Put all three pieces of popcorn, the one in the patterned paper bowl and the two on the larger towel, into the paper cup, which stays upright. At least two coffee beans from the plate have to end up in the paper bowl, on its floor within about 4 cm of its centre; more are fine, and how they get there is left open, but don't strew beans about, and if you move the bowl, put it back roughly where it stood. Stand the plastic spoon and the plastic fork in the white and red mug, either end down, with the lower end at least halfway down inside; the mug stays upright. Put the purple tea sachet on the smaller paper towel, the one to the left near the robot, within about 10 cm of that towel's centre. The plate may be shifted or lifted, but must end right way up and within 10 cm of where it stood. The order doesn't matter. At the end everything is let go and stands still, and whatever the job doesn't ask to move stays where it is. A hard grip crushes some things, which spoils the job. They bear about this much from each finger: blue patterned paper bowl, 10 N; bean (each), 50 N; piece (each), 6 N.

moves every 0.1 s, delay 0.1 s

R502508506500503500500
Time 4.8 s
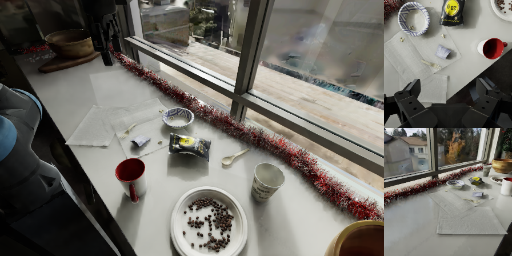C542 R445554384501600502502502400085

R504516513500506500500
R507533527500513500500
R509545535499517501500
R511557544499522501500
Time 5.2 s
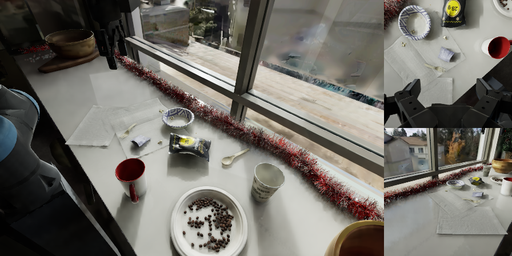C542 R447561390502600502492502400085

R512560546499523501500
R512562548500523501500
R512562547499523501500
R512562547499523502500
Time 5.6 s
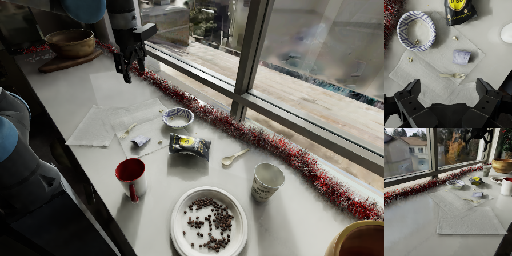C542 R452581406502600501464502407085

R511562547499524501500
R512561547500523501500
R512561547500523501500
R512561547499523501500
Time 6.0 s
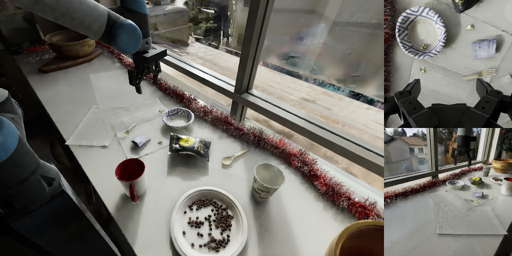C542 R457603423501600501438501421085

R512561547499523501500
R510553542499520501500
R509546535500517501500
R505530523500511501500
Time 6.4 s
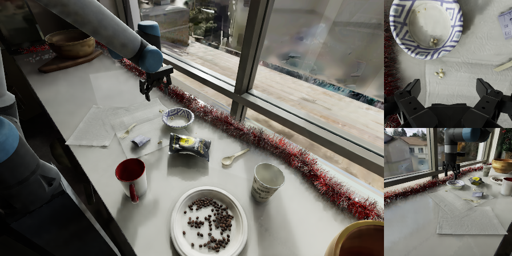C542 R462623439500600500420500441085

R502520514500507501500
R500507505
R499504502
R498501500
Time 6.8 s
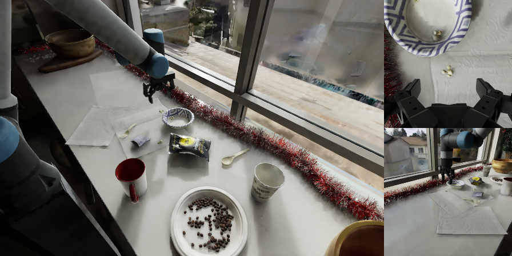C542 R464629444500600500415500448085

R498501500
R498501500
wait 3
R500514500500502500460
R501527500500504500460
R501534500500504500460
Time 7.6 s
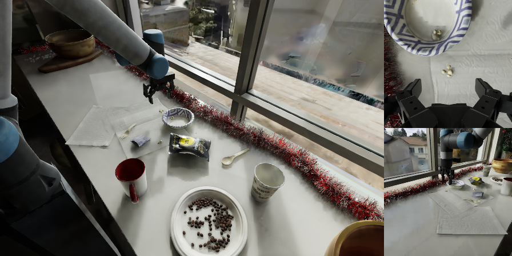C542 R464631445500600500414500449075

R500530500500502500465
R500522499500500500479
R500517499500500500492
R500509499
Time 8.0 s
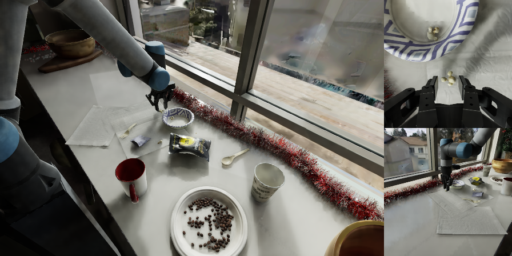C542 R464641445500600500413500451033

R500505499
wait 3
R500501500
R501502500
hold
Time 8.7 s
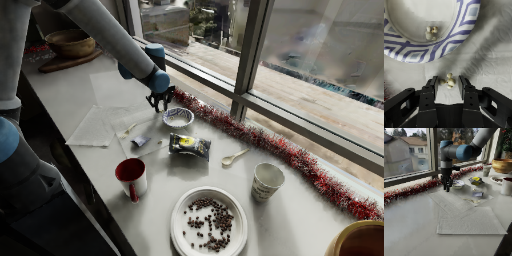C542 R464643445500600500413500451033

R501501500
R500501500
hold
R500501500
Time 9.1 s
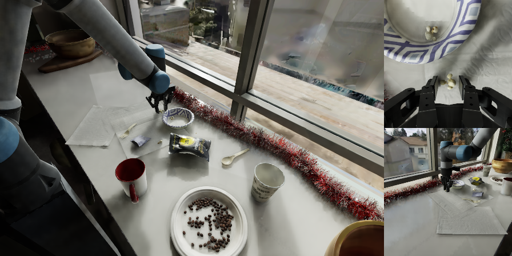C542 R464644445500600500413500451033

R501501500
hold
R501501500
R500501500
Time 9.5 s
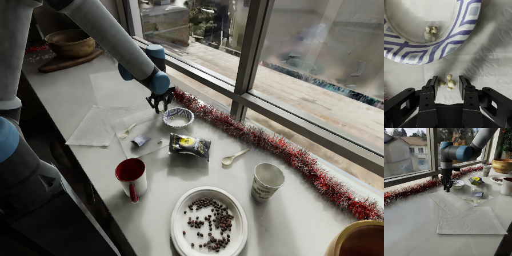C542 R464644445500600500413500451033

R500502500
hold
R500502500
hold
R500502500
R500500500
hold
R500499500
R500498500
R500497500
R500497500
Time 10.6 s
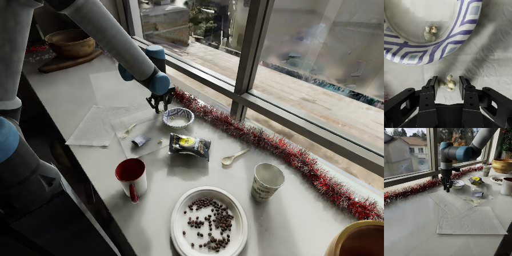C542 R464645445500600500413500451033

R501498500
R501498500
R501498501
hold
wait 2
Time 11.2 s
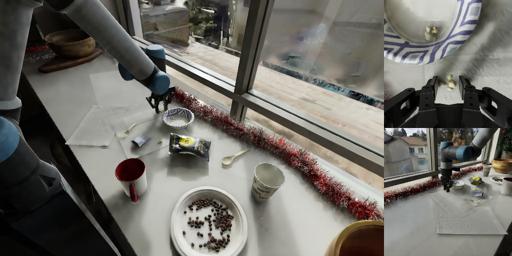C542 R464644445500600500413500451033

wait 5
R500499500500500500492
R500499500500500500492
R500499500500500500494
hold
hold
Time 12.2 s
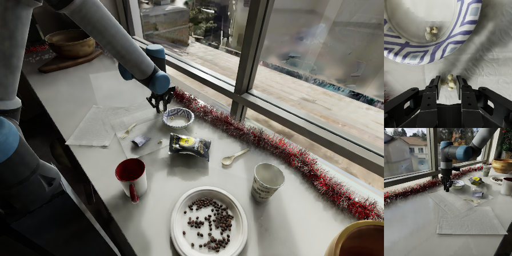C542 R464644445500600500413500451025

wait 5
R500487500
R500474500
R500466500
R500469500
R500482500
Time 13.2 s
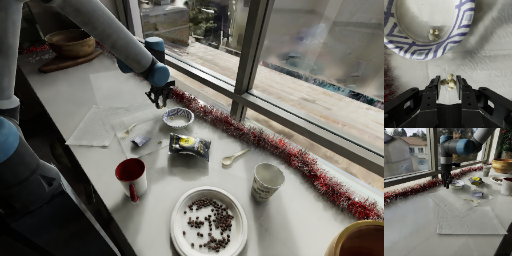C542 R464636445500600500413500451025

R500492500
hold
hold
R507493492500501500500
R514485484500503500500
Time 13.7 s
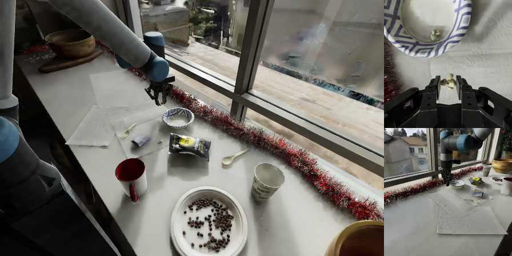C542 R464632445500600500413500451025

R529478466500506500500
R538478455500508500500
R547481444500509500500
R549485442500509500500
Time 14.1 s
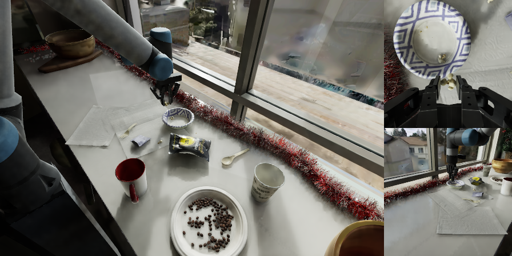C542 R474625433500600500410500457025

R550488439500509500500
R550489439500509500500
R549489439500510500500
R550489440499510501500
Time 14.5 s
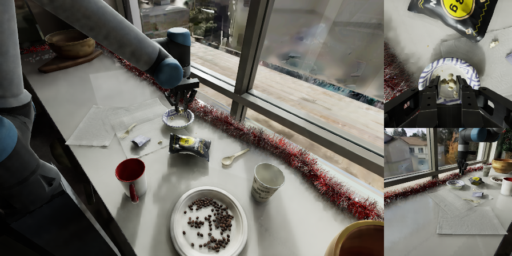C542 R492620412500600501405501468025

R550488440500510501500
R551487440500509500500
R550488440500510500500
R551488441500510500500
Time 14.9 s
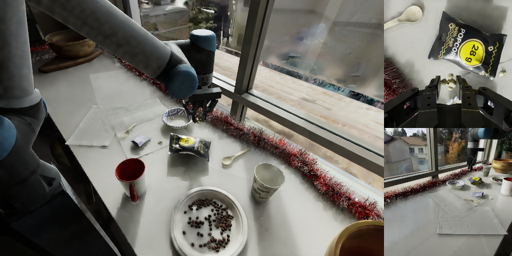C542 R510615391500600500402500479025

R551489440500510501500
R551490440500509500500
R550490440500509500500
R550490440500510500500
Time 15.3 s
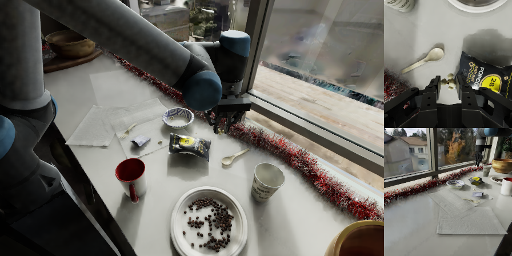C542 R528610370500600500400501491025

R551490439500510501500
R551491440500510501500
R548499443500509501500
R545506446500508501500
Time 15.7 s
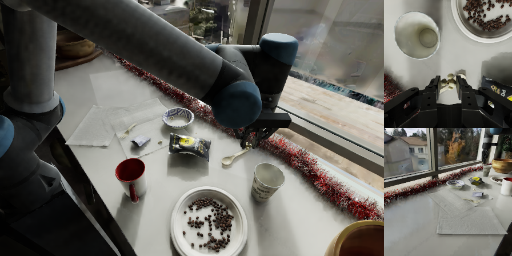C542 R546606348500600501400500503025

R533513459500506501500
R523515471500505500500
R509512486
R504507493
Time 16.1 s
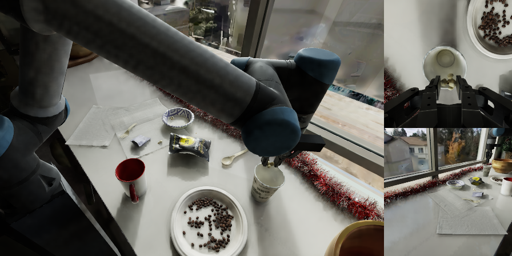C542 R558609335500600500401500510025

R500503498
R500503499
R500502499
hold
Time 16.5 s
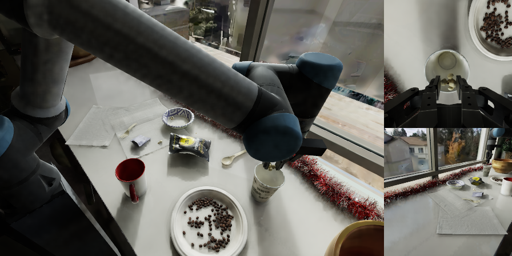C542 R558610334500600501401500511025

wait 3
R501512497
R502524494
R501531494
R500530497
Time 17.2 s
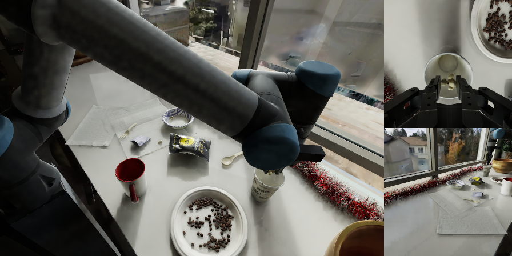C542 R559615333501600500401501511025

R499518499
R499509500
R498501500500500501506
R498501500500500501506
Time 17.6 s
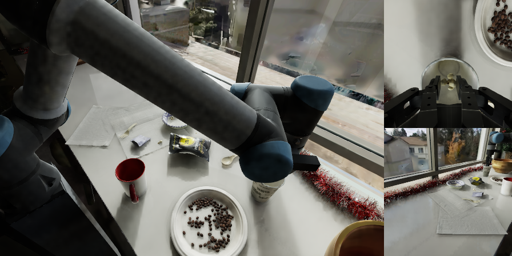C542 R559621332501600500401501511026

R498501500500499501505
hold
hold
hold
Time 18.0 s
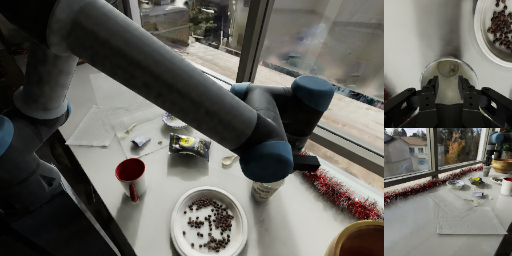C542 R559621332500600500401500511031

hold
hold
hold
hold
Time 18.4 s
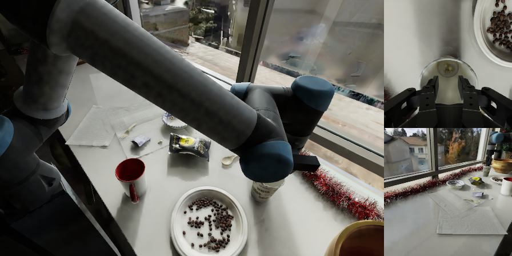C542 R559621332500600500401500511031

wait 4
R500488501
R500475501
R486462495500500499524
R472458490500500499524
R450470482500500499521
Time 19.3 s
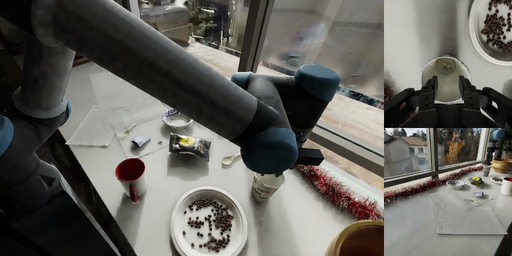C542 R556613331499600501401499511040

R439485478499500499510
R434512476
R438526477
R443539479
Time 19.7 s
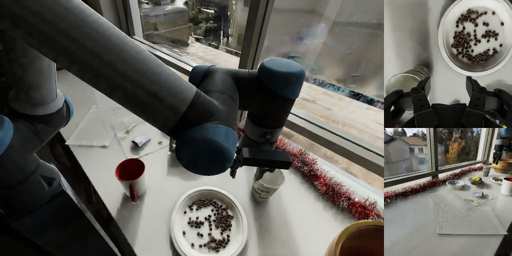C542 R534611324499600500401499510055

R444541479
R450540481
R454537482
R467525487
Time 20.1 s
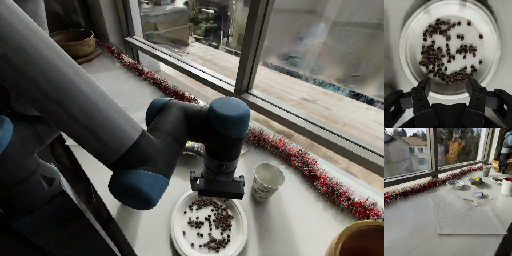C542 R514627317499600500401499510055

R477516490
R492505495
R497501498
R502498500
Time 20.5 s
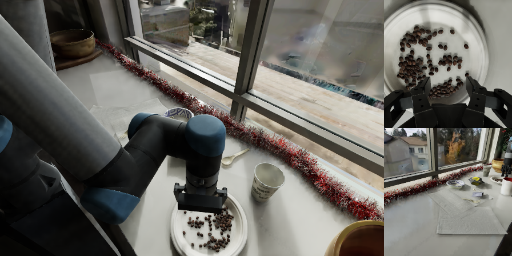C542 R506633314500600500401500510055

hold
R502498500
R502498500
R502498500
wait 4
R499512499500507500460
R498524499500513500460
R497529499501512501461
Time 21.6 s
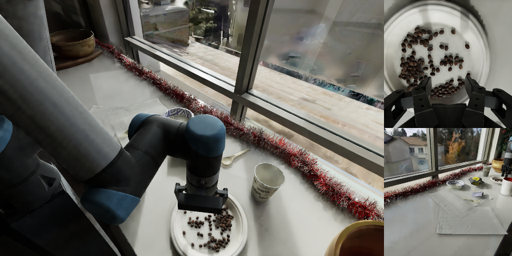C542 R506635314500600500401500515045

R498525500501505501475
R498515499500500501489
R498508499
R497502500
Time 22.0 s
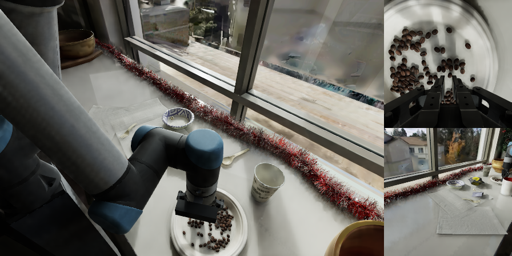C542 R506642314500600500402500522013

R497502501
R498502501
R498502501
R498502500
R499501500
hold
R500502500
R500502500
R500502500
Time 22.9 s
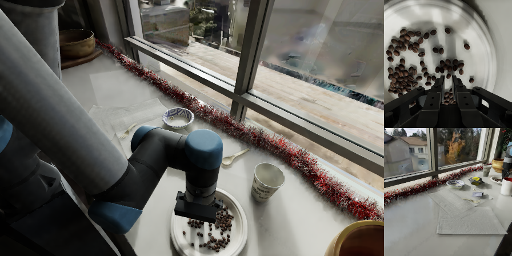C542 R506642314500600500402500522013

R500502500
R500502500
R500502500
R499502500
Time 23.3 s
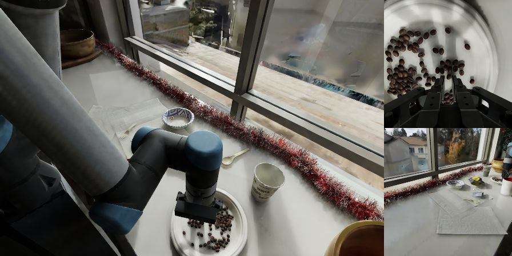C542 R506643314500600500402500522013

hold
hold
hold
hold
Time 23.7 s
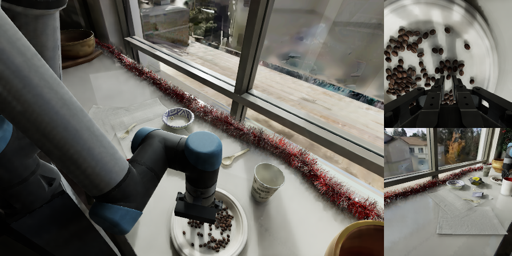C542 R506644314500600500402500522013

hold
hold
R500501500501500500493
R500500500501500500493
R500500500500500500495
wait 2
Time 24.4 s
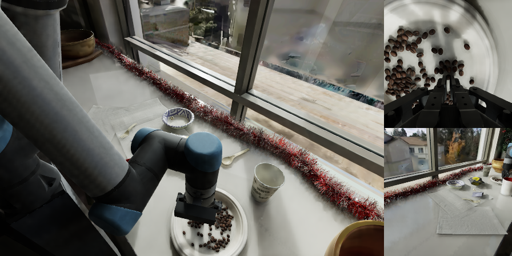C542 R506644314500600500402500522006

hold
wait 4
R500487500
R500474500
R501467500
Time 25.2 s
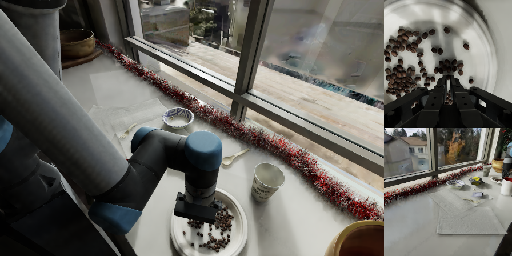C542 R505642314499600500402499522007

R502469500
R502481499
R502491499
R501499500
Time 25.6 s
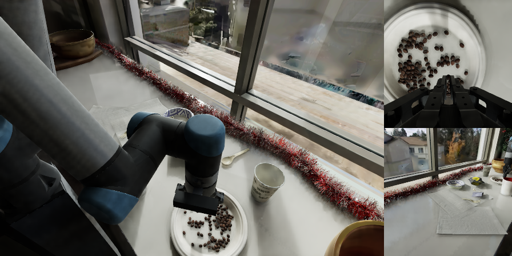C542 R505633314499600500402499522007

hold
R499497511500497499500
R497495521500494499500
R493491543500487500500
R491488556500483500500
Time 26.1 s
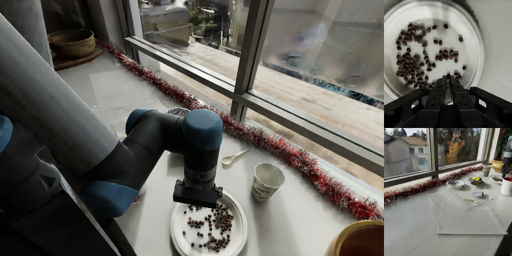C542 R505632319500600500401500517007

R489485569500479500500
R488485572500479500500
R487484574500479500500
R487485574500478500500
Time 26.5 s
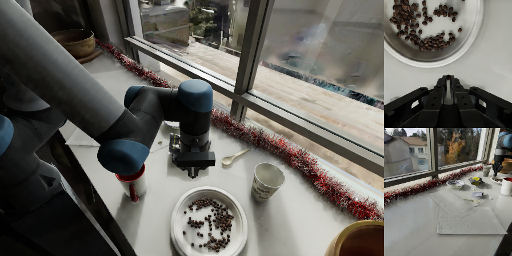C542 R501627342500600500400500493007

R487485573500478500500
R488487574500478500500
R488490575500478499500
R488494576500478499500
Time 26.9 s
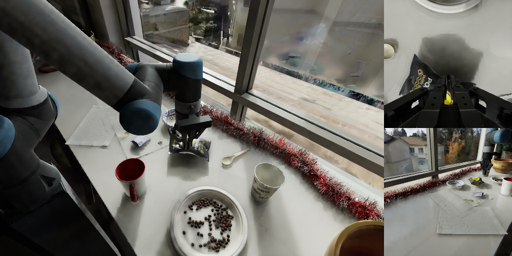C542 R497622368499600500406499466007

R488500576500477500500
R488504575500478500500
R488509574500477500500
R487512574500477500500
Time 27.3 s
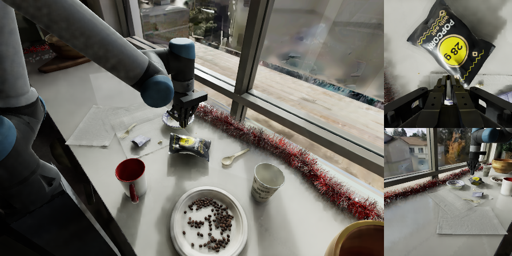C542 R492622395500600500419500442007

R488519569500479500500
R489524563500482500500
R493525544500488500500
R495521530500492500500
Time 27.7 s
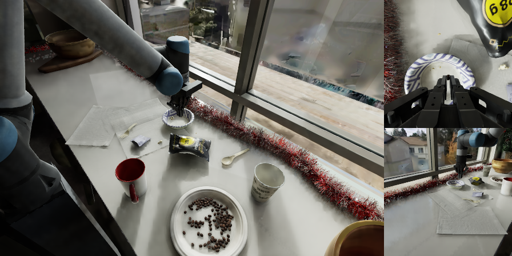C542 R488629419500600500435500424007

R498512513500496500500
R499505507
hold
hold
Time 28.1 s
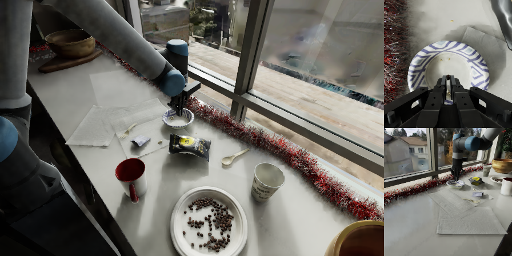C542 R488632424500600500439500420007

hold
R500510501
R500518501
R499523500
R499520500
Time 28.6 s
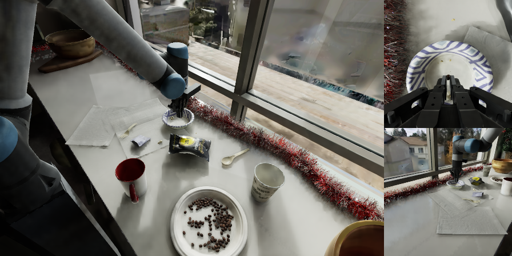C542 R488636424500600500439500420007

R498517500
R499515500
R498509499
R498505499
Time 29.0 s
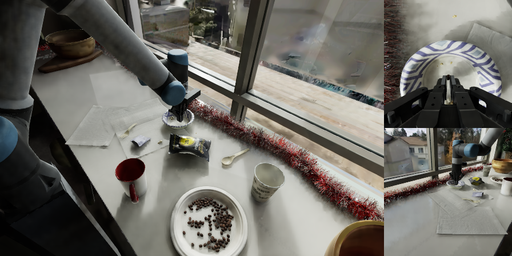C542 R488642424500600500440500420007

R498501499500500500512
R499501499500500500512
R499501499500500500510
hold
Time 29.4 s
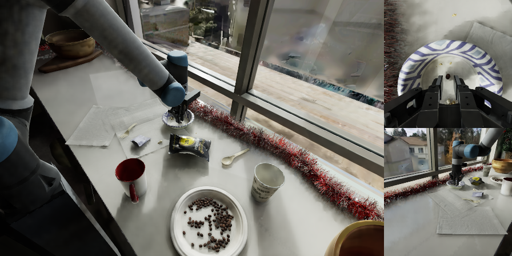C542 R488642424500600500440500420018

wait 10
R500489500
R500479500
R492469507500500500524
R484467513500500500524
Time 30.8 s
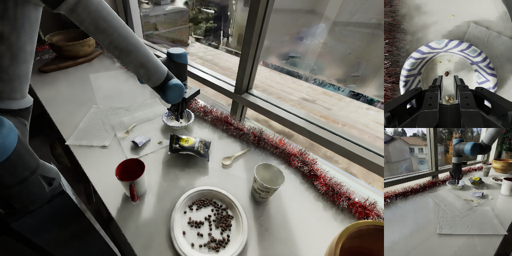C542 R487638424500600500440500420019

R480476517500500500522
R482486516500500500510
R490495510
R496496505
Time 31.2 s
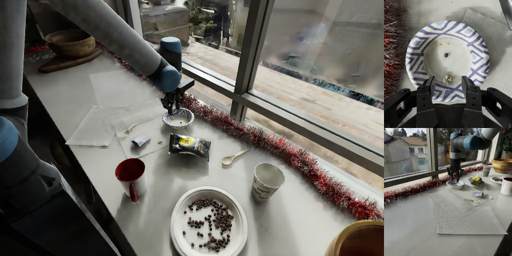C542 R481632429499600500439499420042

R501497502
R501498501
R501498501
hold
hold
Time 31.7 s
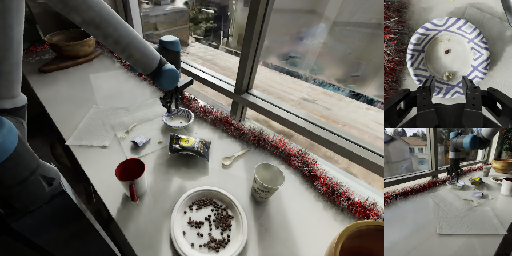C542 R480631430500600500440500420042

hold
R500511500500506500485
R499523500500511500485
R498530499500510500487
R498528499500504500500
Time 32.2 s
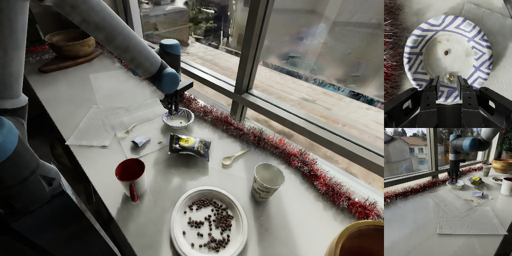C542 R480635430500600500433500425028

R498522499
R499519499
R498512499
R498507499
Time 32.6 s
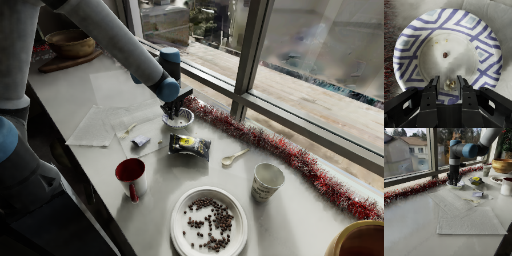C542 R480642430500600500432500427028

R498503499
R498503499
R498503499
R498503499
R499502499
hold
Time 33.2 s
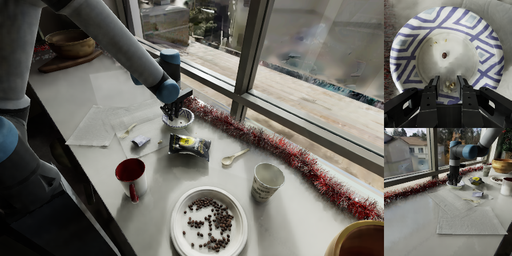C542 R480643430500600500432500427028

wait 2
R499501500
R499502499
R499502499
hold
R500500500500500500492
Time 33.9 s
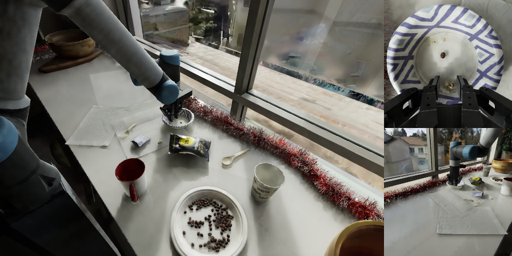C542 R480644429500600500432500426028

R500500500500500500492
R500500500500500500493
hold
hold
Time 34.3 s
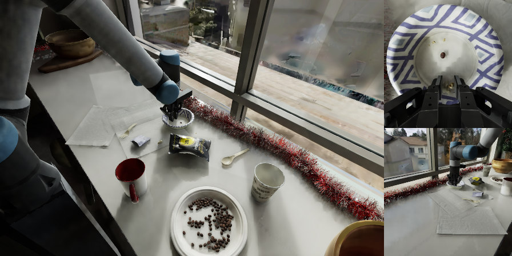C542 R480644429500600500432500426020

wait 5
R500487500
R500473500
R501465500
R502467501
R502479501
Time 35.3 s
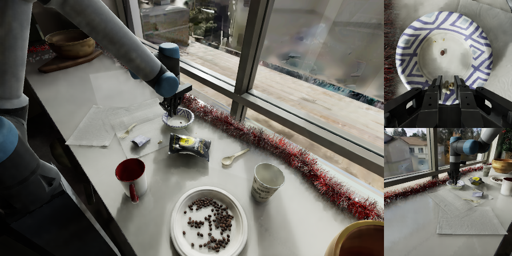C542 R479636429499600500432499426020

R502489501
R502496501
R502497501
R501497501
R501497501
R501498501
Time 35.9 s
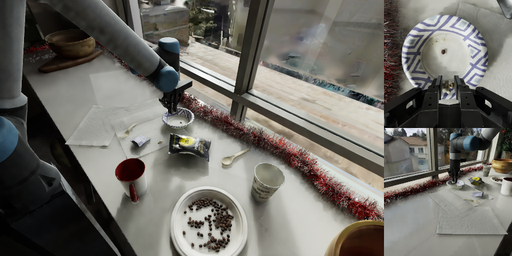C542 R479632429500600500432500426020

hold
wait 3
R508496491500502500500
R515492482500503500500
R528486466500506500500
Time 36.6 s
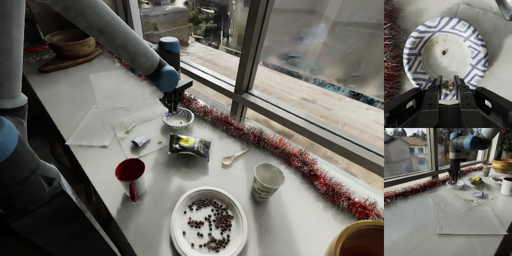C542 R481631428500600500431500427020

R535483456500508500500
R543481446500510500500
R545482443500510500500
R546484442500510500500
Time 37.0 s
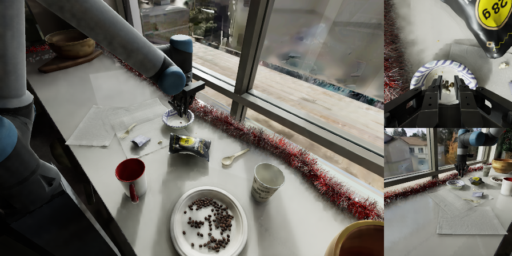C542 R494625413500600500425500434020

R546484442500510501500
R546485442500511501500
R547484442500511500500
R547484443500511500500
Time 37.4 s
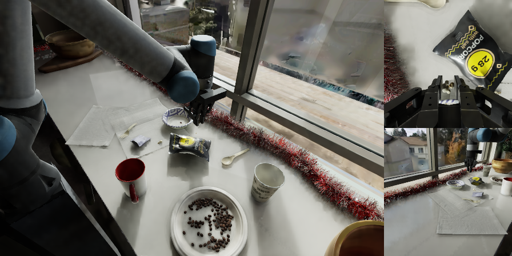C542 R510619392500600500417500444020

R547484442500510500500
R547485442500510501500
R546487442500510500500
R546487442500510501500
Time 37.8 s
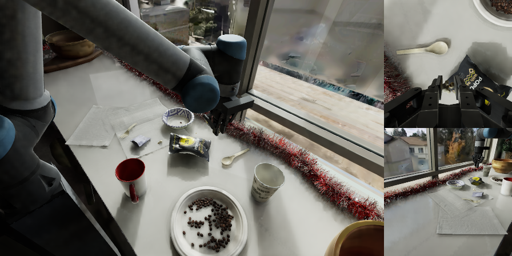C542 R527613372500600500410500456020

R546487442500510501500
R547487442500510501500
R546488442500511500500
R543499445500510500500
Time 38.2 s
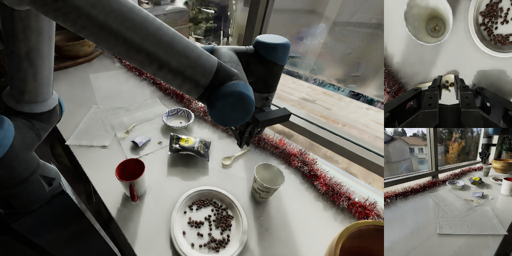C542 R544607351500600500406500467020

R540509448500510501500
R530516462500507501500
R521514472500505501500
R508509487
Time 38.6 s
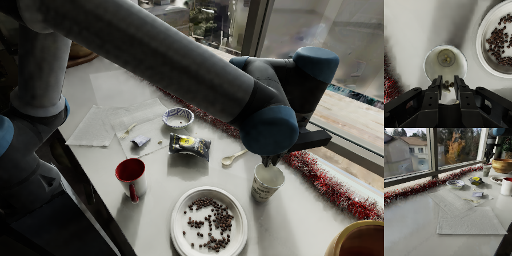C542 R557608335501600500403501477020

R503506493
R499503498
R499503499
R499503499
R499504499
R499503499
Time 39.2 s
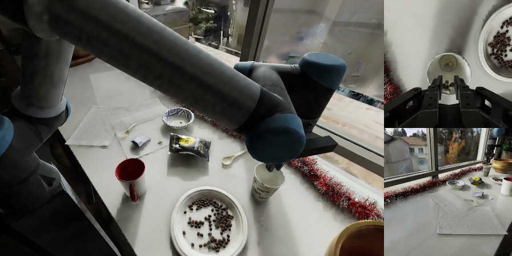C542 R559610333500600500402500478020

R499502499
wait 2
R499510500
R499519500
R499526500
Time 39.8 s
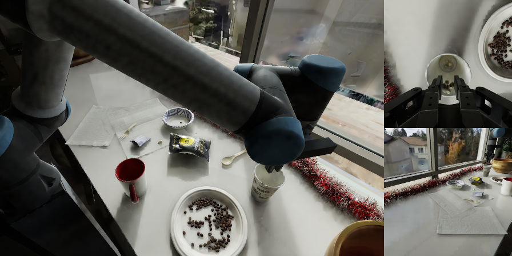C542 R559612332500600500402500479020

R500526500
R500524500
R500522500
R500513500
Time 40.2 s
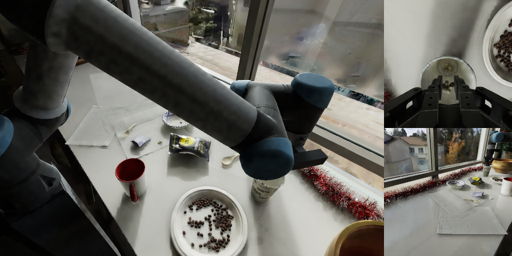C542 R559620333500600500402500479020

R500506500
R500500500500500500506
R500500500500500500506
R500500500500500500505
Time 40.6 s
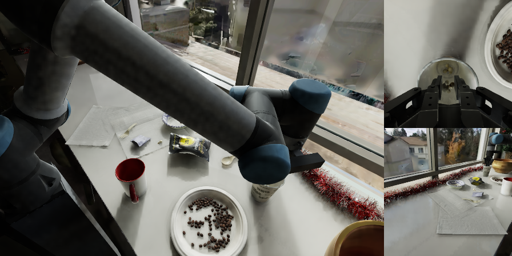C542 R558623333500600500402500479023

hold
hold
hold
hold
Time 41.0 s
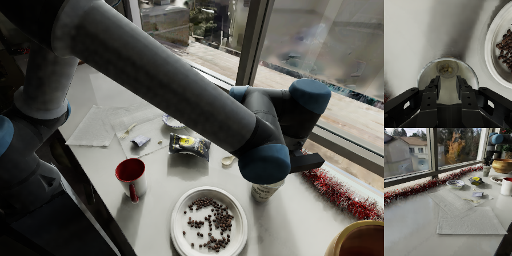C542 R558623333500600500402500479026

hold
hold
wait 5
R500486500
R500471500
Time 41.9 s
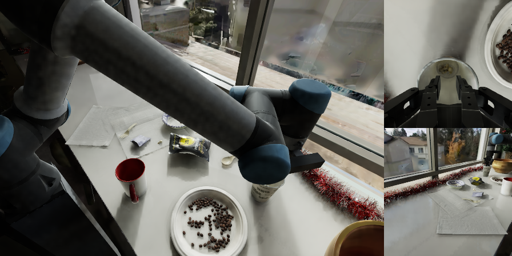C542 R558623333500600500402500479025

R485457495500500500530
R470452490500500500530
R445469482500500499528
R433487478500500499516
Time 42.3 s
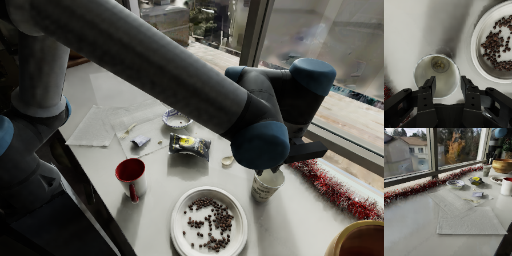C542 R551610330499600500402499479045

R426515476
R431527477
R434539478
R435541478
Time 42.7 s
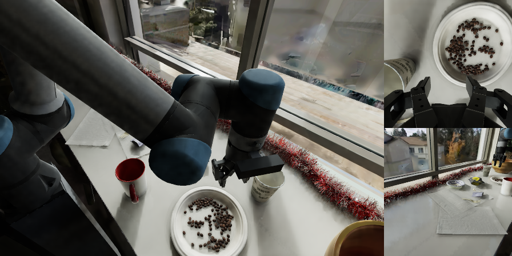C542 R526616322500600500402500479055

R439538480
R442536481
R459525486
R472518490
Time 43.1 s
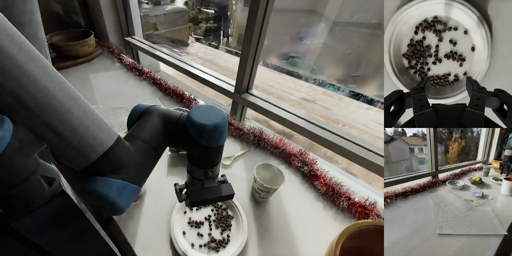C542 R506628316500600500402500479055

R489506496
R495502498
hold
hold
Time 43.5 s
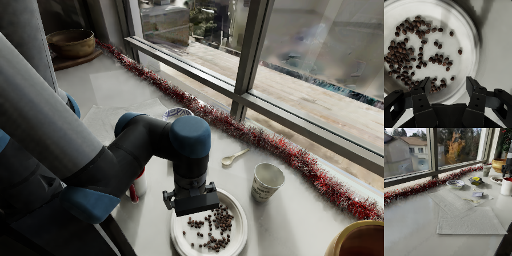C542 R499633314500600500402500479055

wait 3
R501511499500500500460
R501524498500500500460
R500529499500500500463
R499524500500500500478
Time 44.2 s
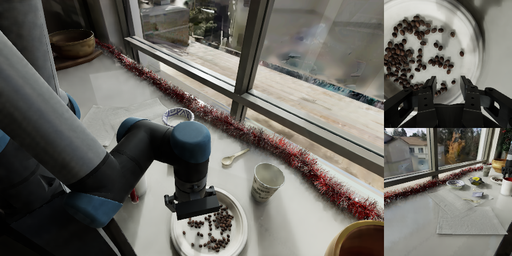C542 R500638313500600500402500479031

R499513501500500500492
R499506501
hold
hold
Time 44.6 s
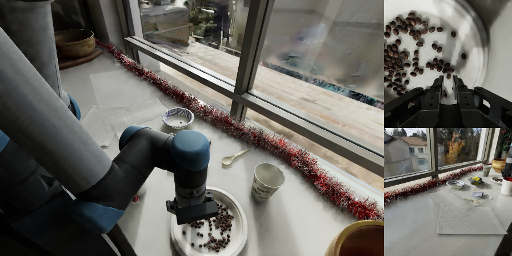C542 R499642313500600500402500479016

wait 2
R499502500
R499503500
R499504500
R500503500
R500503500
R500502500
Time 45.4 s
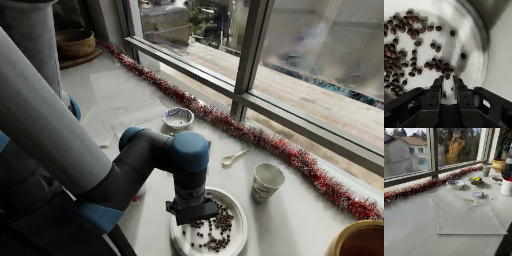C542 R499643313500600500402500479016

hold
R500501500
hold
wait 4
R500501500500500501490
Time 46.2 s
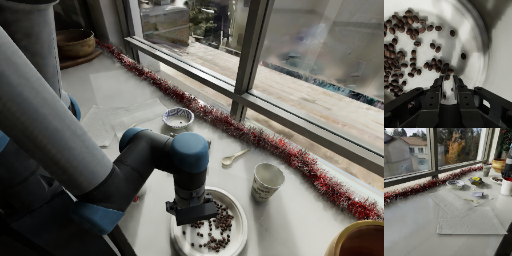C542 R499644313500600500402500479016

R500501500500500501490
R500500500500500500491
hold
hold
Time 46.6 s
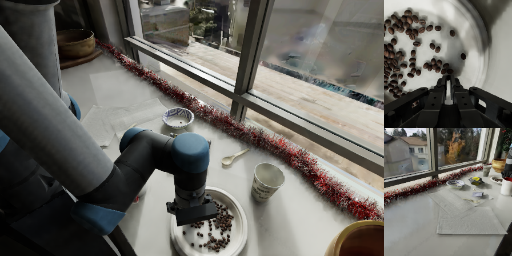C542 R499644313500600500402500479006

hold
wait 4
R501487500
R501474500
R501467499
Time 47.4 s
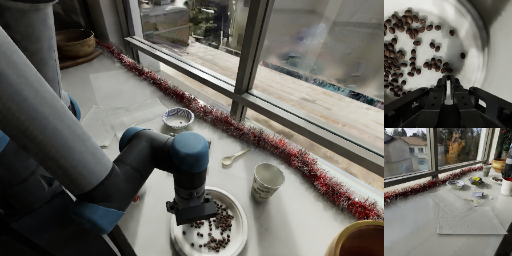C542 R499642313500600500402500479006

R501470500
R501482500
R501491500
hold
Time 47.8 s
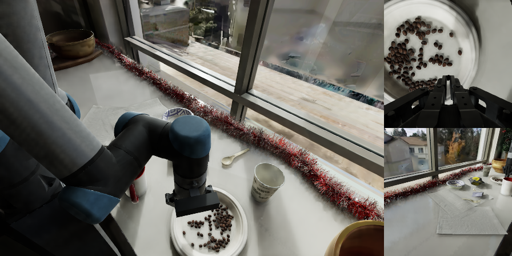C542 R499633313500600500402500479006

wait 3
R499498511500502500494
R497496522500504500514
R494491544500507500500
R492489558500510501500
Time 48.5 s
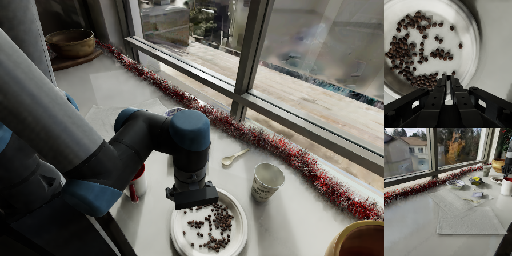C542 R499631318500600500402500482011

R490486571500512501490
R490486574500513501486
R490485575500512500488
R490486575500512500500
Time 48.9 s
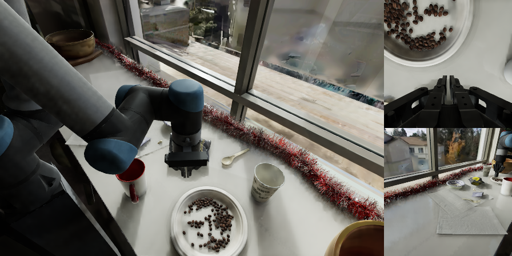C542 R496627342499600500400499496006

R490487575500512500500
R490488576500513500500
R490492577500513500494
R490496576500513500514
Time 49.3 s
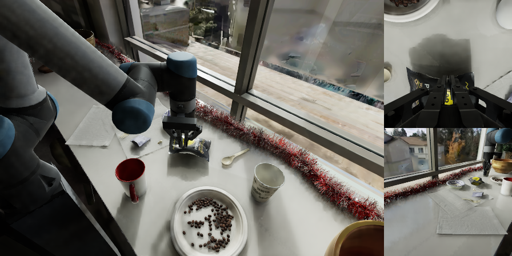C542 R493622369500600500401500512006

R490503577500513500500
R489506576500513500500
R489513576500513500491
R489517575500512501486
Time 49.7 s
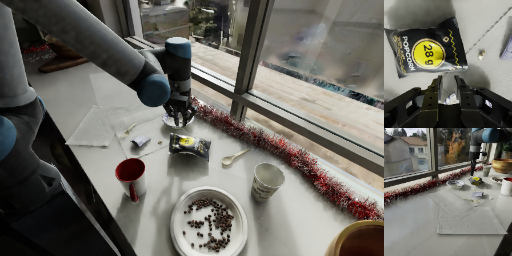C542 R490622396500600500404500528019

R491523569500511501488
R491526564500510501500
R493524546500508500500
R494519533500506500500
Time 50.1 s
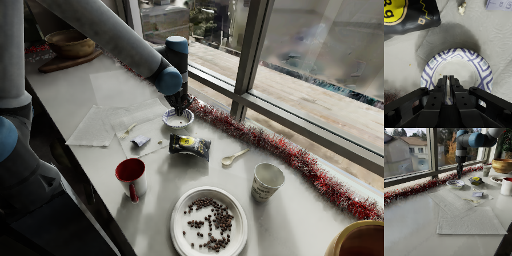C542 R487629420500600500409500541006

R497510514
R498506507
R499503501
R499502501
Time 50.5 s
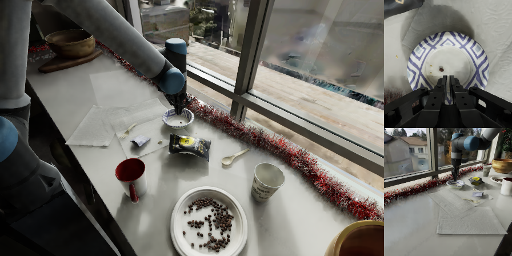C542 R486632426500600500410500544006

R499502500
R499502500
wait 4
R501493489500503500540
R502485479500506500540
R505478455500514500540
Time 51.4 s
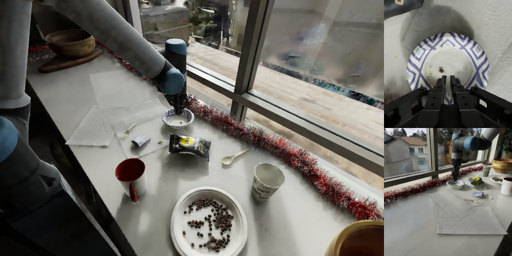C542 R486632425500600500411500546014

R507477440500520500535
R509480425500525500524
R509483422500525500512
R509490420500525500500
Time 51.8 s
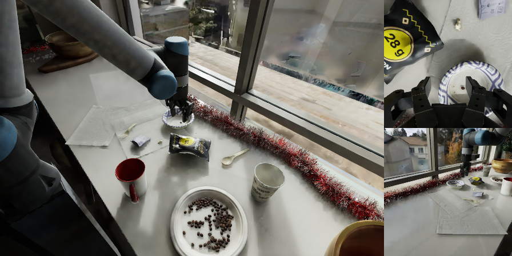C542 R488625404500600500425500566055

R509494420500526500500
R509498420500526500500
R509499419500526500500
R509503419500526500500
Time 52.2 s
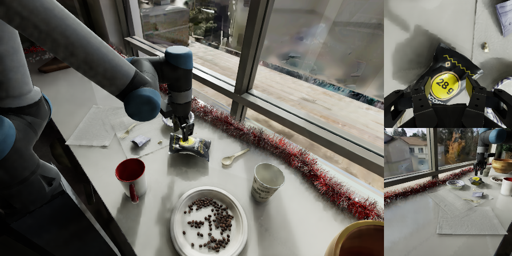C542 R491623375499600500449499586055

R509506420500526499500
R509510420500526499500
R508512421500525499500
R508514421500525500500
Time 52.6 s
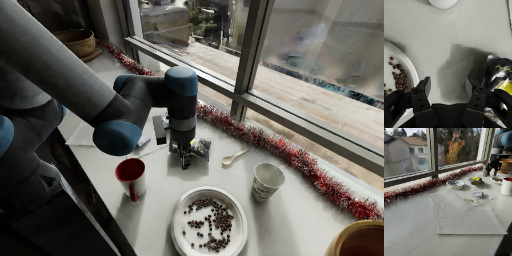C542 R494626347500600500478500598055

R508514421500525500500
R507514427500524500500
R507513432500522500500
R505509452500516500500
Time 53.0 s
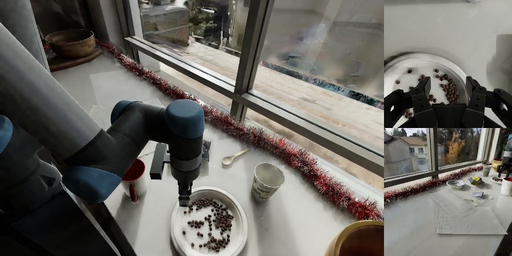C542 R496631320500600500508500600055

R504505466500511500500
R502501485500505500500
R502500492
R501499498
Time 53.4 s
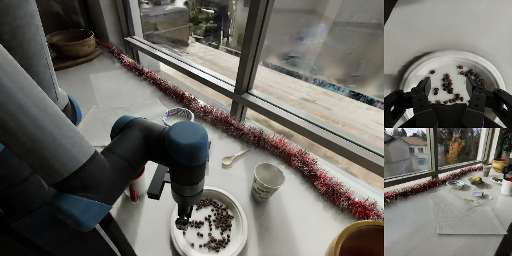C542 R497633310500600501520500598055

R501500498
R501500498
R500499498
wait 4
R499512500500501500461
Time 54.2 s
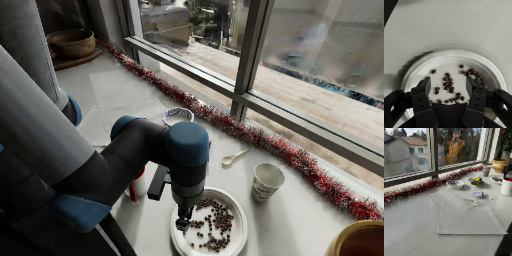C542 R498633309500600501521500598055

R498525501500501500461
R498529501500501500463
R498524501500501500478
R499513500500500500493
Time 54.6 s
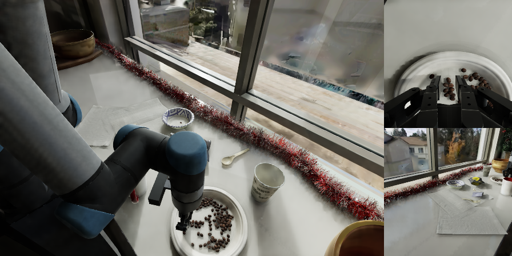C542 R497640309500600500522500598020

R499507501
hold
hold
hold
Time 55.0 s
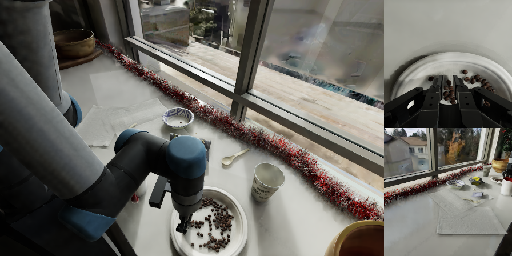C542 R497642309500600500522500598016

hold
R499502501
R499502501
R499502501
R499502501
R499503501
R500503500
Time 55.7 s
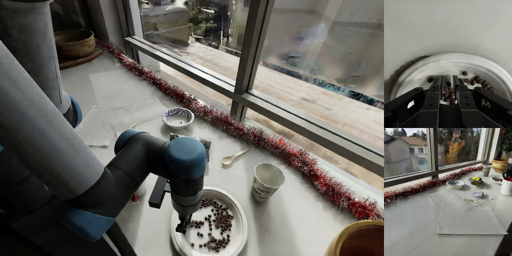C542 R497643309500600500522500598016

hold
hold
R500501500
hold
hold
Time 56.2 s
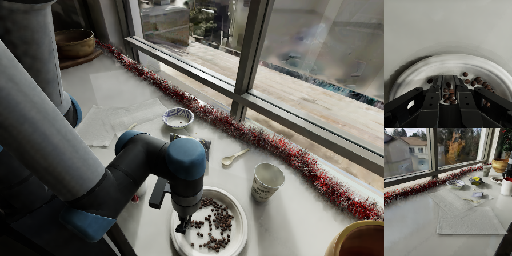C542 R497644309500600500521500598016

hold
hold
R500500500500500500490
R500500500500500500490
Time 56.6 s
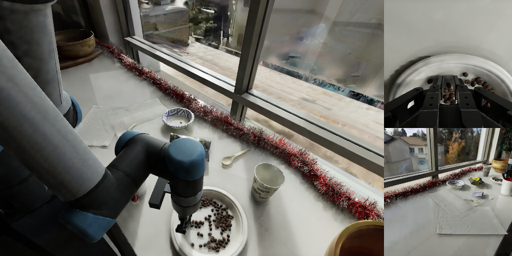C542 R497644309500600500521500598016

R500500500500500500491
hold
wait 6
R500487500
R500474500
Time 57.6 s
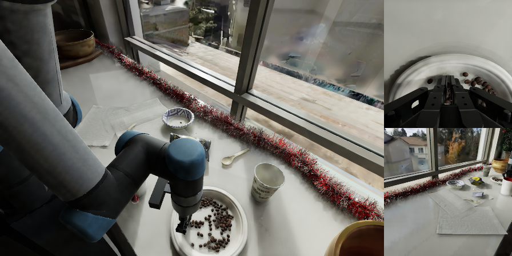C542 R497644309500600500521500598006

R500467500
R501469500
R502481500
R502490499
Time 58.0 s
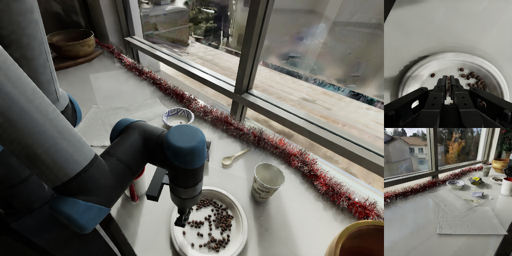C542 R497634310500600501521500598006

R502498499
R501498499
R501498500
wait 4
R501513499500500500509
R502527499500499500509
R501533499500499500508
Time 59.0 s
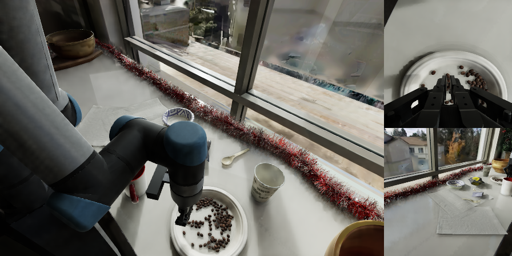C542 R497635309500600500521500598011

R500527500
R499515500
R498508500
R498502501
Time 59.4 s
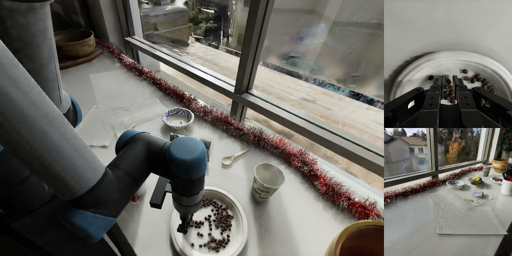C542 R498643309500600500521500598015

R498502501
R499502500
R499502500
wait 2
R499502500
R499502500
R499502500
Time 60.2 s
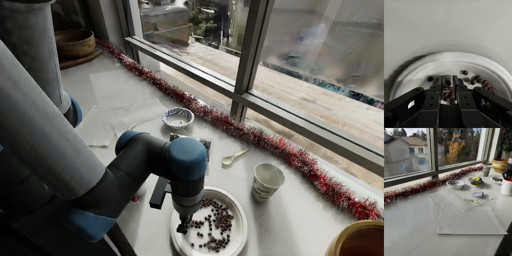C542 R498643309500600500521500598015

R499502500
R499502500
R500502500
hold
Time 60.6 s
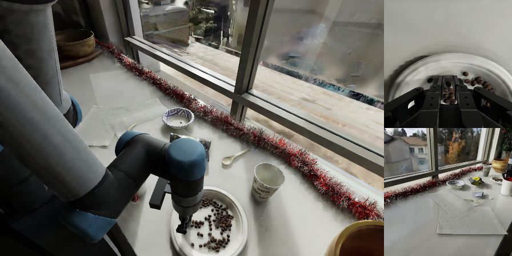C542 R497644309500600500521500598015

R500502500
hold
hold
R500501500
hold
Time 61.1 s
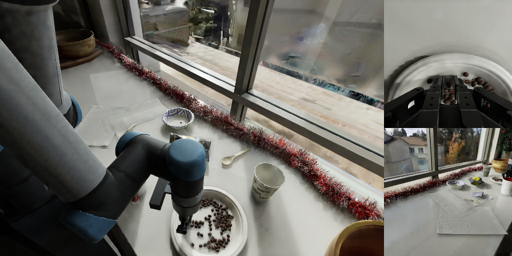C542 R497644309500600500521500598015

hold
hold
hold
R500499500
R499498500
R499497500
R500498500
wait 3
R500499500500500500492
R500499500500500500492
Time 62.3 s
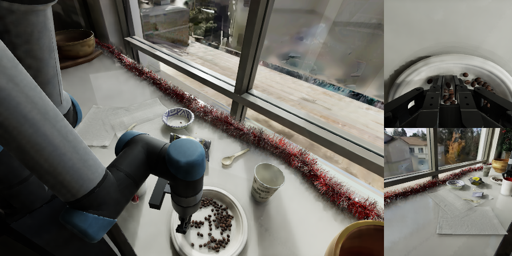C542 R497644309500600500521500598015

R500499500500500500494
hold
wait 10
R500489500
R500477500
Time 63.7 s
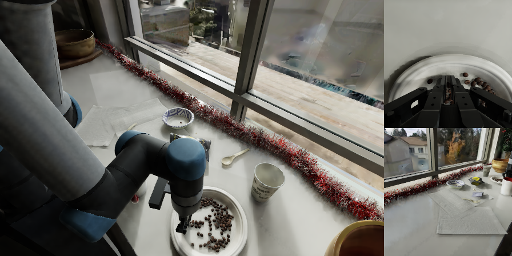C542 R497644309500600500521500598008

R501471500
R501473500
R501485500
R500493500
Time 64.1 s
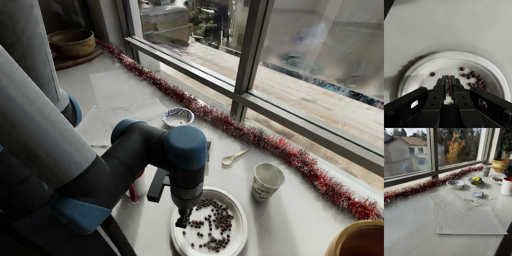C542 R497635309500600500521500598008

hold
hold
R500506500501500504507
R501511500502500509507
R502518500502500511506
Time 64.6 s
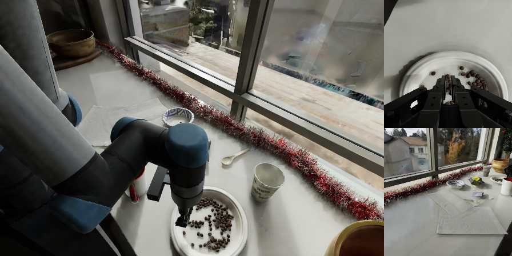C542 R497634309497600501521499598012

R501521500502500511500
R500520501501500506500
R500517501500500503500
R499509501
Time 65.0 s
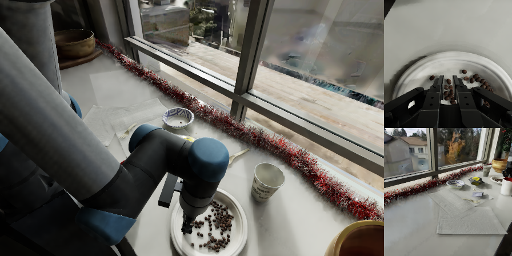C542 R498641309487599503521500598015

R499506501
R499502501
R499502501
hold
R499501501
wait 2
R499502501
R498503501
R498502501
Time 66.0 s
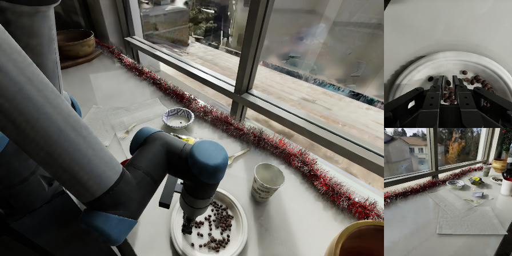C542 R498643309487599503521500598015

R499501500
R500501500
hold
R500501500
R500501500
R500502500
hold
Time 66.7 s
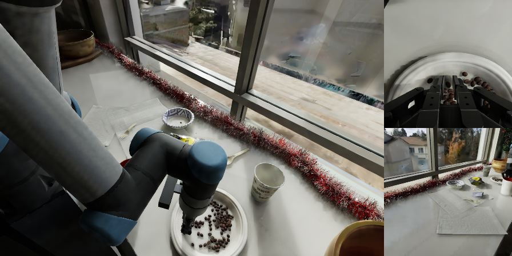C542 R497643309487599503521500598015

hold
R500501500
hold
R500502500
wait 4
R500499500
R499498500
R500497500
R500498500
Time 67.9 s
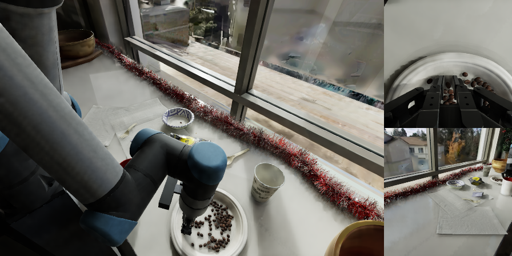C542 R497644309487599503521500598015

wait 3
R502499500
R503499499
R502499499
R501500500
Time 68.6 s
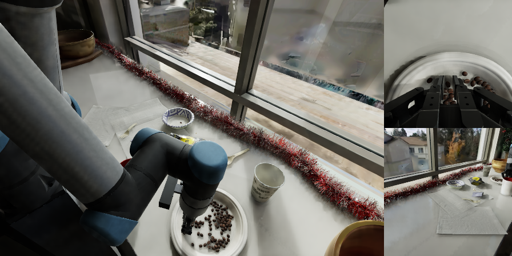C542 R498643309487599503521500598015

hold
R500500500500500500492
R500500499500500500492
R500500500500500500493
hold
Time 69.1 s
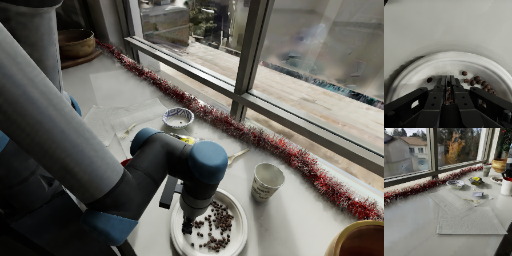C542 R498643309487599503521500598007

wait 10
R500489500
R500478500
R501471499
R501473499
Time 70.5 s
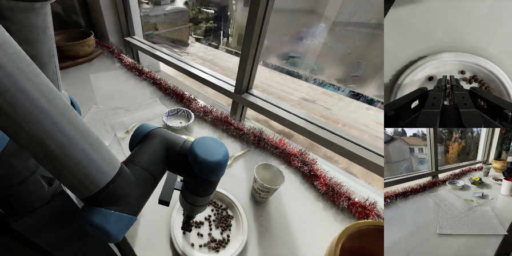C542 R498639310486599503521500598007

R501483499
R501492500
hold
hold
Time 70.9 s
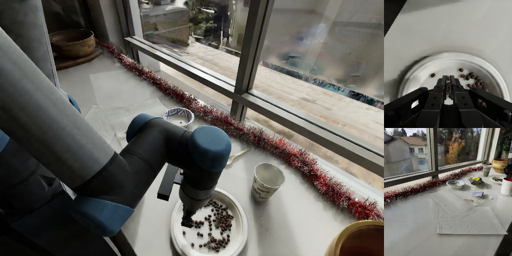C542 R498634309486599503521500598007

R507500495499501494507
R513502490497503487507
R523504481494506476506
R529505476493507470500
R525512479494506474500
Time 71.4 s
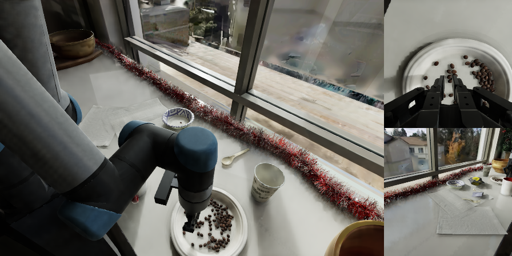C542 R503634305506600498525500597014

R518518485496504482500
R507521494498503492500
R502519497499501497500
R498512501
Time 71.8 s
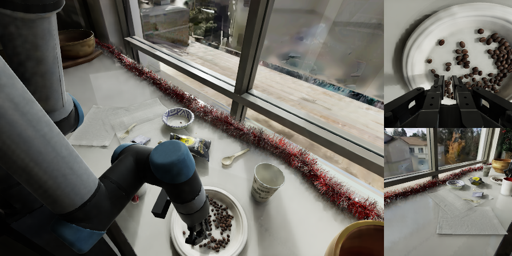C542 R510640300527596492530500595014

R498507501
R499502501
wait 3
R499502501
R499502501
R499502500
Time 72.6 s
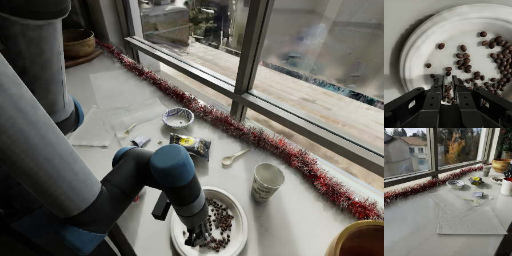C542 R509642300526596492530500595014

R499502500
R500502500
R500502500
R500502500
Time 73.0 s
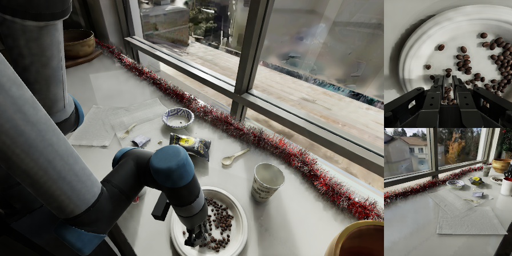C542 R509643300526596492530500595014

hold
R500502500
hold
hold
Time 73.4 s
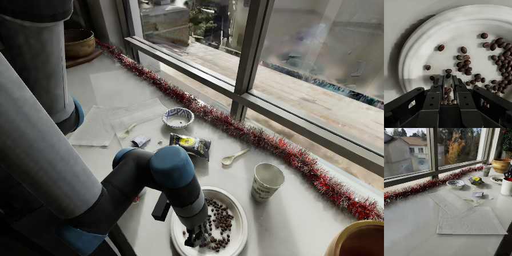C542 R509643300526596492530500595014

hold
R500501500
hold
R500502500
R500500500
hold
R499499500
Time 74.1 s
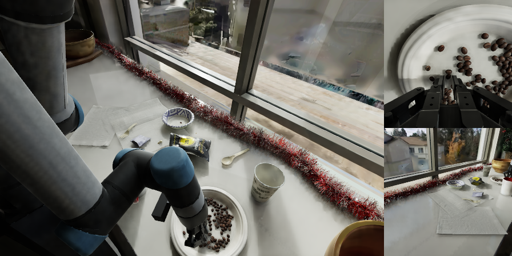C542 R509644300526596492530500595014

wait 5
R499499500
R498499501
R497500501
hold
hold
R501501499
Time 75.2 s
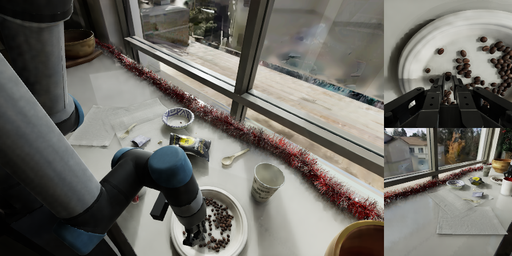C542 R508644301526596492530500595014

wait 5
R500500499500500500493
R500500499500500500493
R500501499500500500494
R500501500
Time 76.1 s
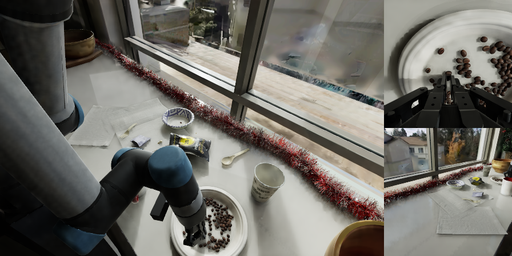C542 R508644301526596492530500595007

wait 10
R500489500
R500478500
R500471500
R501473499
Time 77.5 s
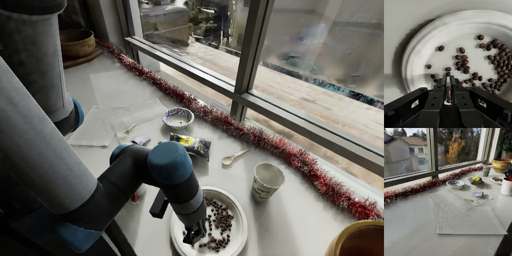C542 R508639301526596492530500595007

R501483499
R502492499
hold
hold
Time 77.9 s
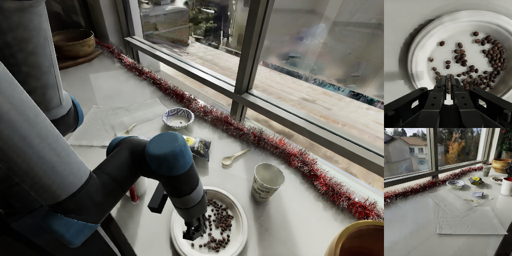C542 R508634301526596492530500595007

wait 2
R502510499501500503507
R502521499502500505507
R502526500501500505506
R501521501
R500511501
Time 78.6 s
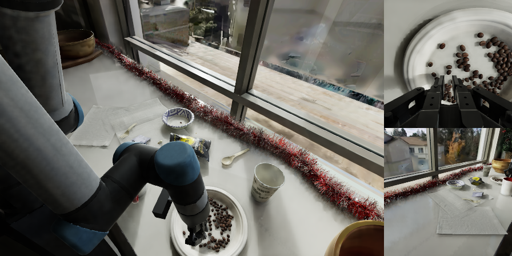C542 R509640300522597493530500595014

R500505501
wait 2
R500502501
R500503501
R500503501
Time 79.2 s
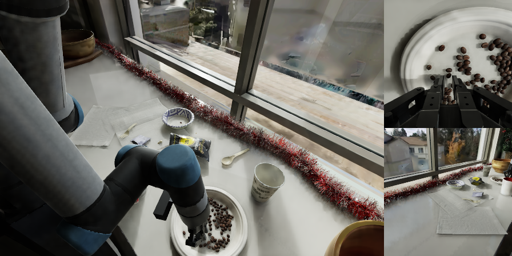C542 R509642300521597493530500595014

hold
R500502500
R500502500
R500502500
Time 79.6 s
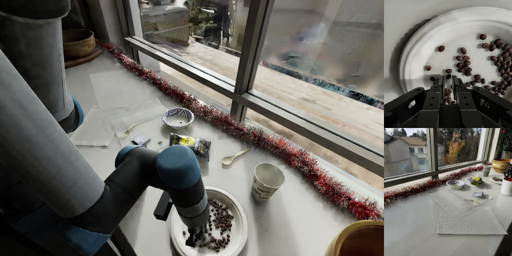C542 R509643300521597493530500595014

hold
R500501500
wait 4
R500500500501500500492
R500500500501500500492
R500500500500501500494
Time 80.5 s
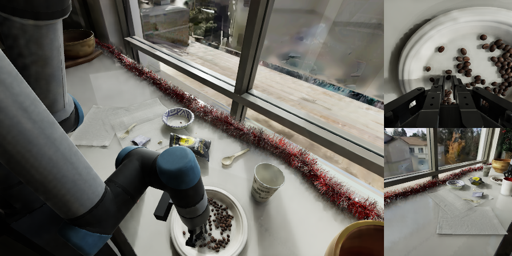C542 R509644300521597494530500595009

hold
hold
hold
hold
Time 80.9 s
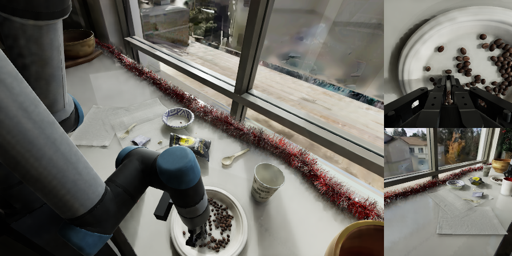C542 R509644300521597493530500595006

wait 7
R500488500
R500476500
R500469500
R500472500
R500483500
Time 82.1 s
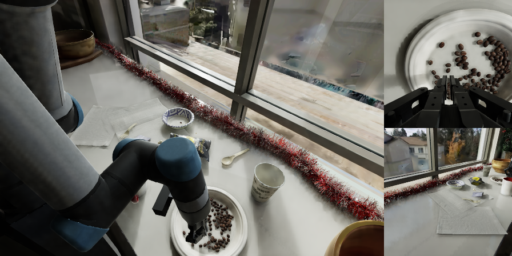C542 R509636300521598493530500595006

R501491499
R501498499
hold
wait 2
R493501505501496503514
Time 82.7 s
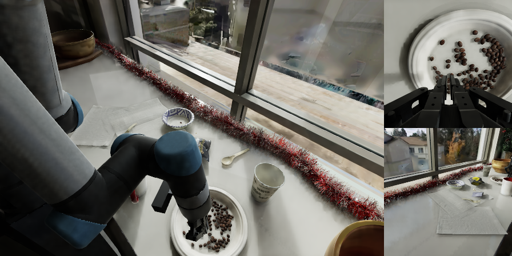C542 R509633300521597493530500595006

R486504511502493507509
R475509519503487513507
R469512525504484517500
R474515521503486514500
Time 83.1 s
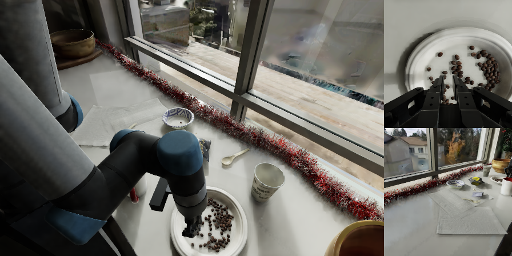C542 R503636305511599498521500598015

R482516515502491510500
R493516506500496504500
R496515504
R500509501
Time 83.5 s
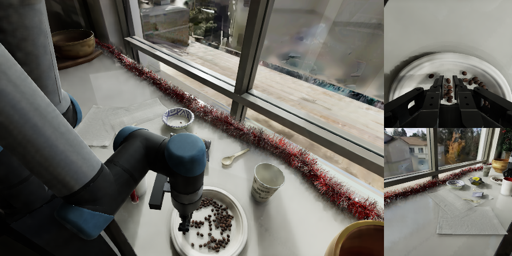C542 R497641309500600501510499599015

R499505501
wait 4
R499502501
R499502501
R499502501
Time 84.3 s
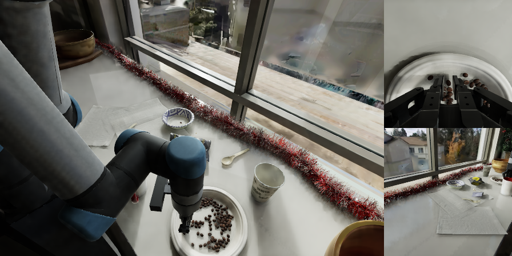C542 R497643309500600500510500600015

R499502501
R499503501
R500503500
R500503500
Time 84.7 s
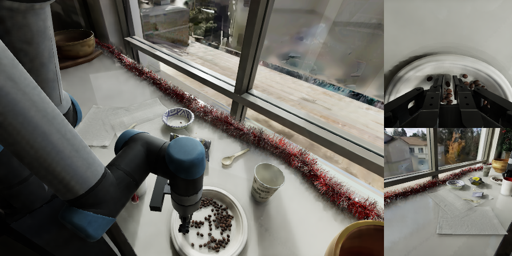C542 R497643310500600500509500600015

R500502500
hold
R500501500
hold
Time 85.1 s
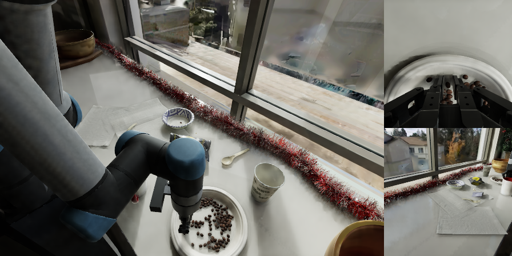C542 R497644310500600500509500600015

R500502500
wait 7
R500501500
R500501500500500500491
R500501500500500500491
R500500500500500500492
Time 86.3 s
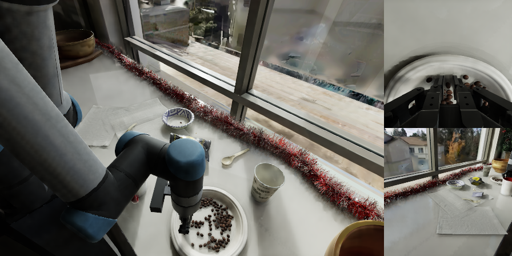C542 R497644310500600500509500600010

R499499501
hold
R500500500
R500500500
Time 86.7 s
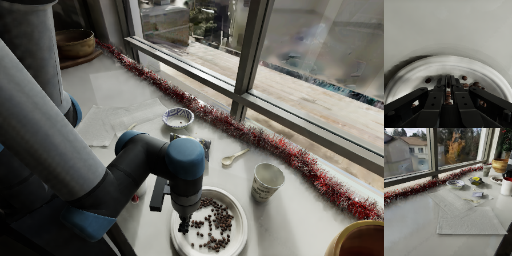C542 R497644310500600500509500600007

hold
R499499500
hold
R499487500
R500475500
R500467500
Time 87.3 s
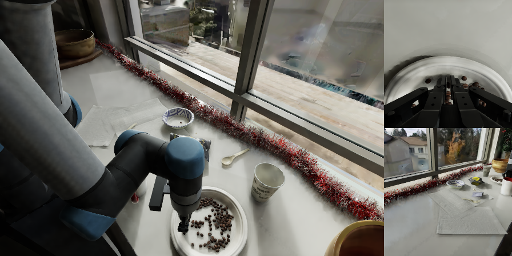C542 R496642310500600501509500600007

R501470499
R502481499
R502490499
R502497499
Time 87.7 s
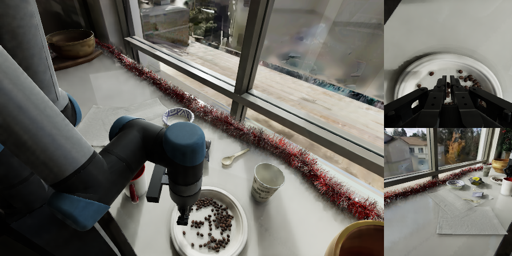C542 R496634310499600501509499600007

R501498499
R501498499
R501498500
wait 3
R499495512500496500500
R498491524500493500500
R495486546500486500500
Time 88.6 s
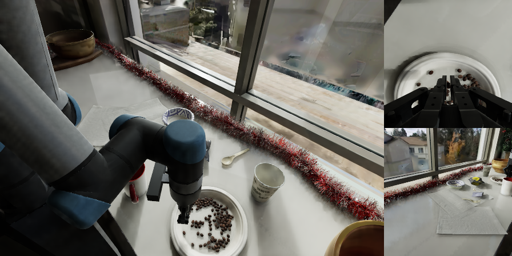C542 R496633312500600500507500600007

R493484559500482500500
R491483572500478500500
R491484575500477500500
R490485577500477500500
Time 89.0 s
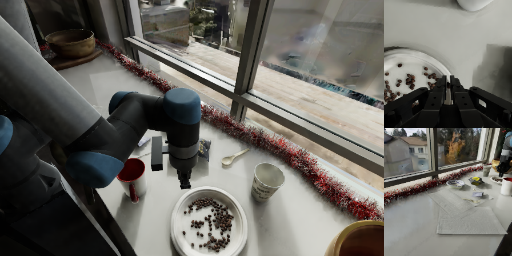C542 R495627333500600500485500599007

R491486576500477500500
R491487576500477500500
R491488576500477500500
R491491577500477500500
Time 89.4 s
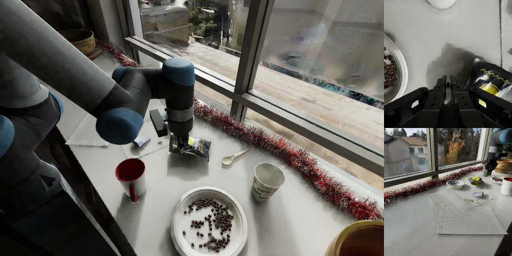C542 R492622360500600500458500591007

R491495577500477500500
R491502578500476500500
R491507577500476500500
R491513577500476501500
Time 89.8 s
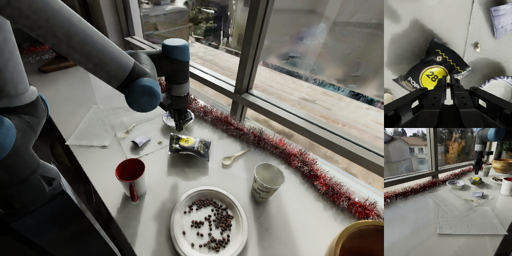C542 R489620388500600501434500575007

R491517575500477501500
R492524569500479500500
R492528564500481500500
R494526546500486500500
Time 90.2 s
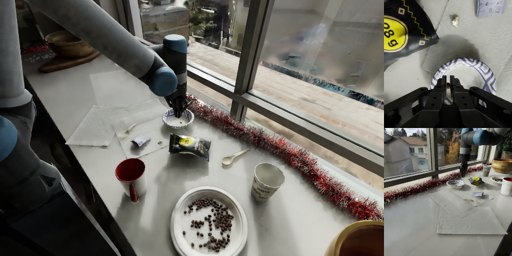C542 R486626414500600501416500554007

R495520533499490500500
R498511514500496500500
R499506507
R499502501
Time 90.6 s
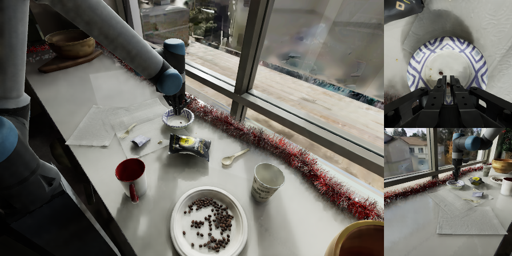C542 R485632425500600500410500544007

R499502500
R499502500
R499502500
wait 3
R499510500
R500518500
R500523501
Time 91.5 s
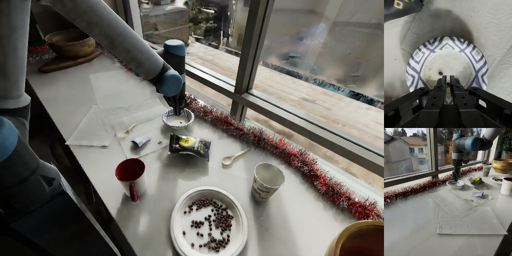C542 R485634425500600501410500544007

R500520501
R499516500
R499514500
R499508500
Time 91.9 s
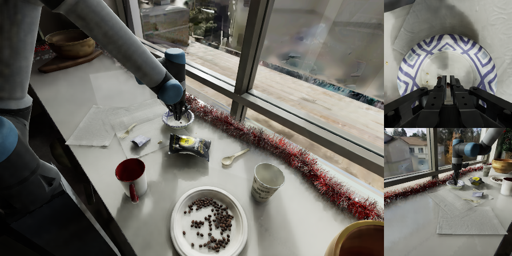C542 R485641425500600501410500544007

R499504500
R499500500500500500512
R499500500500500500512
R500500500500500500511
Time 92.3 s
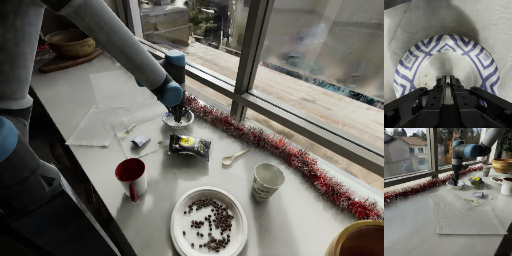C542 R485642425500600500410500544013

hold
hold
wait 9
R500488500
R500477500
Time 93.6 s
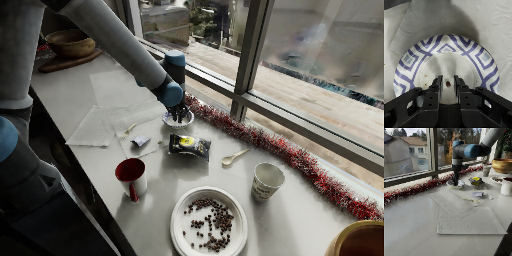C542 R485642425500600500410500544018

R498457498
R496446496
R478455480500500500540
R462472465500500499540
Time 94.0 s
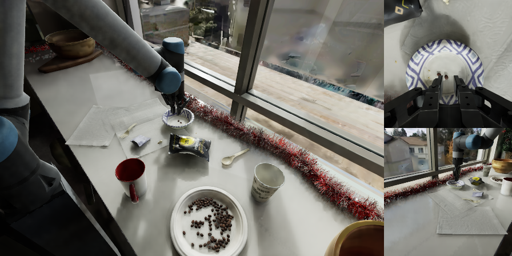C542 R483628423499600500410499544019

R448489452500500499540
R449491452500500499540
R449493452500500500528
R449493452500500500517
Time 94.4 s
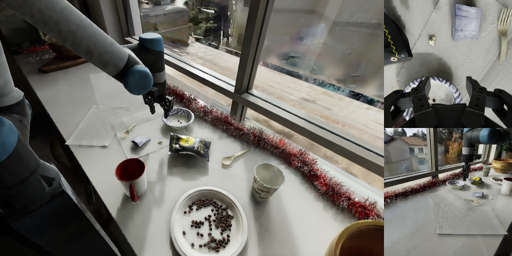C542 R465623408499600500410499544061

R453500456500500499505
R458508460
R475517475
R489520487
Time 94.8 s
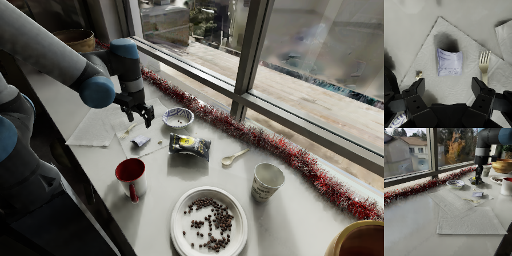C542 R448625393500600500410500543072

R500514497
R501506498
hold
hold
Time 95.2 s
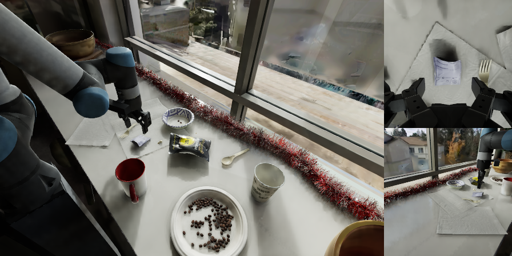C542 R447629392500600500410500543072

hold
R500512498
R500523498
R499536498
R500538498
R499533498
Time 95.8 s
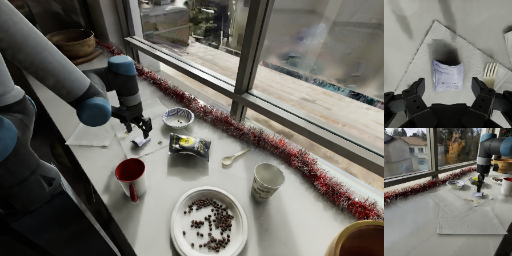C542 R447637391500600500410500543072

R500524499
R500512499
R500506499
R499501499500501500468
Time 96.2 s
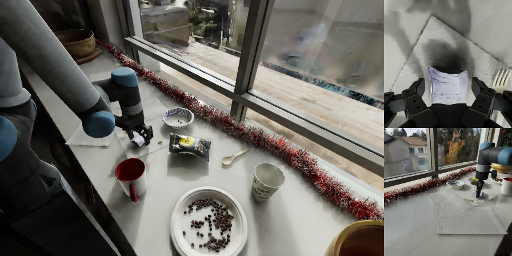C542 R447645391500600500410500543072

R500500500500501500468
R500500500500500500471
R500500500500500500485
R500500500500500500486
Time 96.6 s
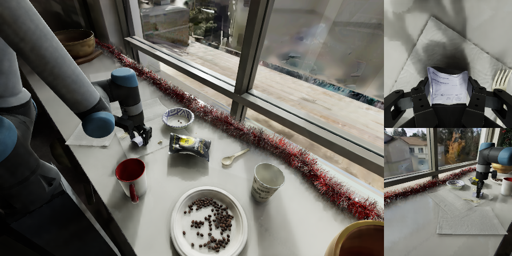C542 R447645391500600500410500544055

R500500500500500500486
hold
hold
hold
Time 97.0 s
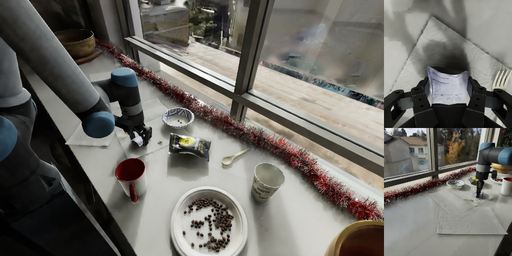C542 R447645391500600500410500544055

hold
R500486500
R500472500
R501463500
R501466500
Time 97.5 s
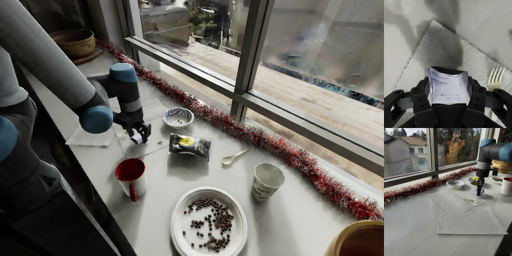C542 R446639391500600500410500544055

R501480501
R502491501
R502499501
R502498501
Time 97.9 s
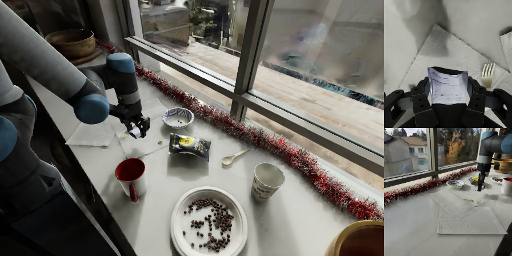C542 R446633391500600500410500544055

hold
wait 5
R490500506
R480499511
R461498522
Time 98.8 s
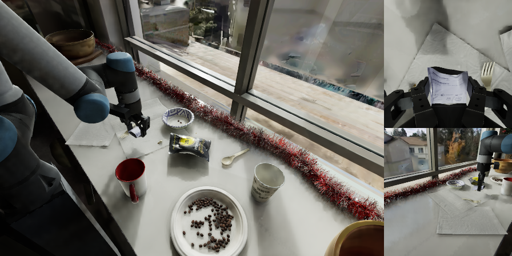C542 R445632392500600500410500544055

R450497527
R438498534
R435499534
R433504535
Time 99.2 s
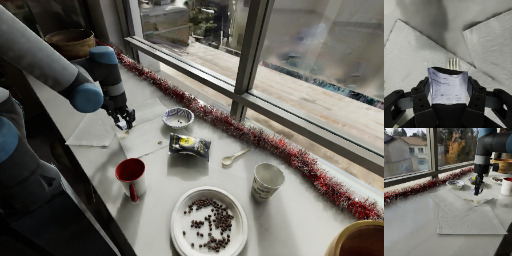C542 R428631402500600500410500544055

R434506535
R436510535
R438511535
R455520525
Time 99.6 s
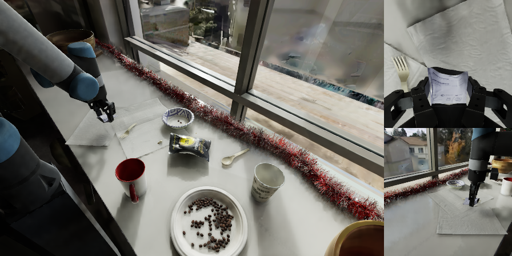C542 R404633415500600500410500544055

R471526515
R489527504
R495523501
R499514499
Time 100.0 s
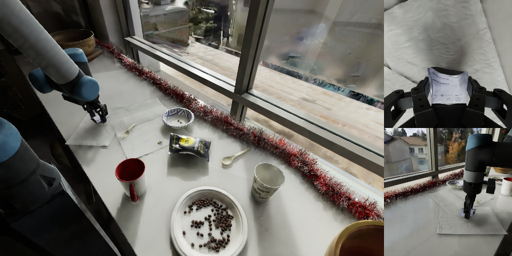C542 R395641421500600500410500544055

R499507498
R499502498500501501518
R499501498500500501518
R499501498500500500518
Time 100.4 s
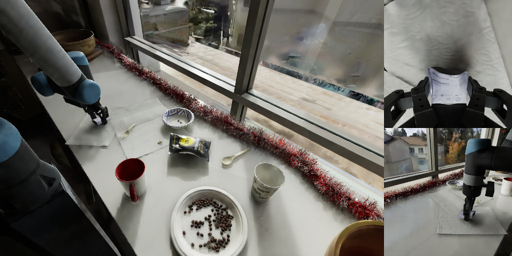C542 R395643421500600500410500544059

R499501498499500500508
R499501499
hold
hold
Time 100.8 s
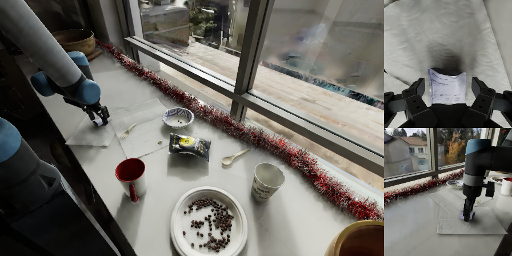C542 R395644421500600500410500544072

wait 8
R500488500
R500475500
R501452500
R503438500
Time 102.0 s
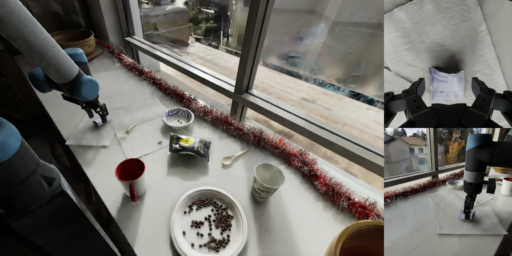C542 R394638420499600499410500544072

R526451492501487500470
R548475484501473500470
R567499476501462500473
R570504474501461500487
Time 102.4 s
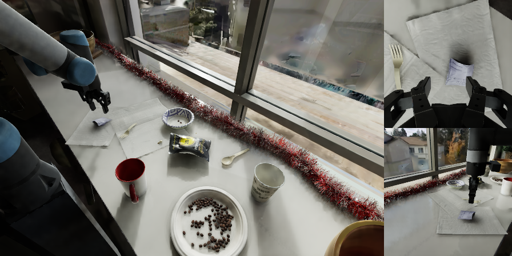C542 R405624417499600499403499525049

R572508472501461500500
R572509472500460500500
R571509472500460500500
R571509472500460500500
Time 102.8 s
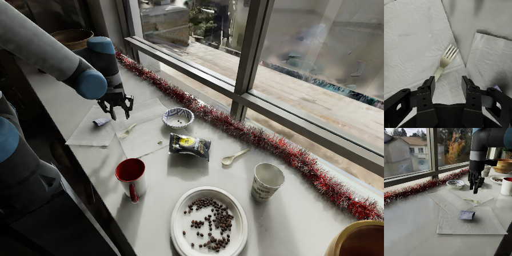C542 R430627407499600500403499476042

R572508472501461500500
R572508472501460499500
R565507475500465499500
R557507478500469499500
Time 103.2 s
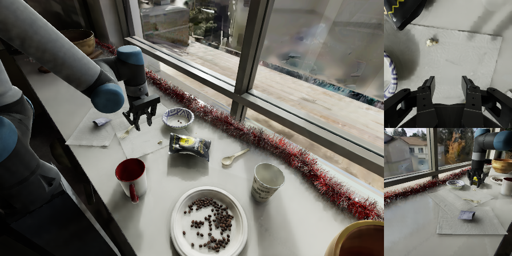C542 R455630397499600500426500432042

R539504486500480500500
R525503490500487500500
R510501496500495500500
R505500497
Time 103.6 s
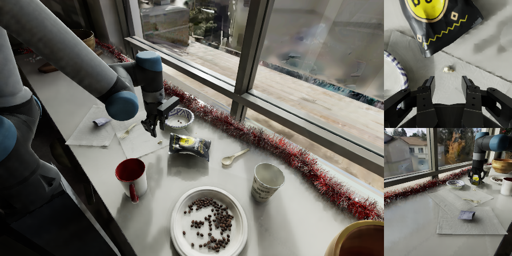C542 R468632392499600500445499416042

R502499499
R502499499
R502499500
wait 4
R501511499500499500490
R501523498500498500490
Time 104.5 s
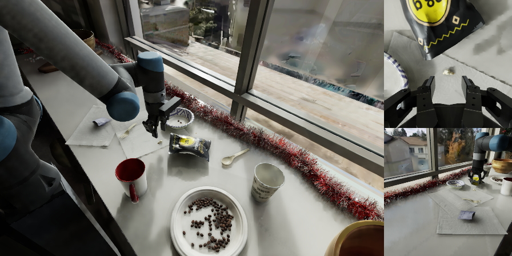C542 R469632392500600500446500416041

R500528498500498500491
R498525499
R498519499
R498516499
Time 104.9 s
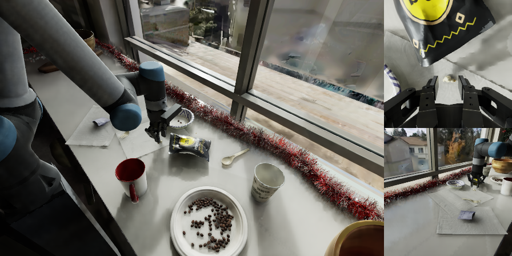C542 R469640391500600500448500415032

R498509499
R497505500
R497502500
R497502500
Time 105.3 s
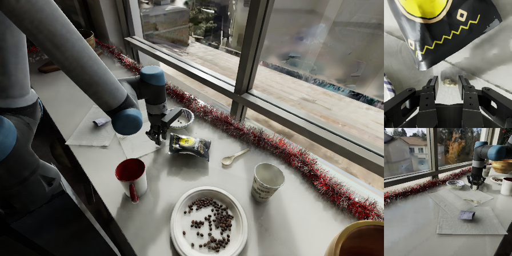C542 R469643391500600500448500415032

R497501500
R497501500
R498501500
hold
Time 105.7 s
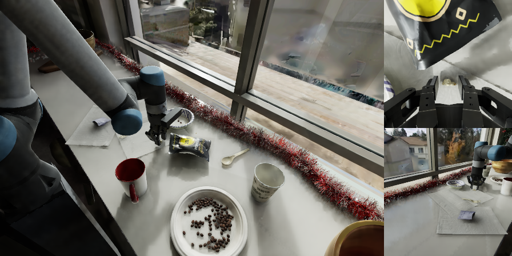C542 R469643391500600500448500415032

R499501500
R499502500
R499502500
R499502500
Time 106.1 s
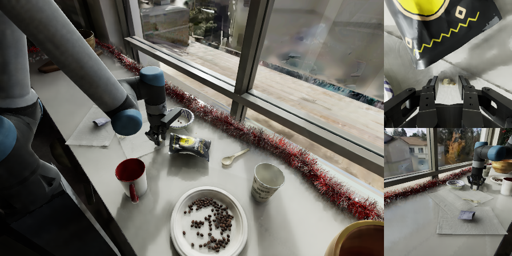C542 R469644391500600500448500415032

R499502500
R500502500
R500502500
hold
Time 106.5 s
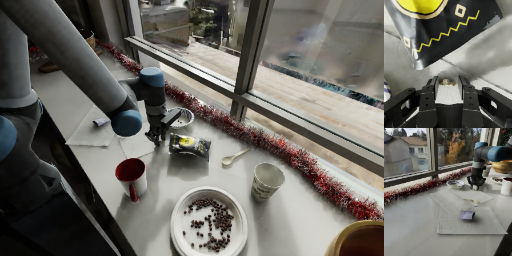C542 R468644391500600500448500415032

R500501500
R500501500
hold
hold
hold
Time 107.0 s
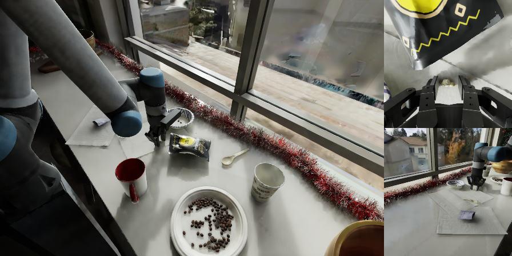C542 R468645391500600500448500415032

hold
R500501500500500500492
R500501500500500500492
R500500500500500500494
R499498500
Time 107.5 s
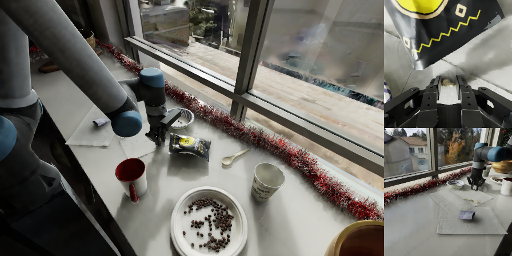C542 R469645391500600500448500415024

hold
hold
hold
hold
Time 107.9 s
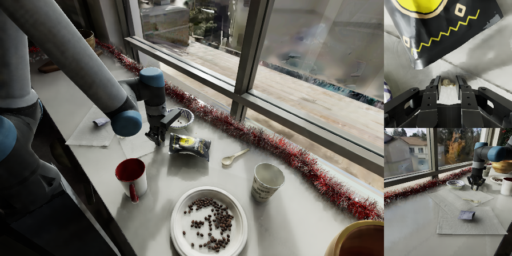C542 R468644391500600500448500415024

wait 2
R501487500
R501473500
R501465500
R501468500
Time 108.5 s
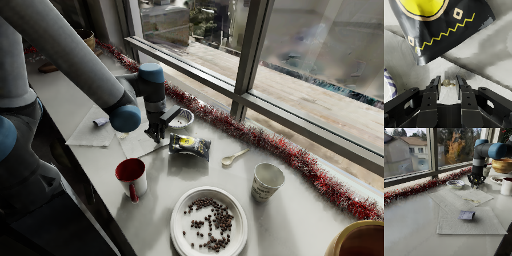C542 R468639391499600500448499415024

R501481500
R502491500
R502499500
hold
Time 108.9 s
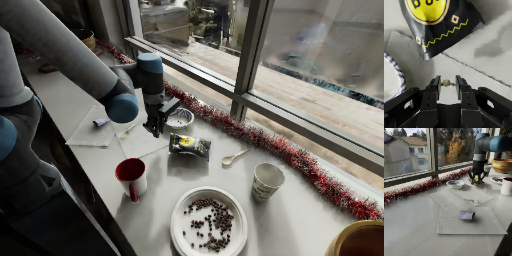C542 R468633391499600500448499415024

hold
hold
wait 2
R505489497500499500500
R509478494500497500500
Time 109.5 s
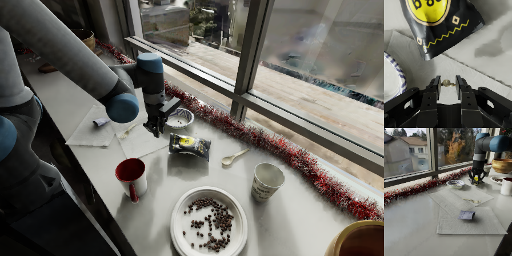C542 R468632391500600500448500415024

R524465485500493500500
R535462478500489500500
R551469467500483500500
R558479463500478500500
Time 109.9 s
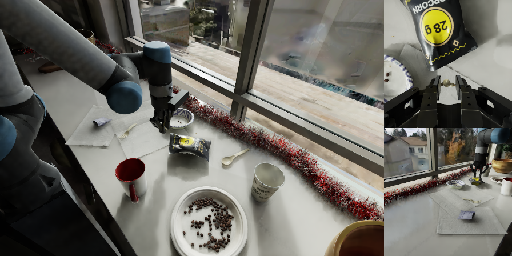C542 R477621385500600500457500410024

R563486459500476500500
R562487459500477500500
R562487458500478500500
R562488459500478500500
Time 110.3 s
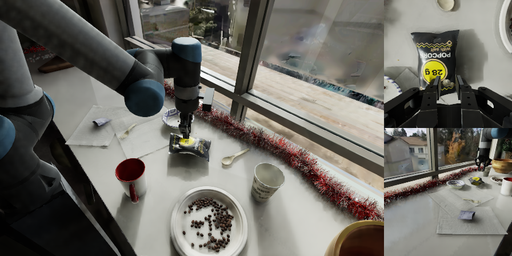C542 R499615371500600500484500401024

R562488459500477500500
R561488459500478501500
R561488459500478501500
R562488459500478501500
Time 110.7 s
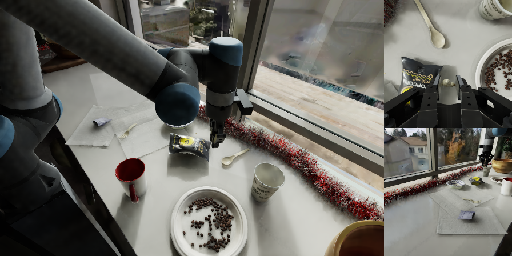C542 R522610357500600500512500401024

R562490459500477500500
R562490459500477500500
R557500462500479500500
R554509465500481501500
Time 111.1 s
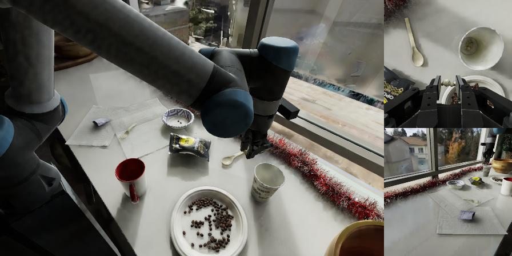C542 R544606342501600500539500408024

R539515474500486501500
R528513481500490501500
R511508491500495500500
R505505495
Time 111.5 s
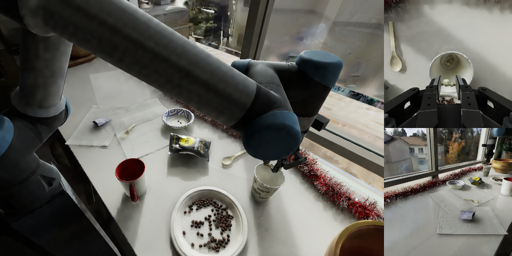C542 R558609333500600500555500416024

R499502499
R499502499
R499502499
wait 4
R500514500
R500527500
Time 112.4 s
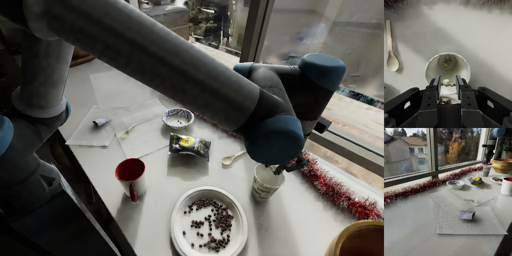C542 R558610332501600500555500417024

R500534500
R499531500
R500518500
R500508500
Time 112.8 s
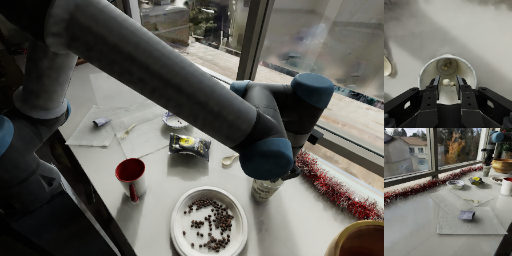C542 R558621332500600500555500417024

R500500500500500501506
R500500500500500500506
R500500500500500500505
hold
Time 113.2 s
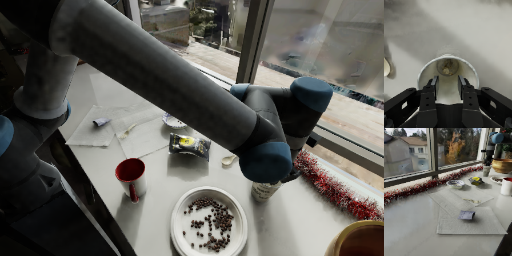C542 R558622332500600500555500417030

hold
hold
hold
hold
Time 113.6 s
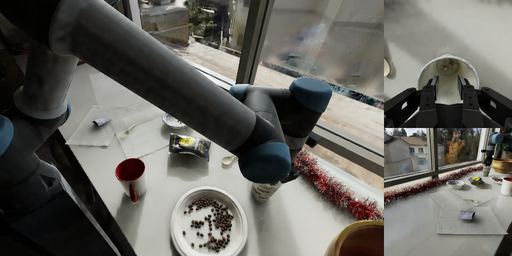C542 R558622332500600500555500417030

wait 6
R500486500
R500473501
R492460515504500494512
R484458529508500489512
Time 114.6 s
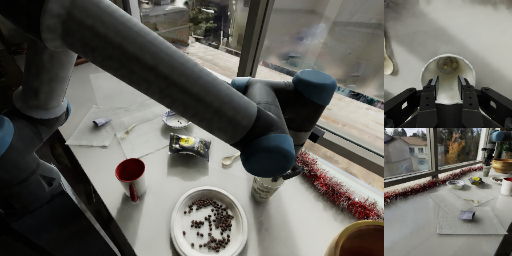C542 R558616333501600500555500417031

R471472549513501480510
R465489559516501476500
R463522560516501476500
R468541554514500479500
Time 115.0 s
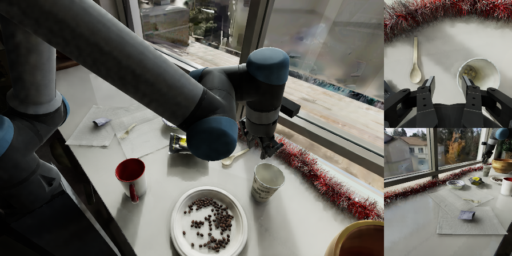C542 R549608349525596515554500416042

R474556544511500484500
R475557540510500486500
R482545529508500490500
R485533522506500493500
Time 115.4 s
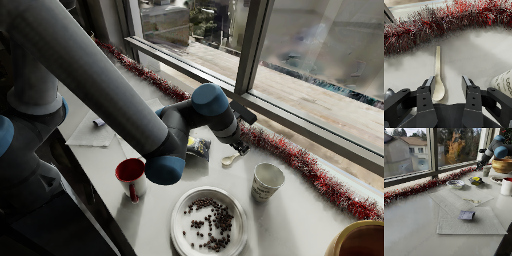C542 R540625364545585528554499416042

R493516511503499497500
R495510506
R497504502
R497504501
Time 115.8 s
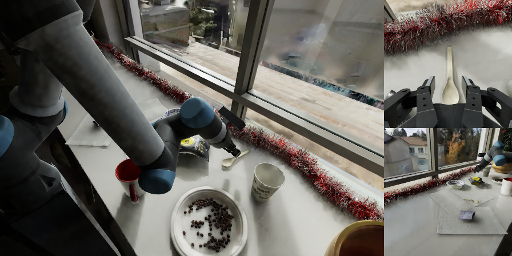C542 R538630368549581531554500416042

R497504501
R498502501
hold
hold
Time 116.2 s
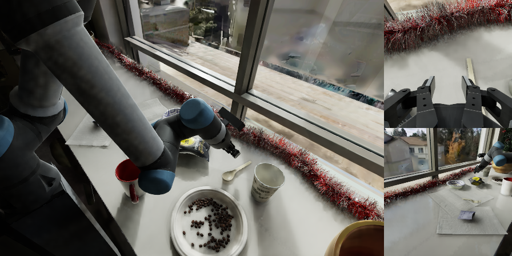C542 R537631368548582531554500416042

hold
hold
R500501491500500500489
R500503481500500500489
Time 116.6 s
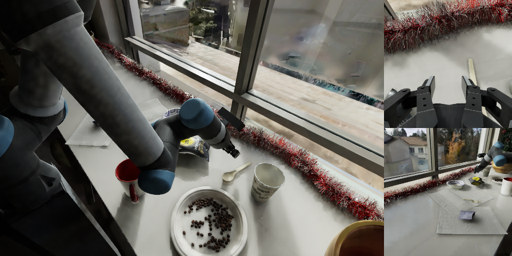C542 R537631368548582531554500416041

R501504466500499500491
R501505458
R501505461500498500500
R501503471
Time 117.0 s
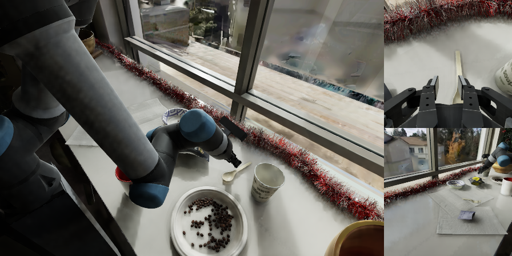C542 R537632357548582532556500417031

R501501486
R500501493
R500500498
R500500498
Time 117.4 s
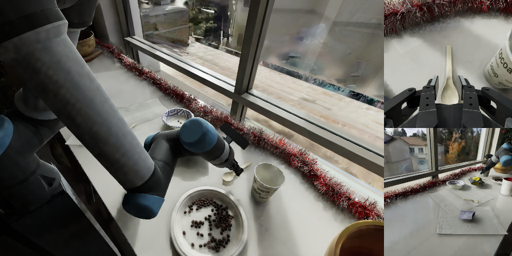C542 R538633352548582533556500417031

R500500498
R501500498
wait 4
R506510503
R512521507
R515525509
R512521509
R509515507
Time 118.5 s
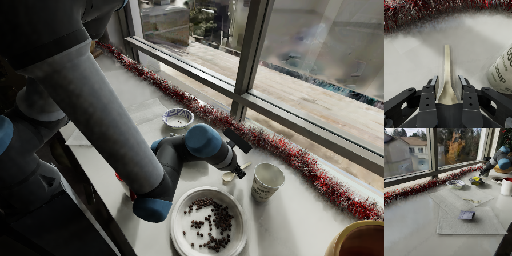C542 R541639353548582532556500417031

R507513506
R504507504499499500486
R502503503499499500486
R500500502500499500488
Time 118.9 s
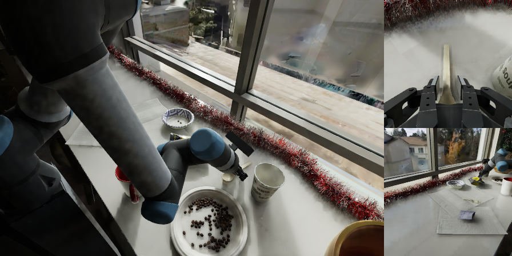C542 R543643354547582532556500417023

R501499502
R500499502
hold
hold
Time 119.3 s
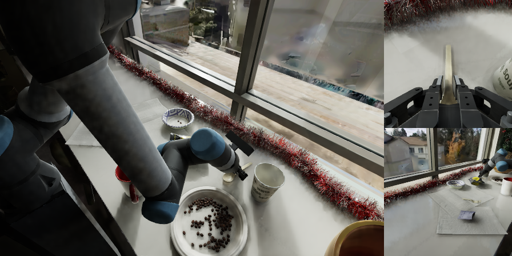C542 R543643355547582533557500418017

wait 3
R500499501500500500483
R500499501500500500483
R500499501500500500485
R500498500500500500488
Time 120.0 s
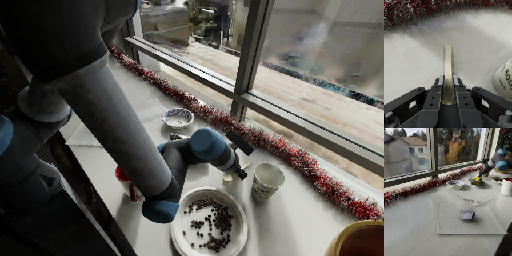C542 R543643355547582533557500418012

R500486500500500500488
R500474500500500500488
R500468500
R500471500
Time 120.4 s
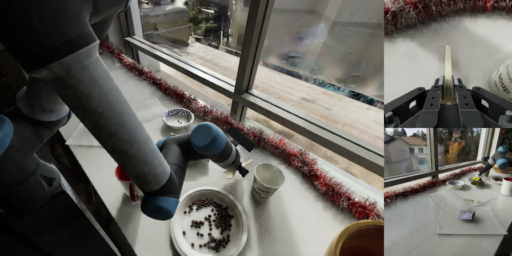C542 R543638355547582533557500418012

R500483500
R500493500
hold
hold
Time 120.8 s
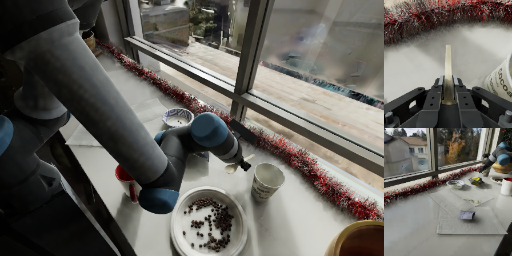C542 R544632355547582533557500418012

R487494498497498504490
R476488496494496508490
R454474492488493515490
R442467490484490519490
R430460488480488522490
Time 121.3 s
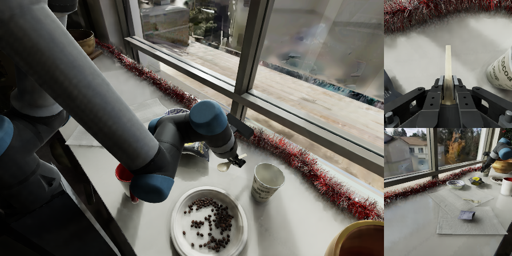C542 R533627353535590527561500421012

R428460488480488522490
R426461487478488522490
R425462487477487521490
R426463486475487520490
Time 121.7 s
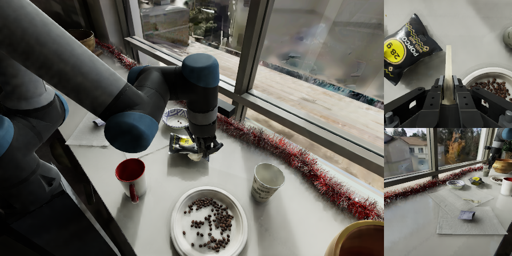C542 R507613349505600506572500431012

R426463486475487519490
R426463486474487519490
R426463486474487518490
R429471487474488516490
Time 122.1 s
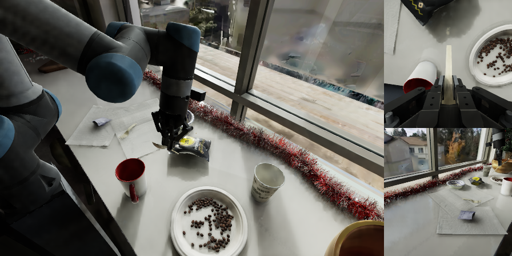C542 R480600344482595474583500444012

R433479487475489514490
R449496490480491510490
R464508493486493507490
R484511497493497503490
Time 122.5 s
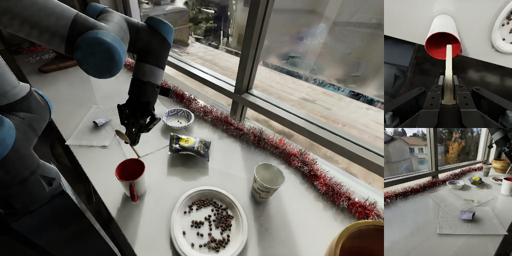C542 R458594340473579446589500455012

R493505499497499501490
hold
hold
hold
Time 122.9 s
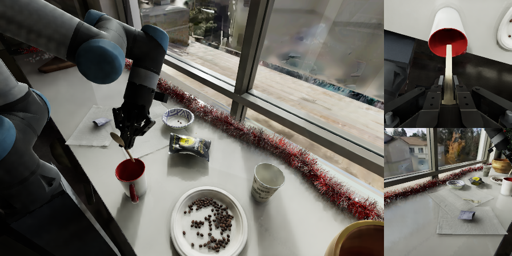C542 R455595340472577442590500457012

hold
R500514498
R499528497
R499542497
R499545498
R500540498
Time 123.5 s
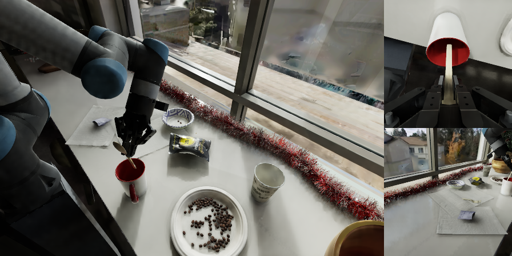C542 R455605339473577442590499457012

R500531499
R500523499
R499522499
R499514499
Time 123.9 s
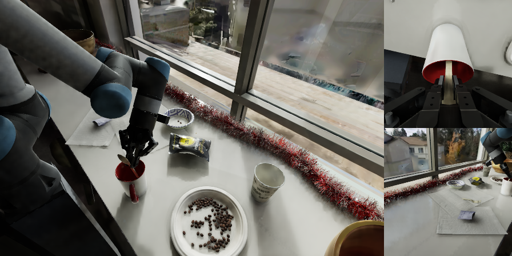C542 R455616339473577442590499457013

R500506499
R500500499500500501514
R500500499500500500507
R501500499500500500507
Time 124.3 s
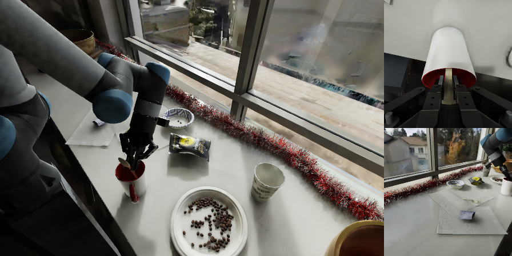C542 R454619339472576442590500457017

hold
hold
hold
hold
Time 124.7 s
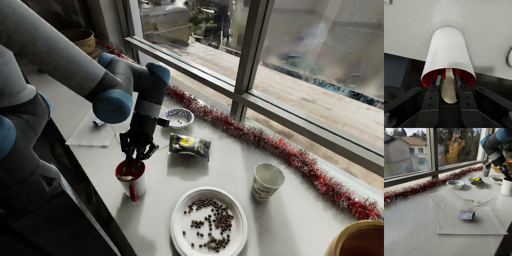C542 R455619339472576442590500457020

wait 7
R501488504
R503477507
R503465523501500500523
R501463536501499500523
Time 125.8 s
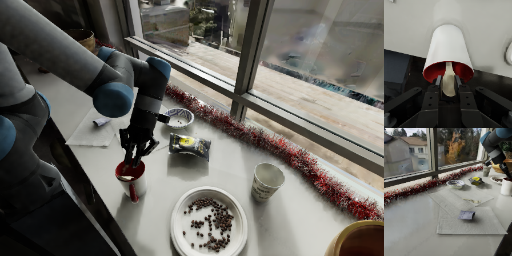C542 R455614341472576442590500457021

R492483555502498499520
R485506564502498499509
R480523571502498499500
R481523572502497499500
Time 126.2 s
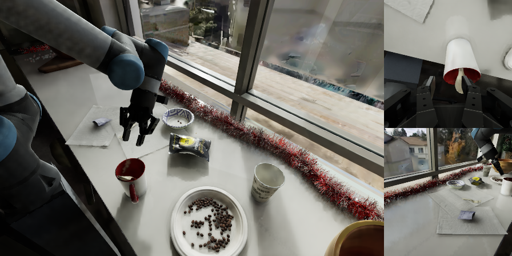C542 R453610359474578443591500458042

R481523571502497499500
R480524571502497499500
R480524571502498499500
R479524571502497499500
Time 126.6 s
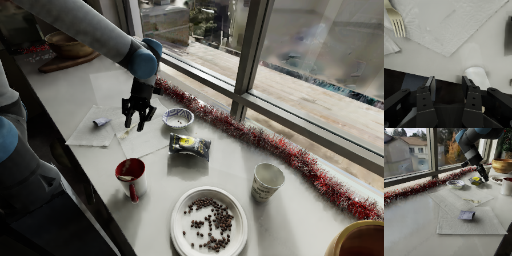C542 R446618384476579444592500461042

R480524571502497499500
R480524571502497499500
R482521563502498499500
R483518555502498500500
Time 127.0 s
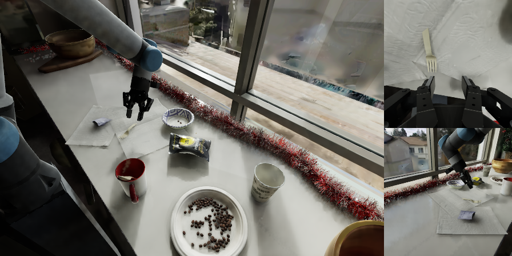C542 R440626409479581445593500464042

R488512536
R491509524
R495504509
R497502504
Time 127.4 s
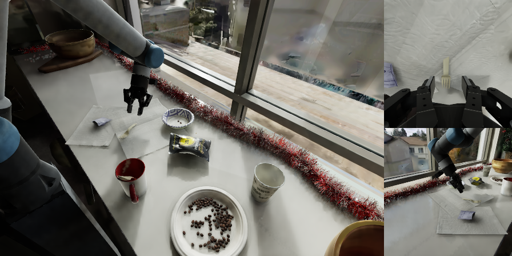C542 R437631422480582446594500466042

R498500500
R498500500
R498500500
R498500500
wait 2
R496508494500501500486
R494515488500502499486
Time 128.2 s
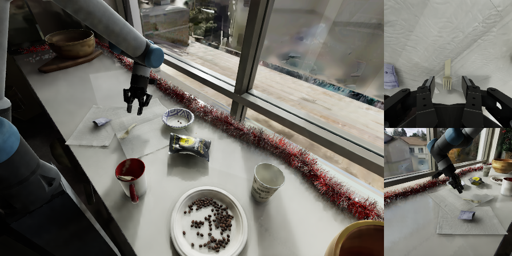C542 R436631422480582446594500466041

R492524481500502499488
R493527480500502500500
R495523483
R497516489
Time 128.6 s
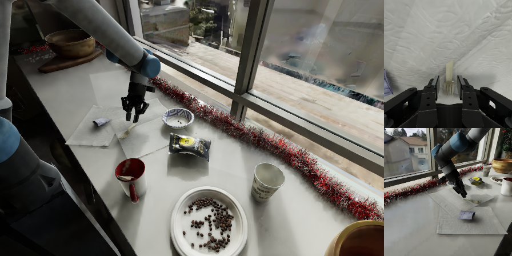C542 R433639417479582446593500464029

R499511493
R499510493
R500507495500500500489
R500503497500500500489
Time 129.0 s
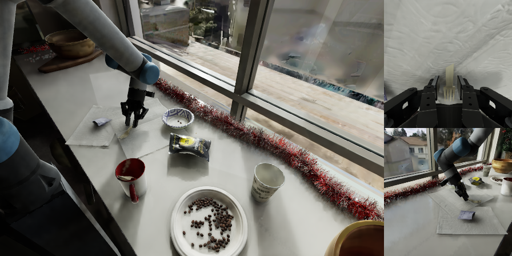C542 R432642414479582447593500463028

R501501499500500500490
R501501498
R501501499
R501501499
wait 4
R500500500500500500483
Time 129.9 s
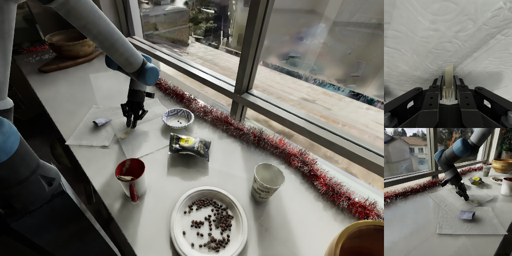C542 R432643414479582447593500463017

R500500500500500500483
R500499500500500500485
R500498500500500500489
R500486500500500500489
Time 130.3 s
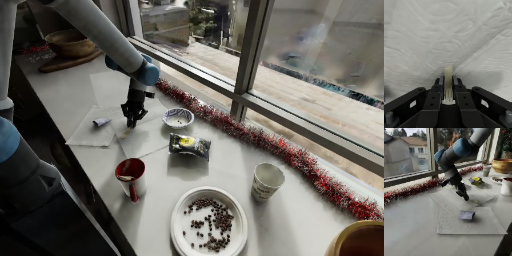C542 R432643414479582447593500463012

R500474500500500500489
R501468500
R501470501
R501481501
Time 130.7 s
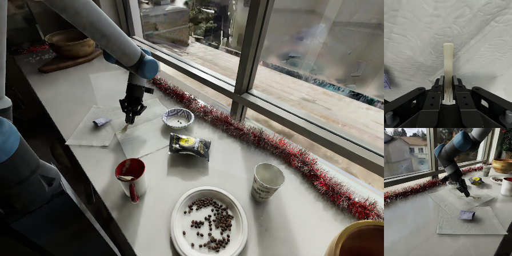C542 R432635413479581446593500463012

R501490502
R501498502
R501498501
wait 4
R502496495503495499490
R504492489506490498490
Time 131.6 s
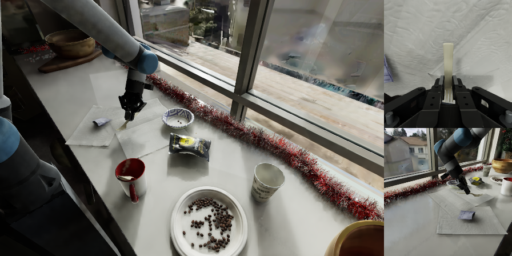C542 R433632413479582447593500464012

R508484476512478497490
R511478468516470496490
R514473460521463498490
R515472459522461500490
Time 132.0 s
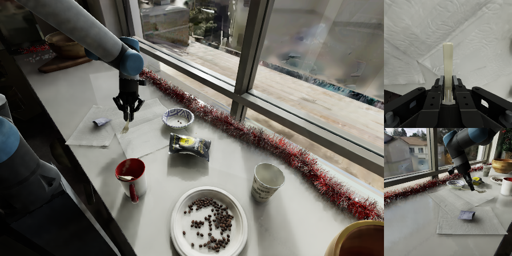C542 R435626405496590456600500491012

R515471457522460504490
R513471457521460506490
R513471457521460509490
R512472457520460511490
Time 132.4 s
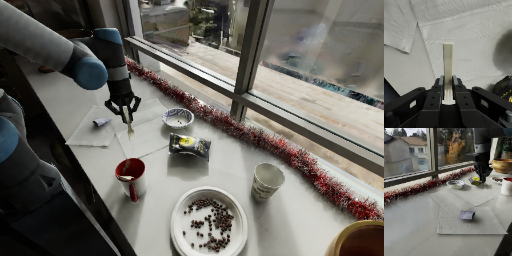C542 R441616390506598484592501540012

R512472457518460514490
R511472456516460515490
R511471456514460518490
R511471456512460519490
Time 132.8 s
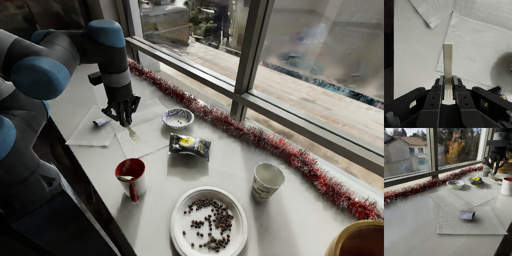C542 R445605374491599506561501579012

R511472458509460521490
R510474460507460521490
R512476456504462521490
R513478451502464520490
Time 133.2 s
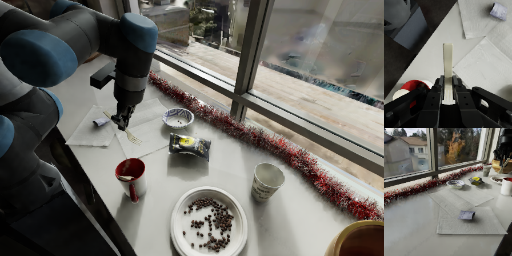C542 R448595359463593505515500599012

R512487454498466520490
R510495461497465520490
R507501473496473515490
R506501479497480510490
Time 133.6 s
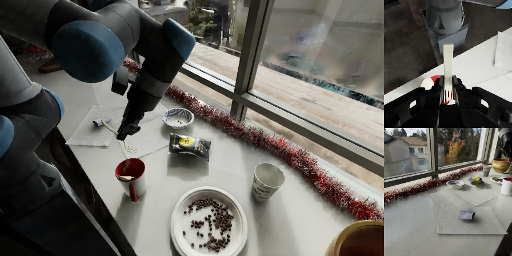C542 R452591343443581483472500596012

R503500490498491504490
R502500496499496502490
hold
hold
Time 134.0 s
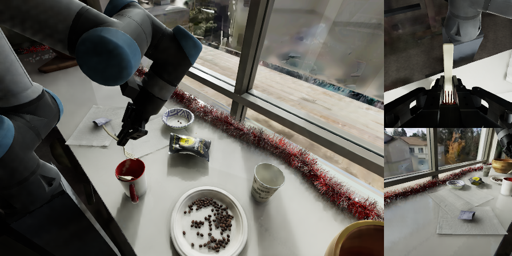C542 R453591339441577474460500592012

hold
R500512501
R500523501
R499536501
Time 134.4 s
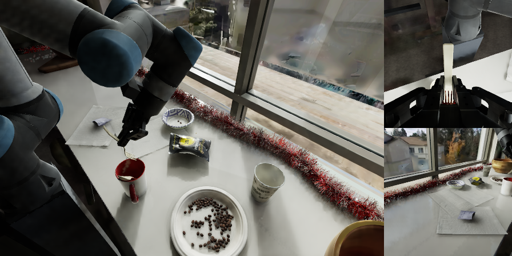C542 R453593339441577474461500592012

R499540501
R498540501
R499536501
R499528501
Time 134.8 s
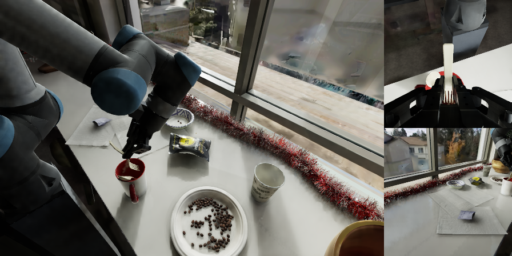C542 R453606340441577474460500592012

R499524501
R498519500
R498519500
R498512500
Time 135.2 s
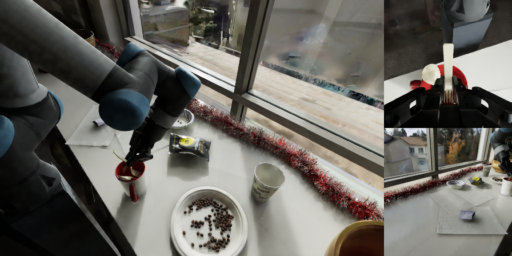C542 R454614340441577474460500592012

R498507501
R498501500500500501514
R498501500500500501508
R498501500500500501508
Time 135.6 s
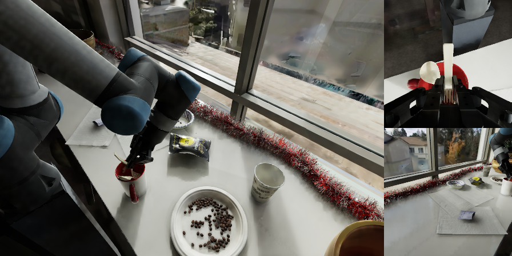C542 R453616340441577474460500592016

hold
hold
hold
hold
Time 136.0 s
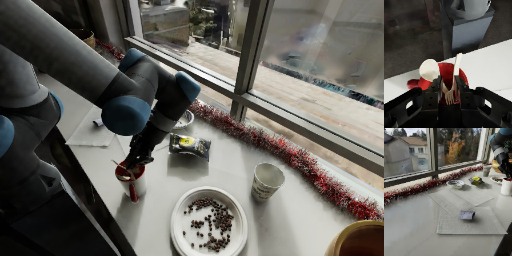C542 R453616340441576474460500592019

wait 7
R504488502
R507477503
R515456506501500498540
R520444508502500495540
R526437511505500489539
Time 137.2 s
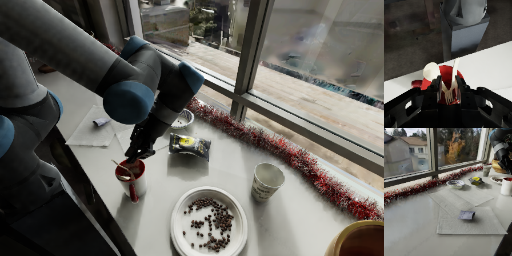C542 R456607341441577475461500592027

R527440511507500484527
R521454509506500485515
R516466506504500489500
R508484503502500495500
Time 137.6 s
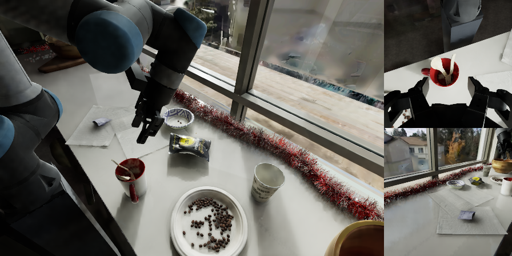C542 R464588345454586480461500592060

R505491501501500497500
R502497499
R502497499
R501498499
R501498499
R501499499
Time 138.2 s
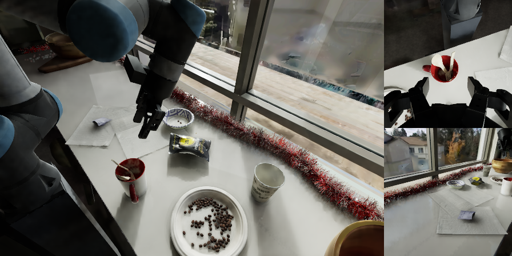C542 R465585345456588482461500592060

hold
hold
hold
hold
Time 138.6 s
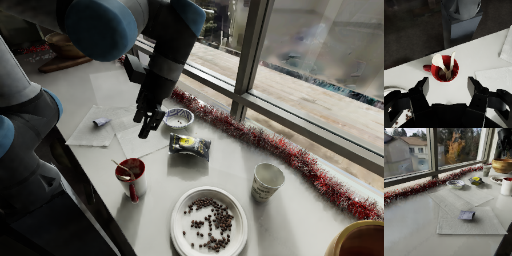C542 R465585345457588482461500592060

hold
hold
hold
hold
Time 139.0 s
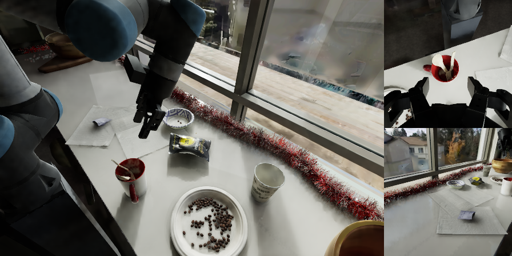C542 R465585345457588482461500592060

hold
hold
hold
hold
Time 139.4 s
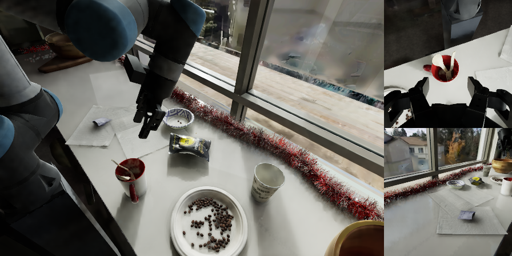C542 R465585345457588482461500592060

done
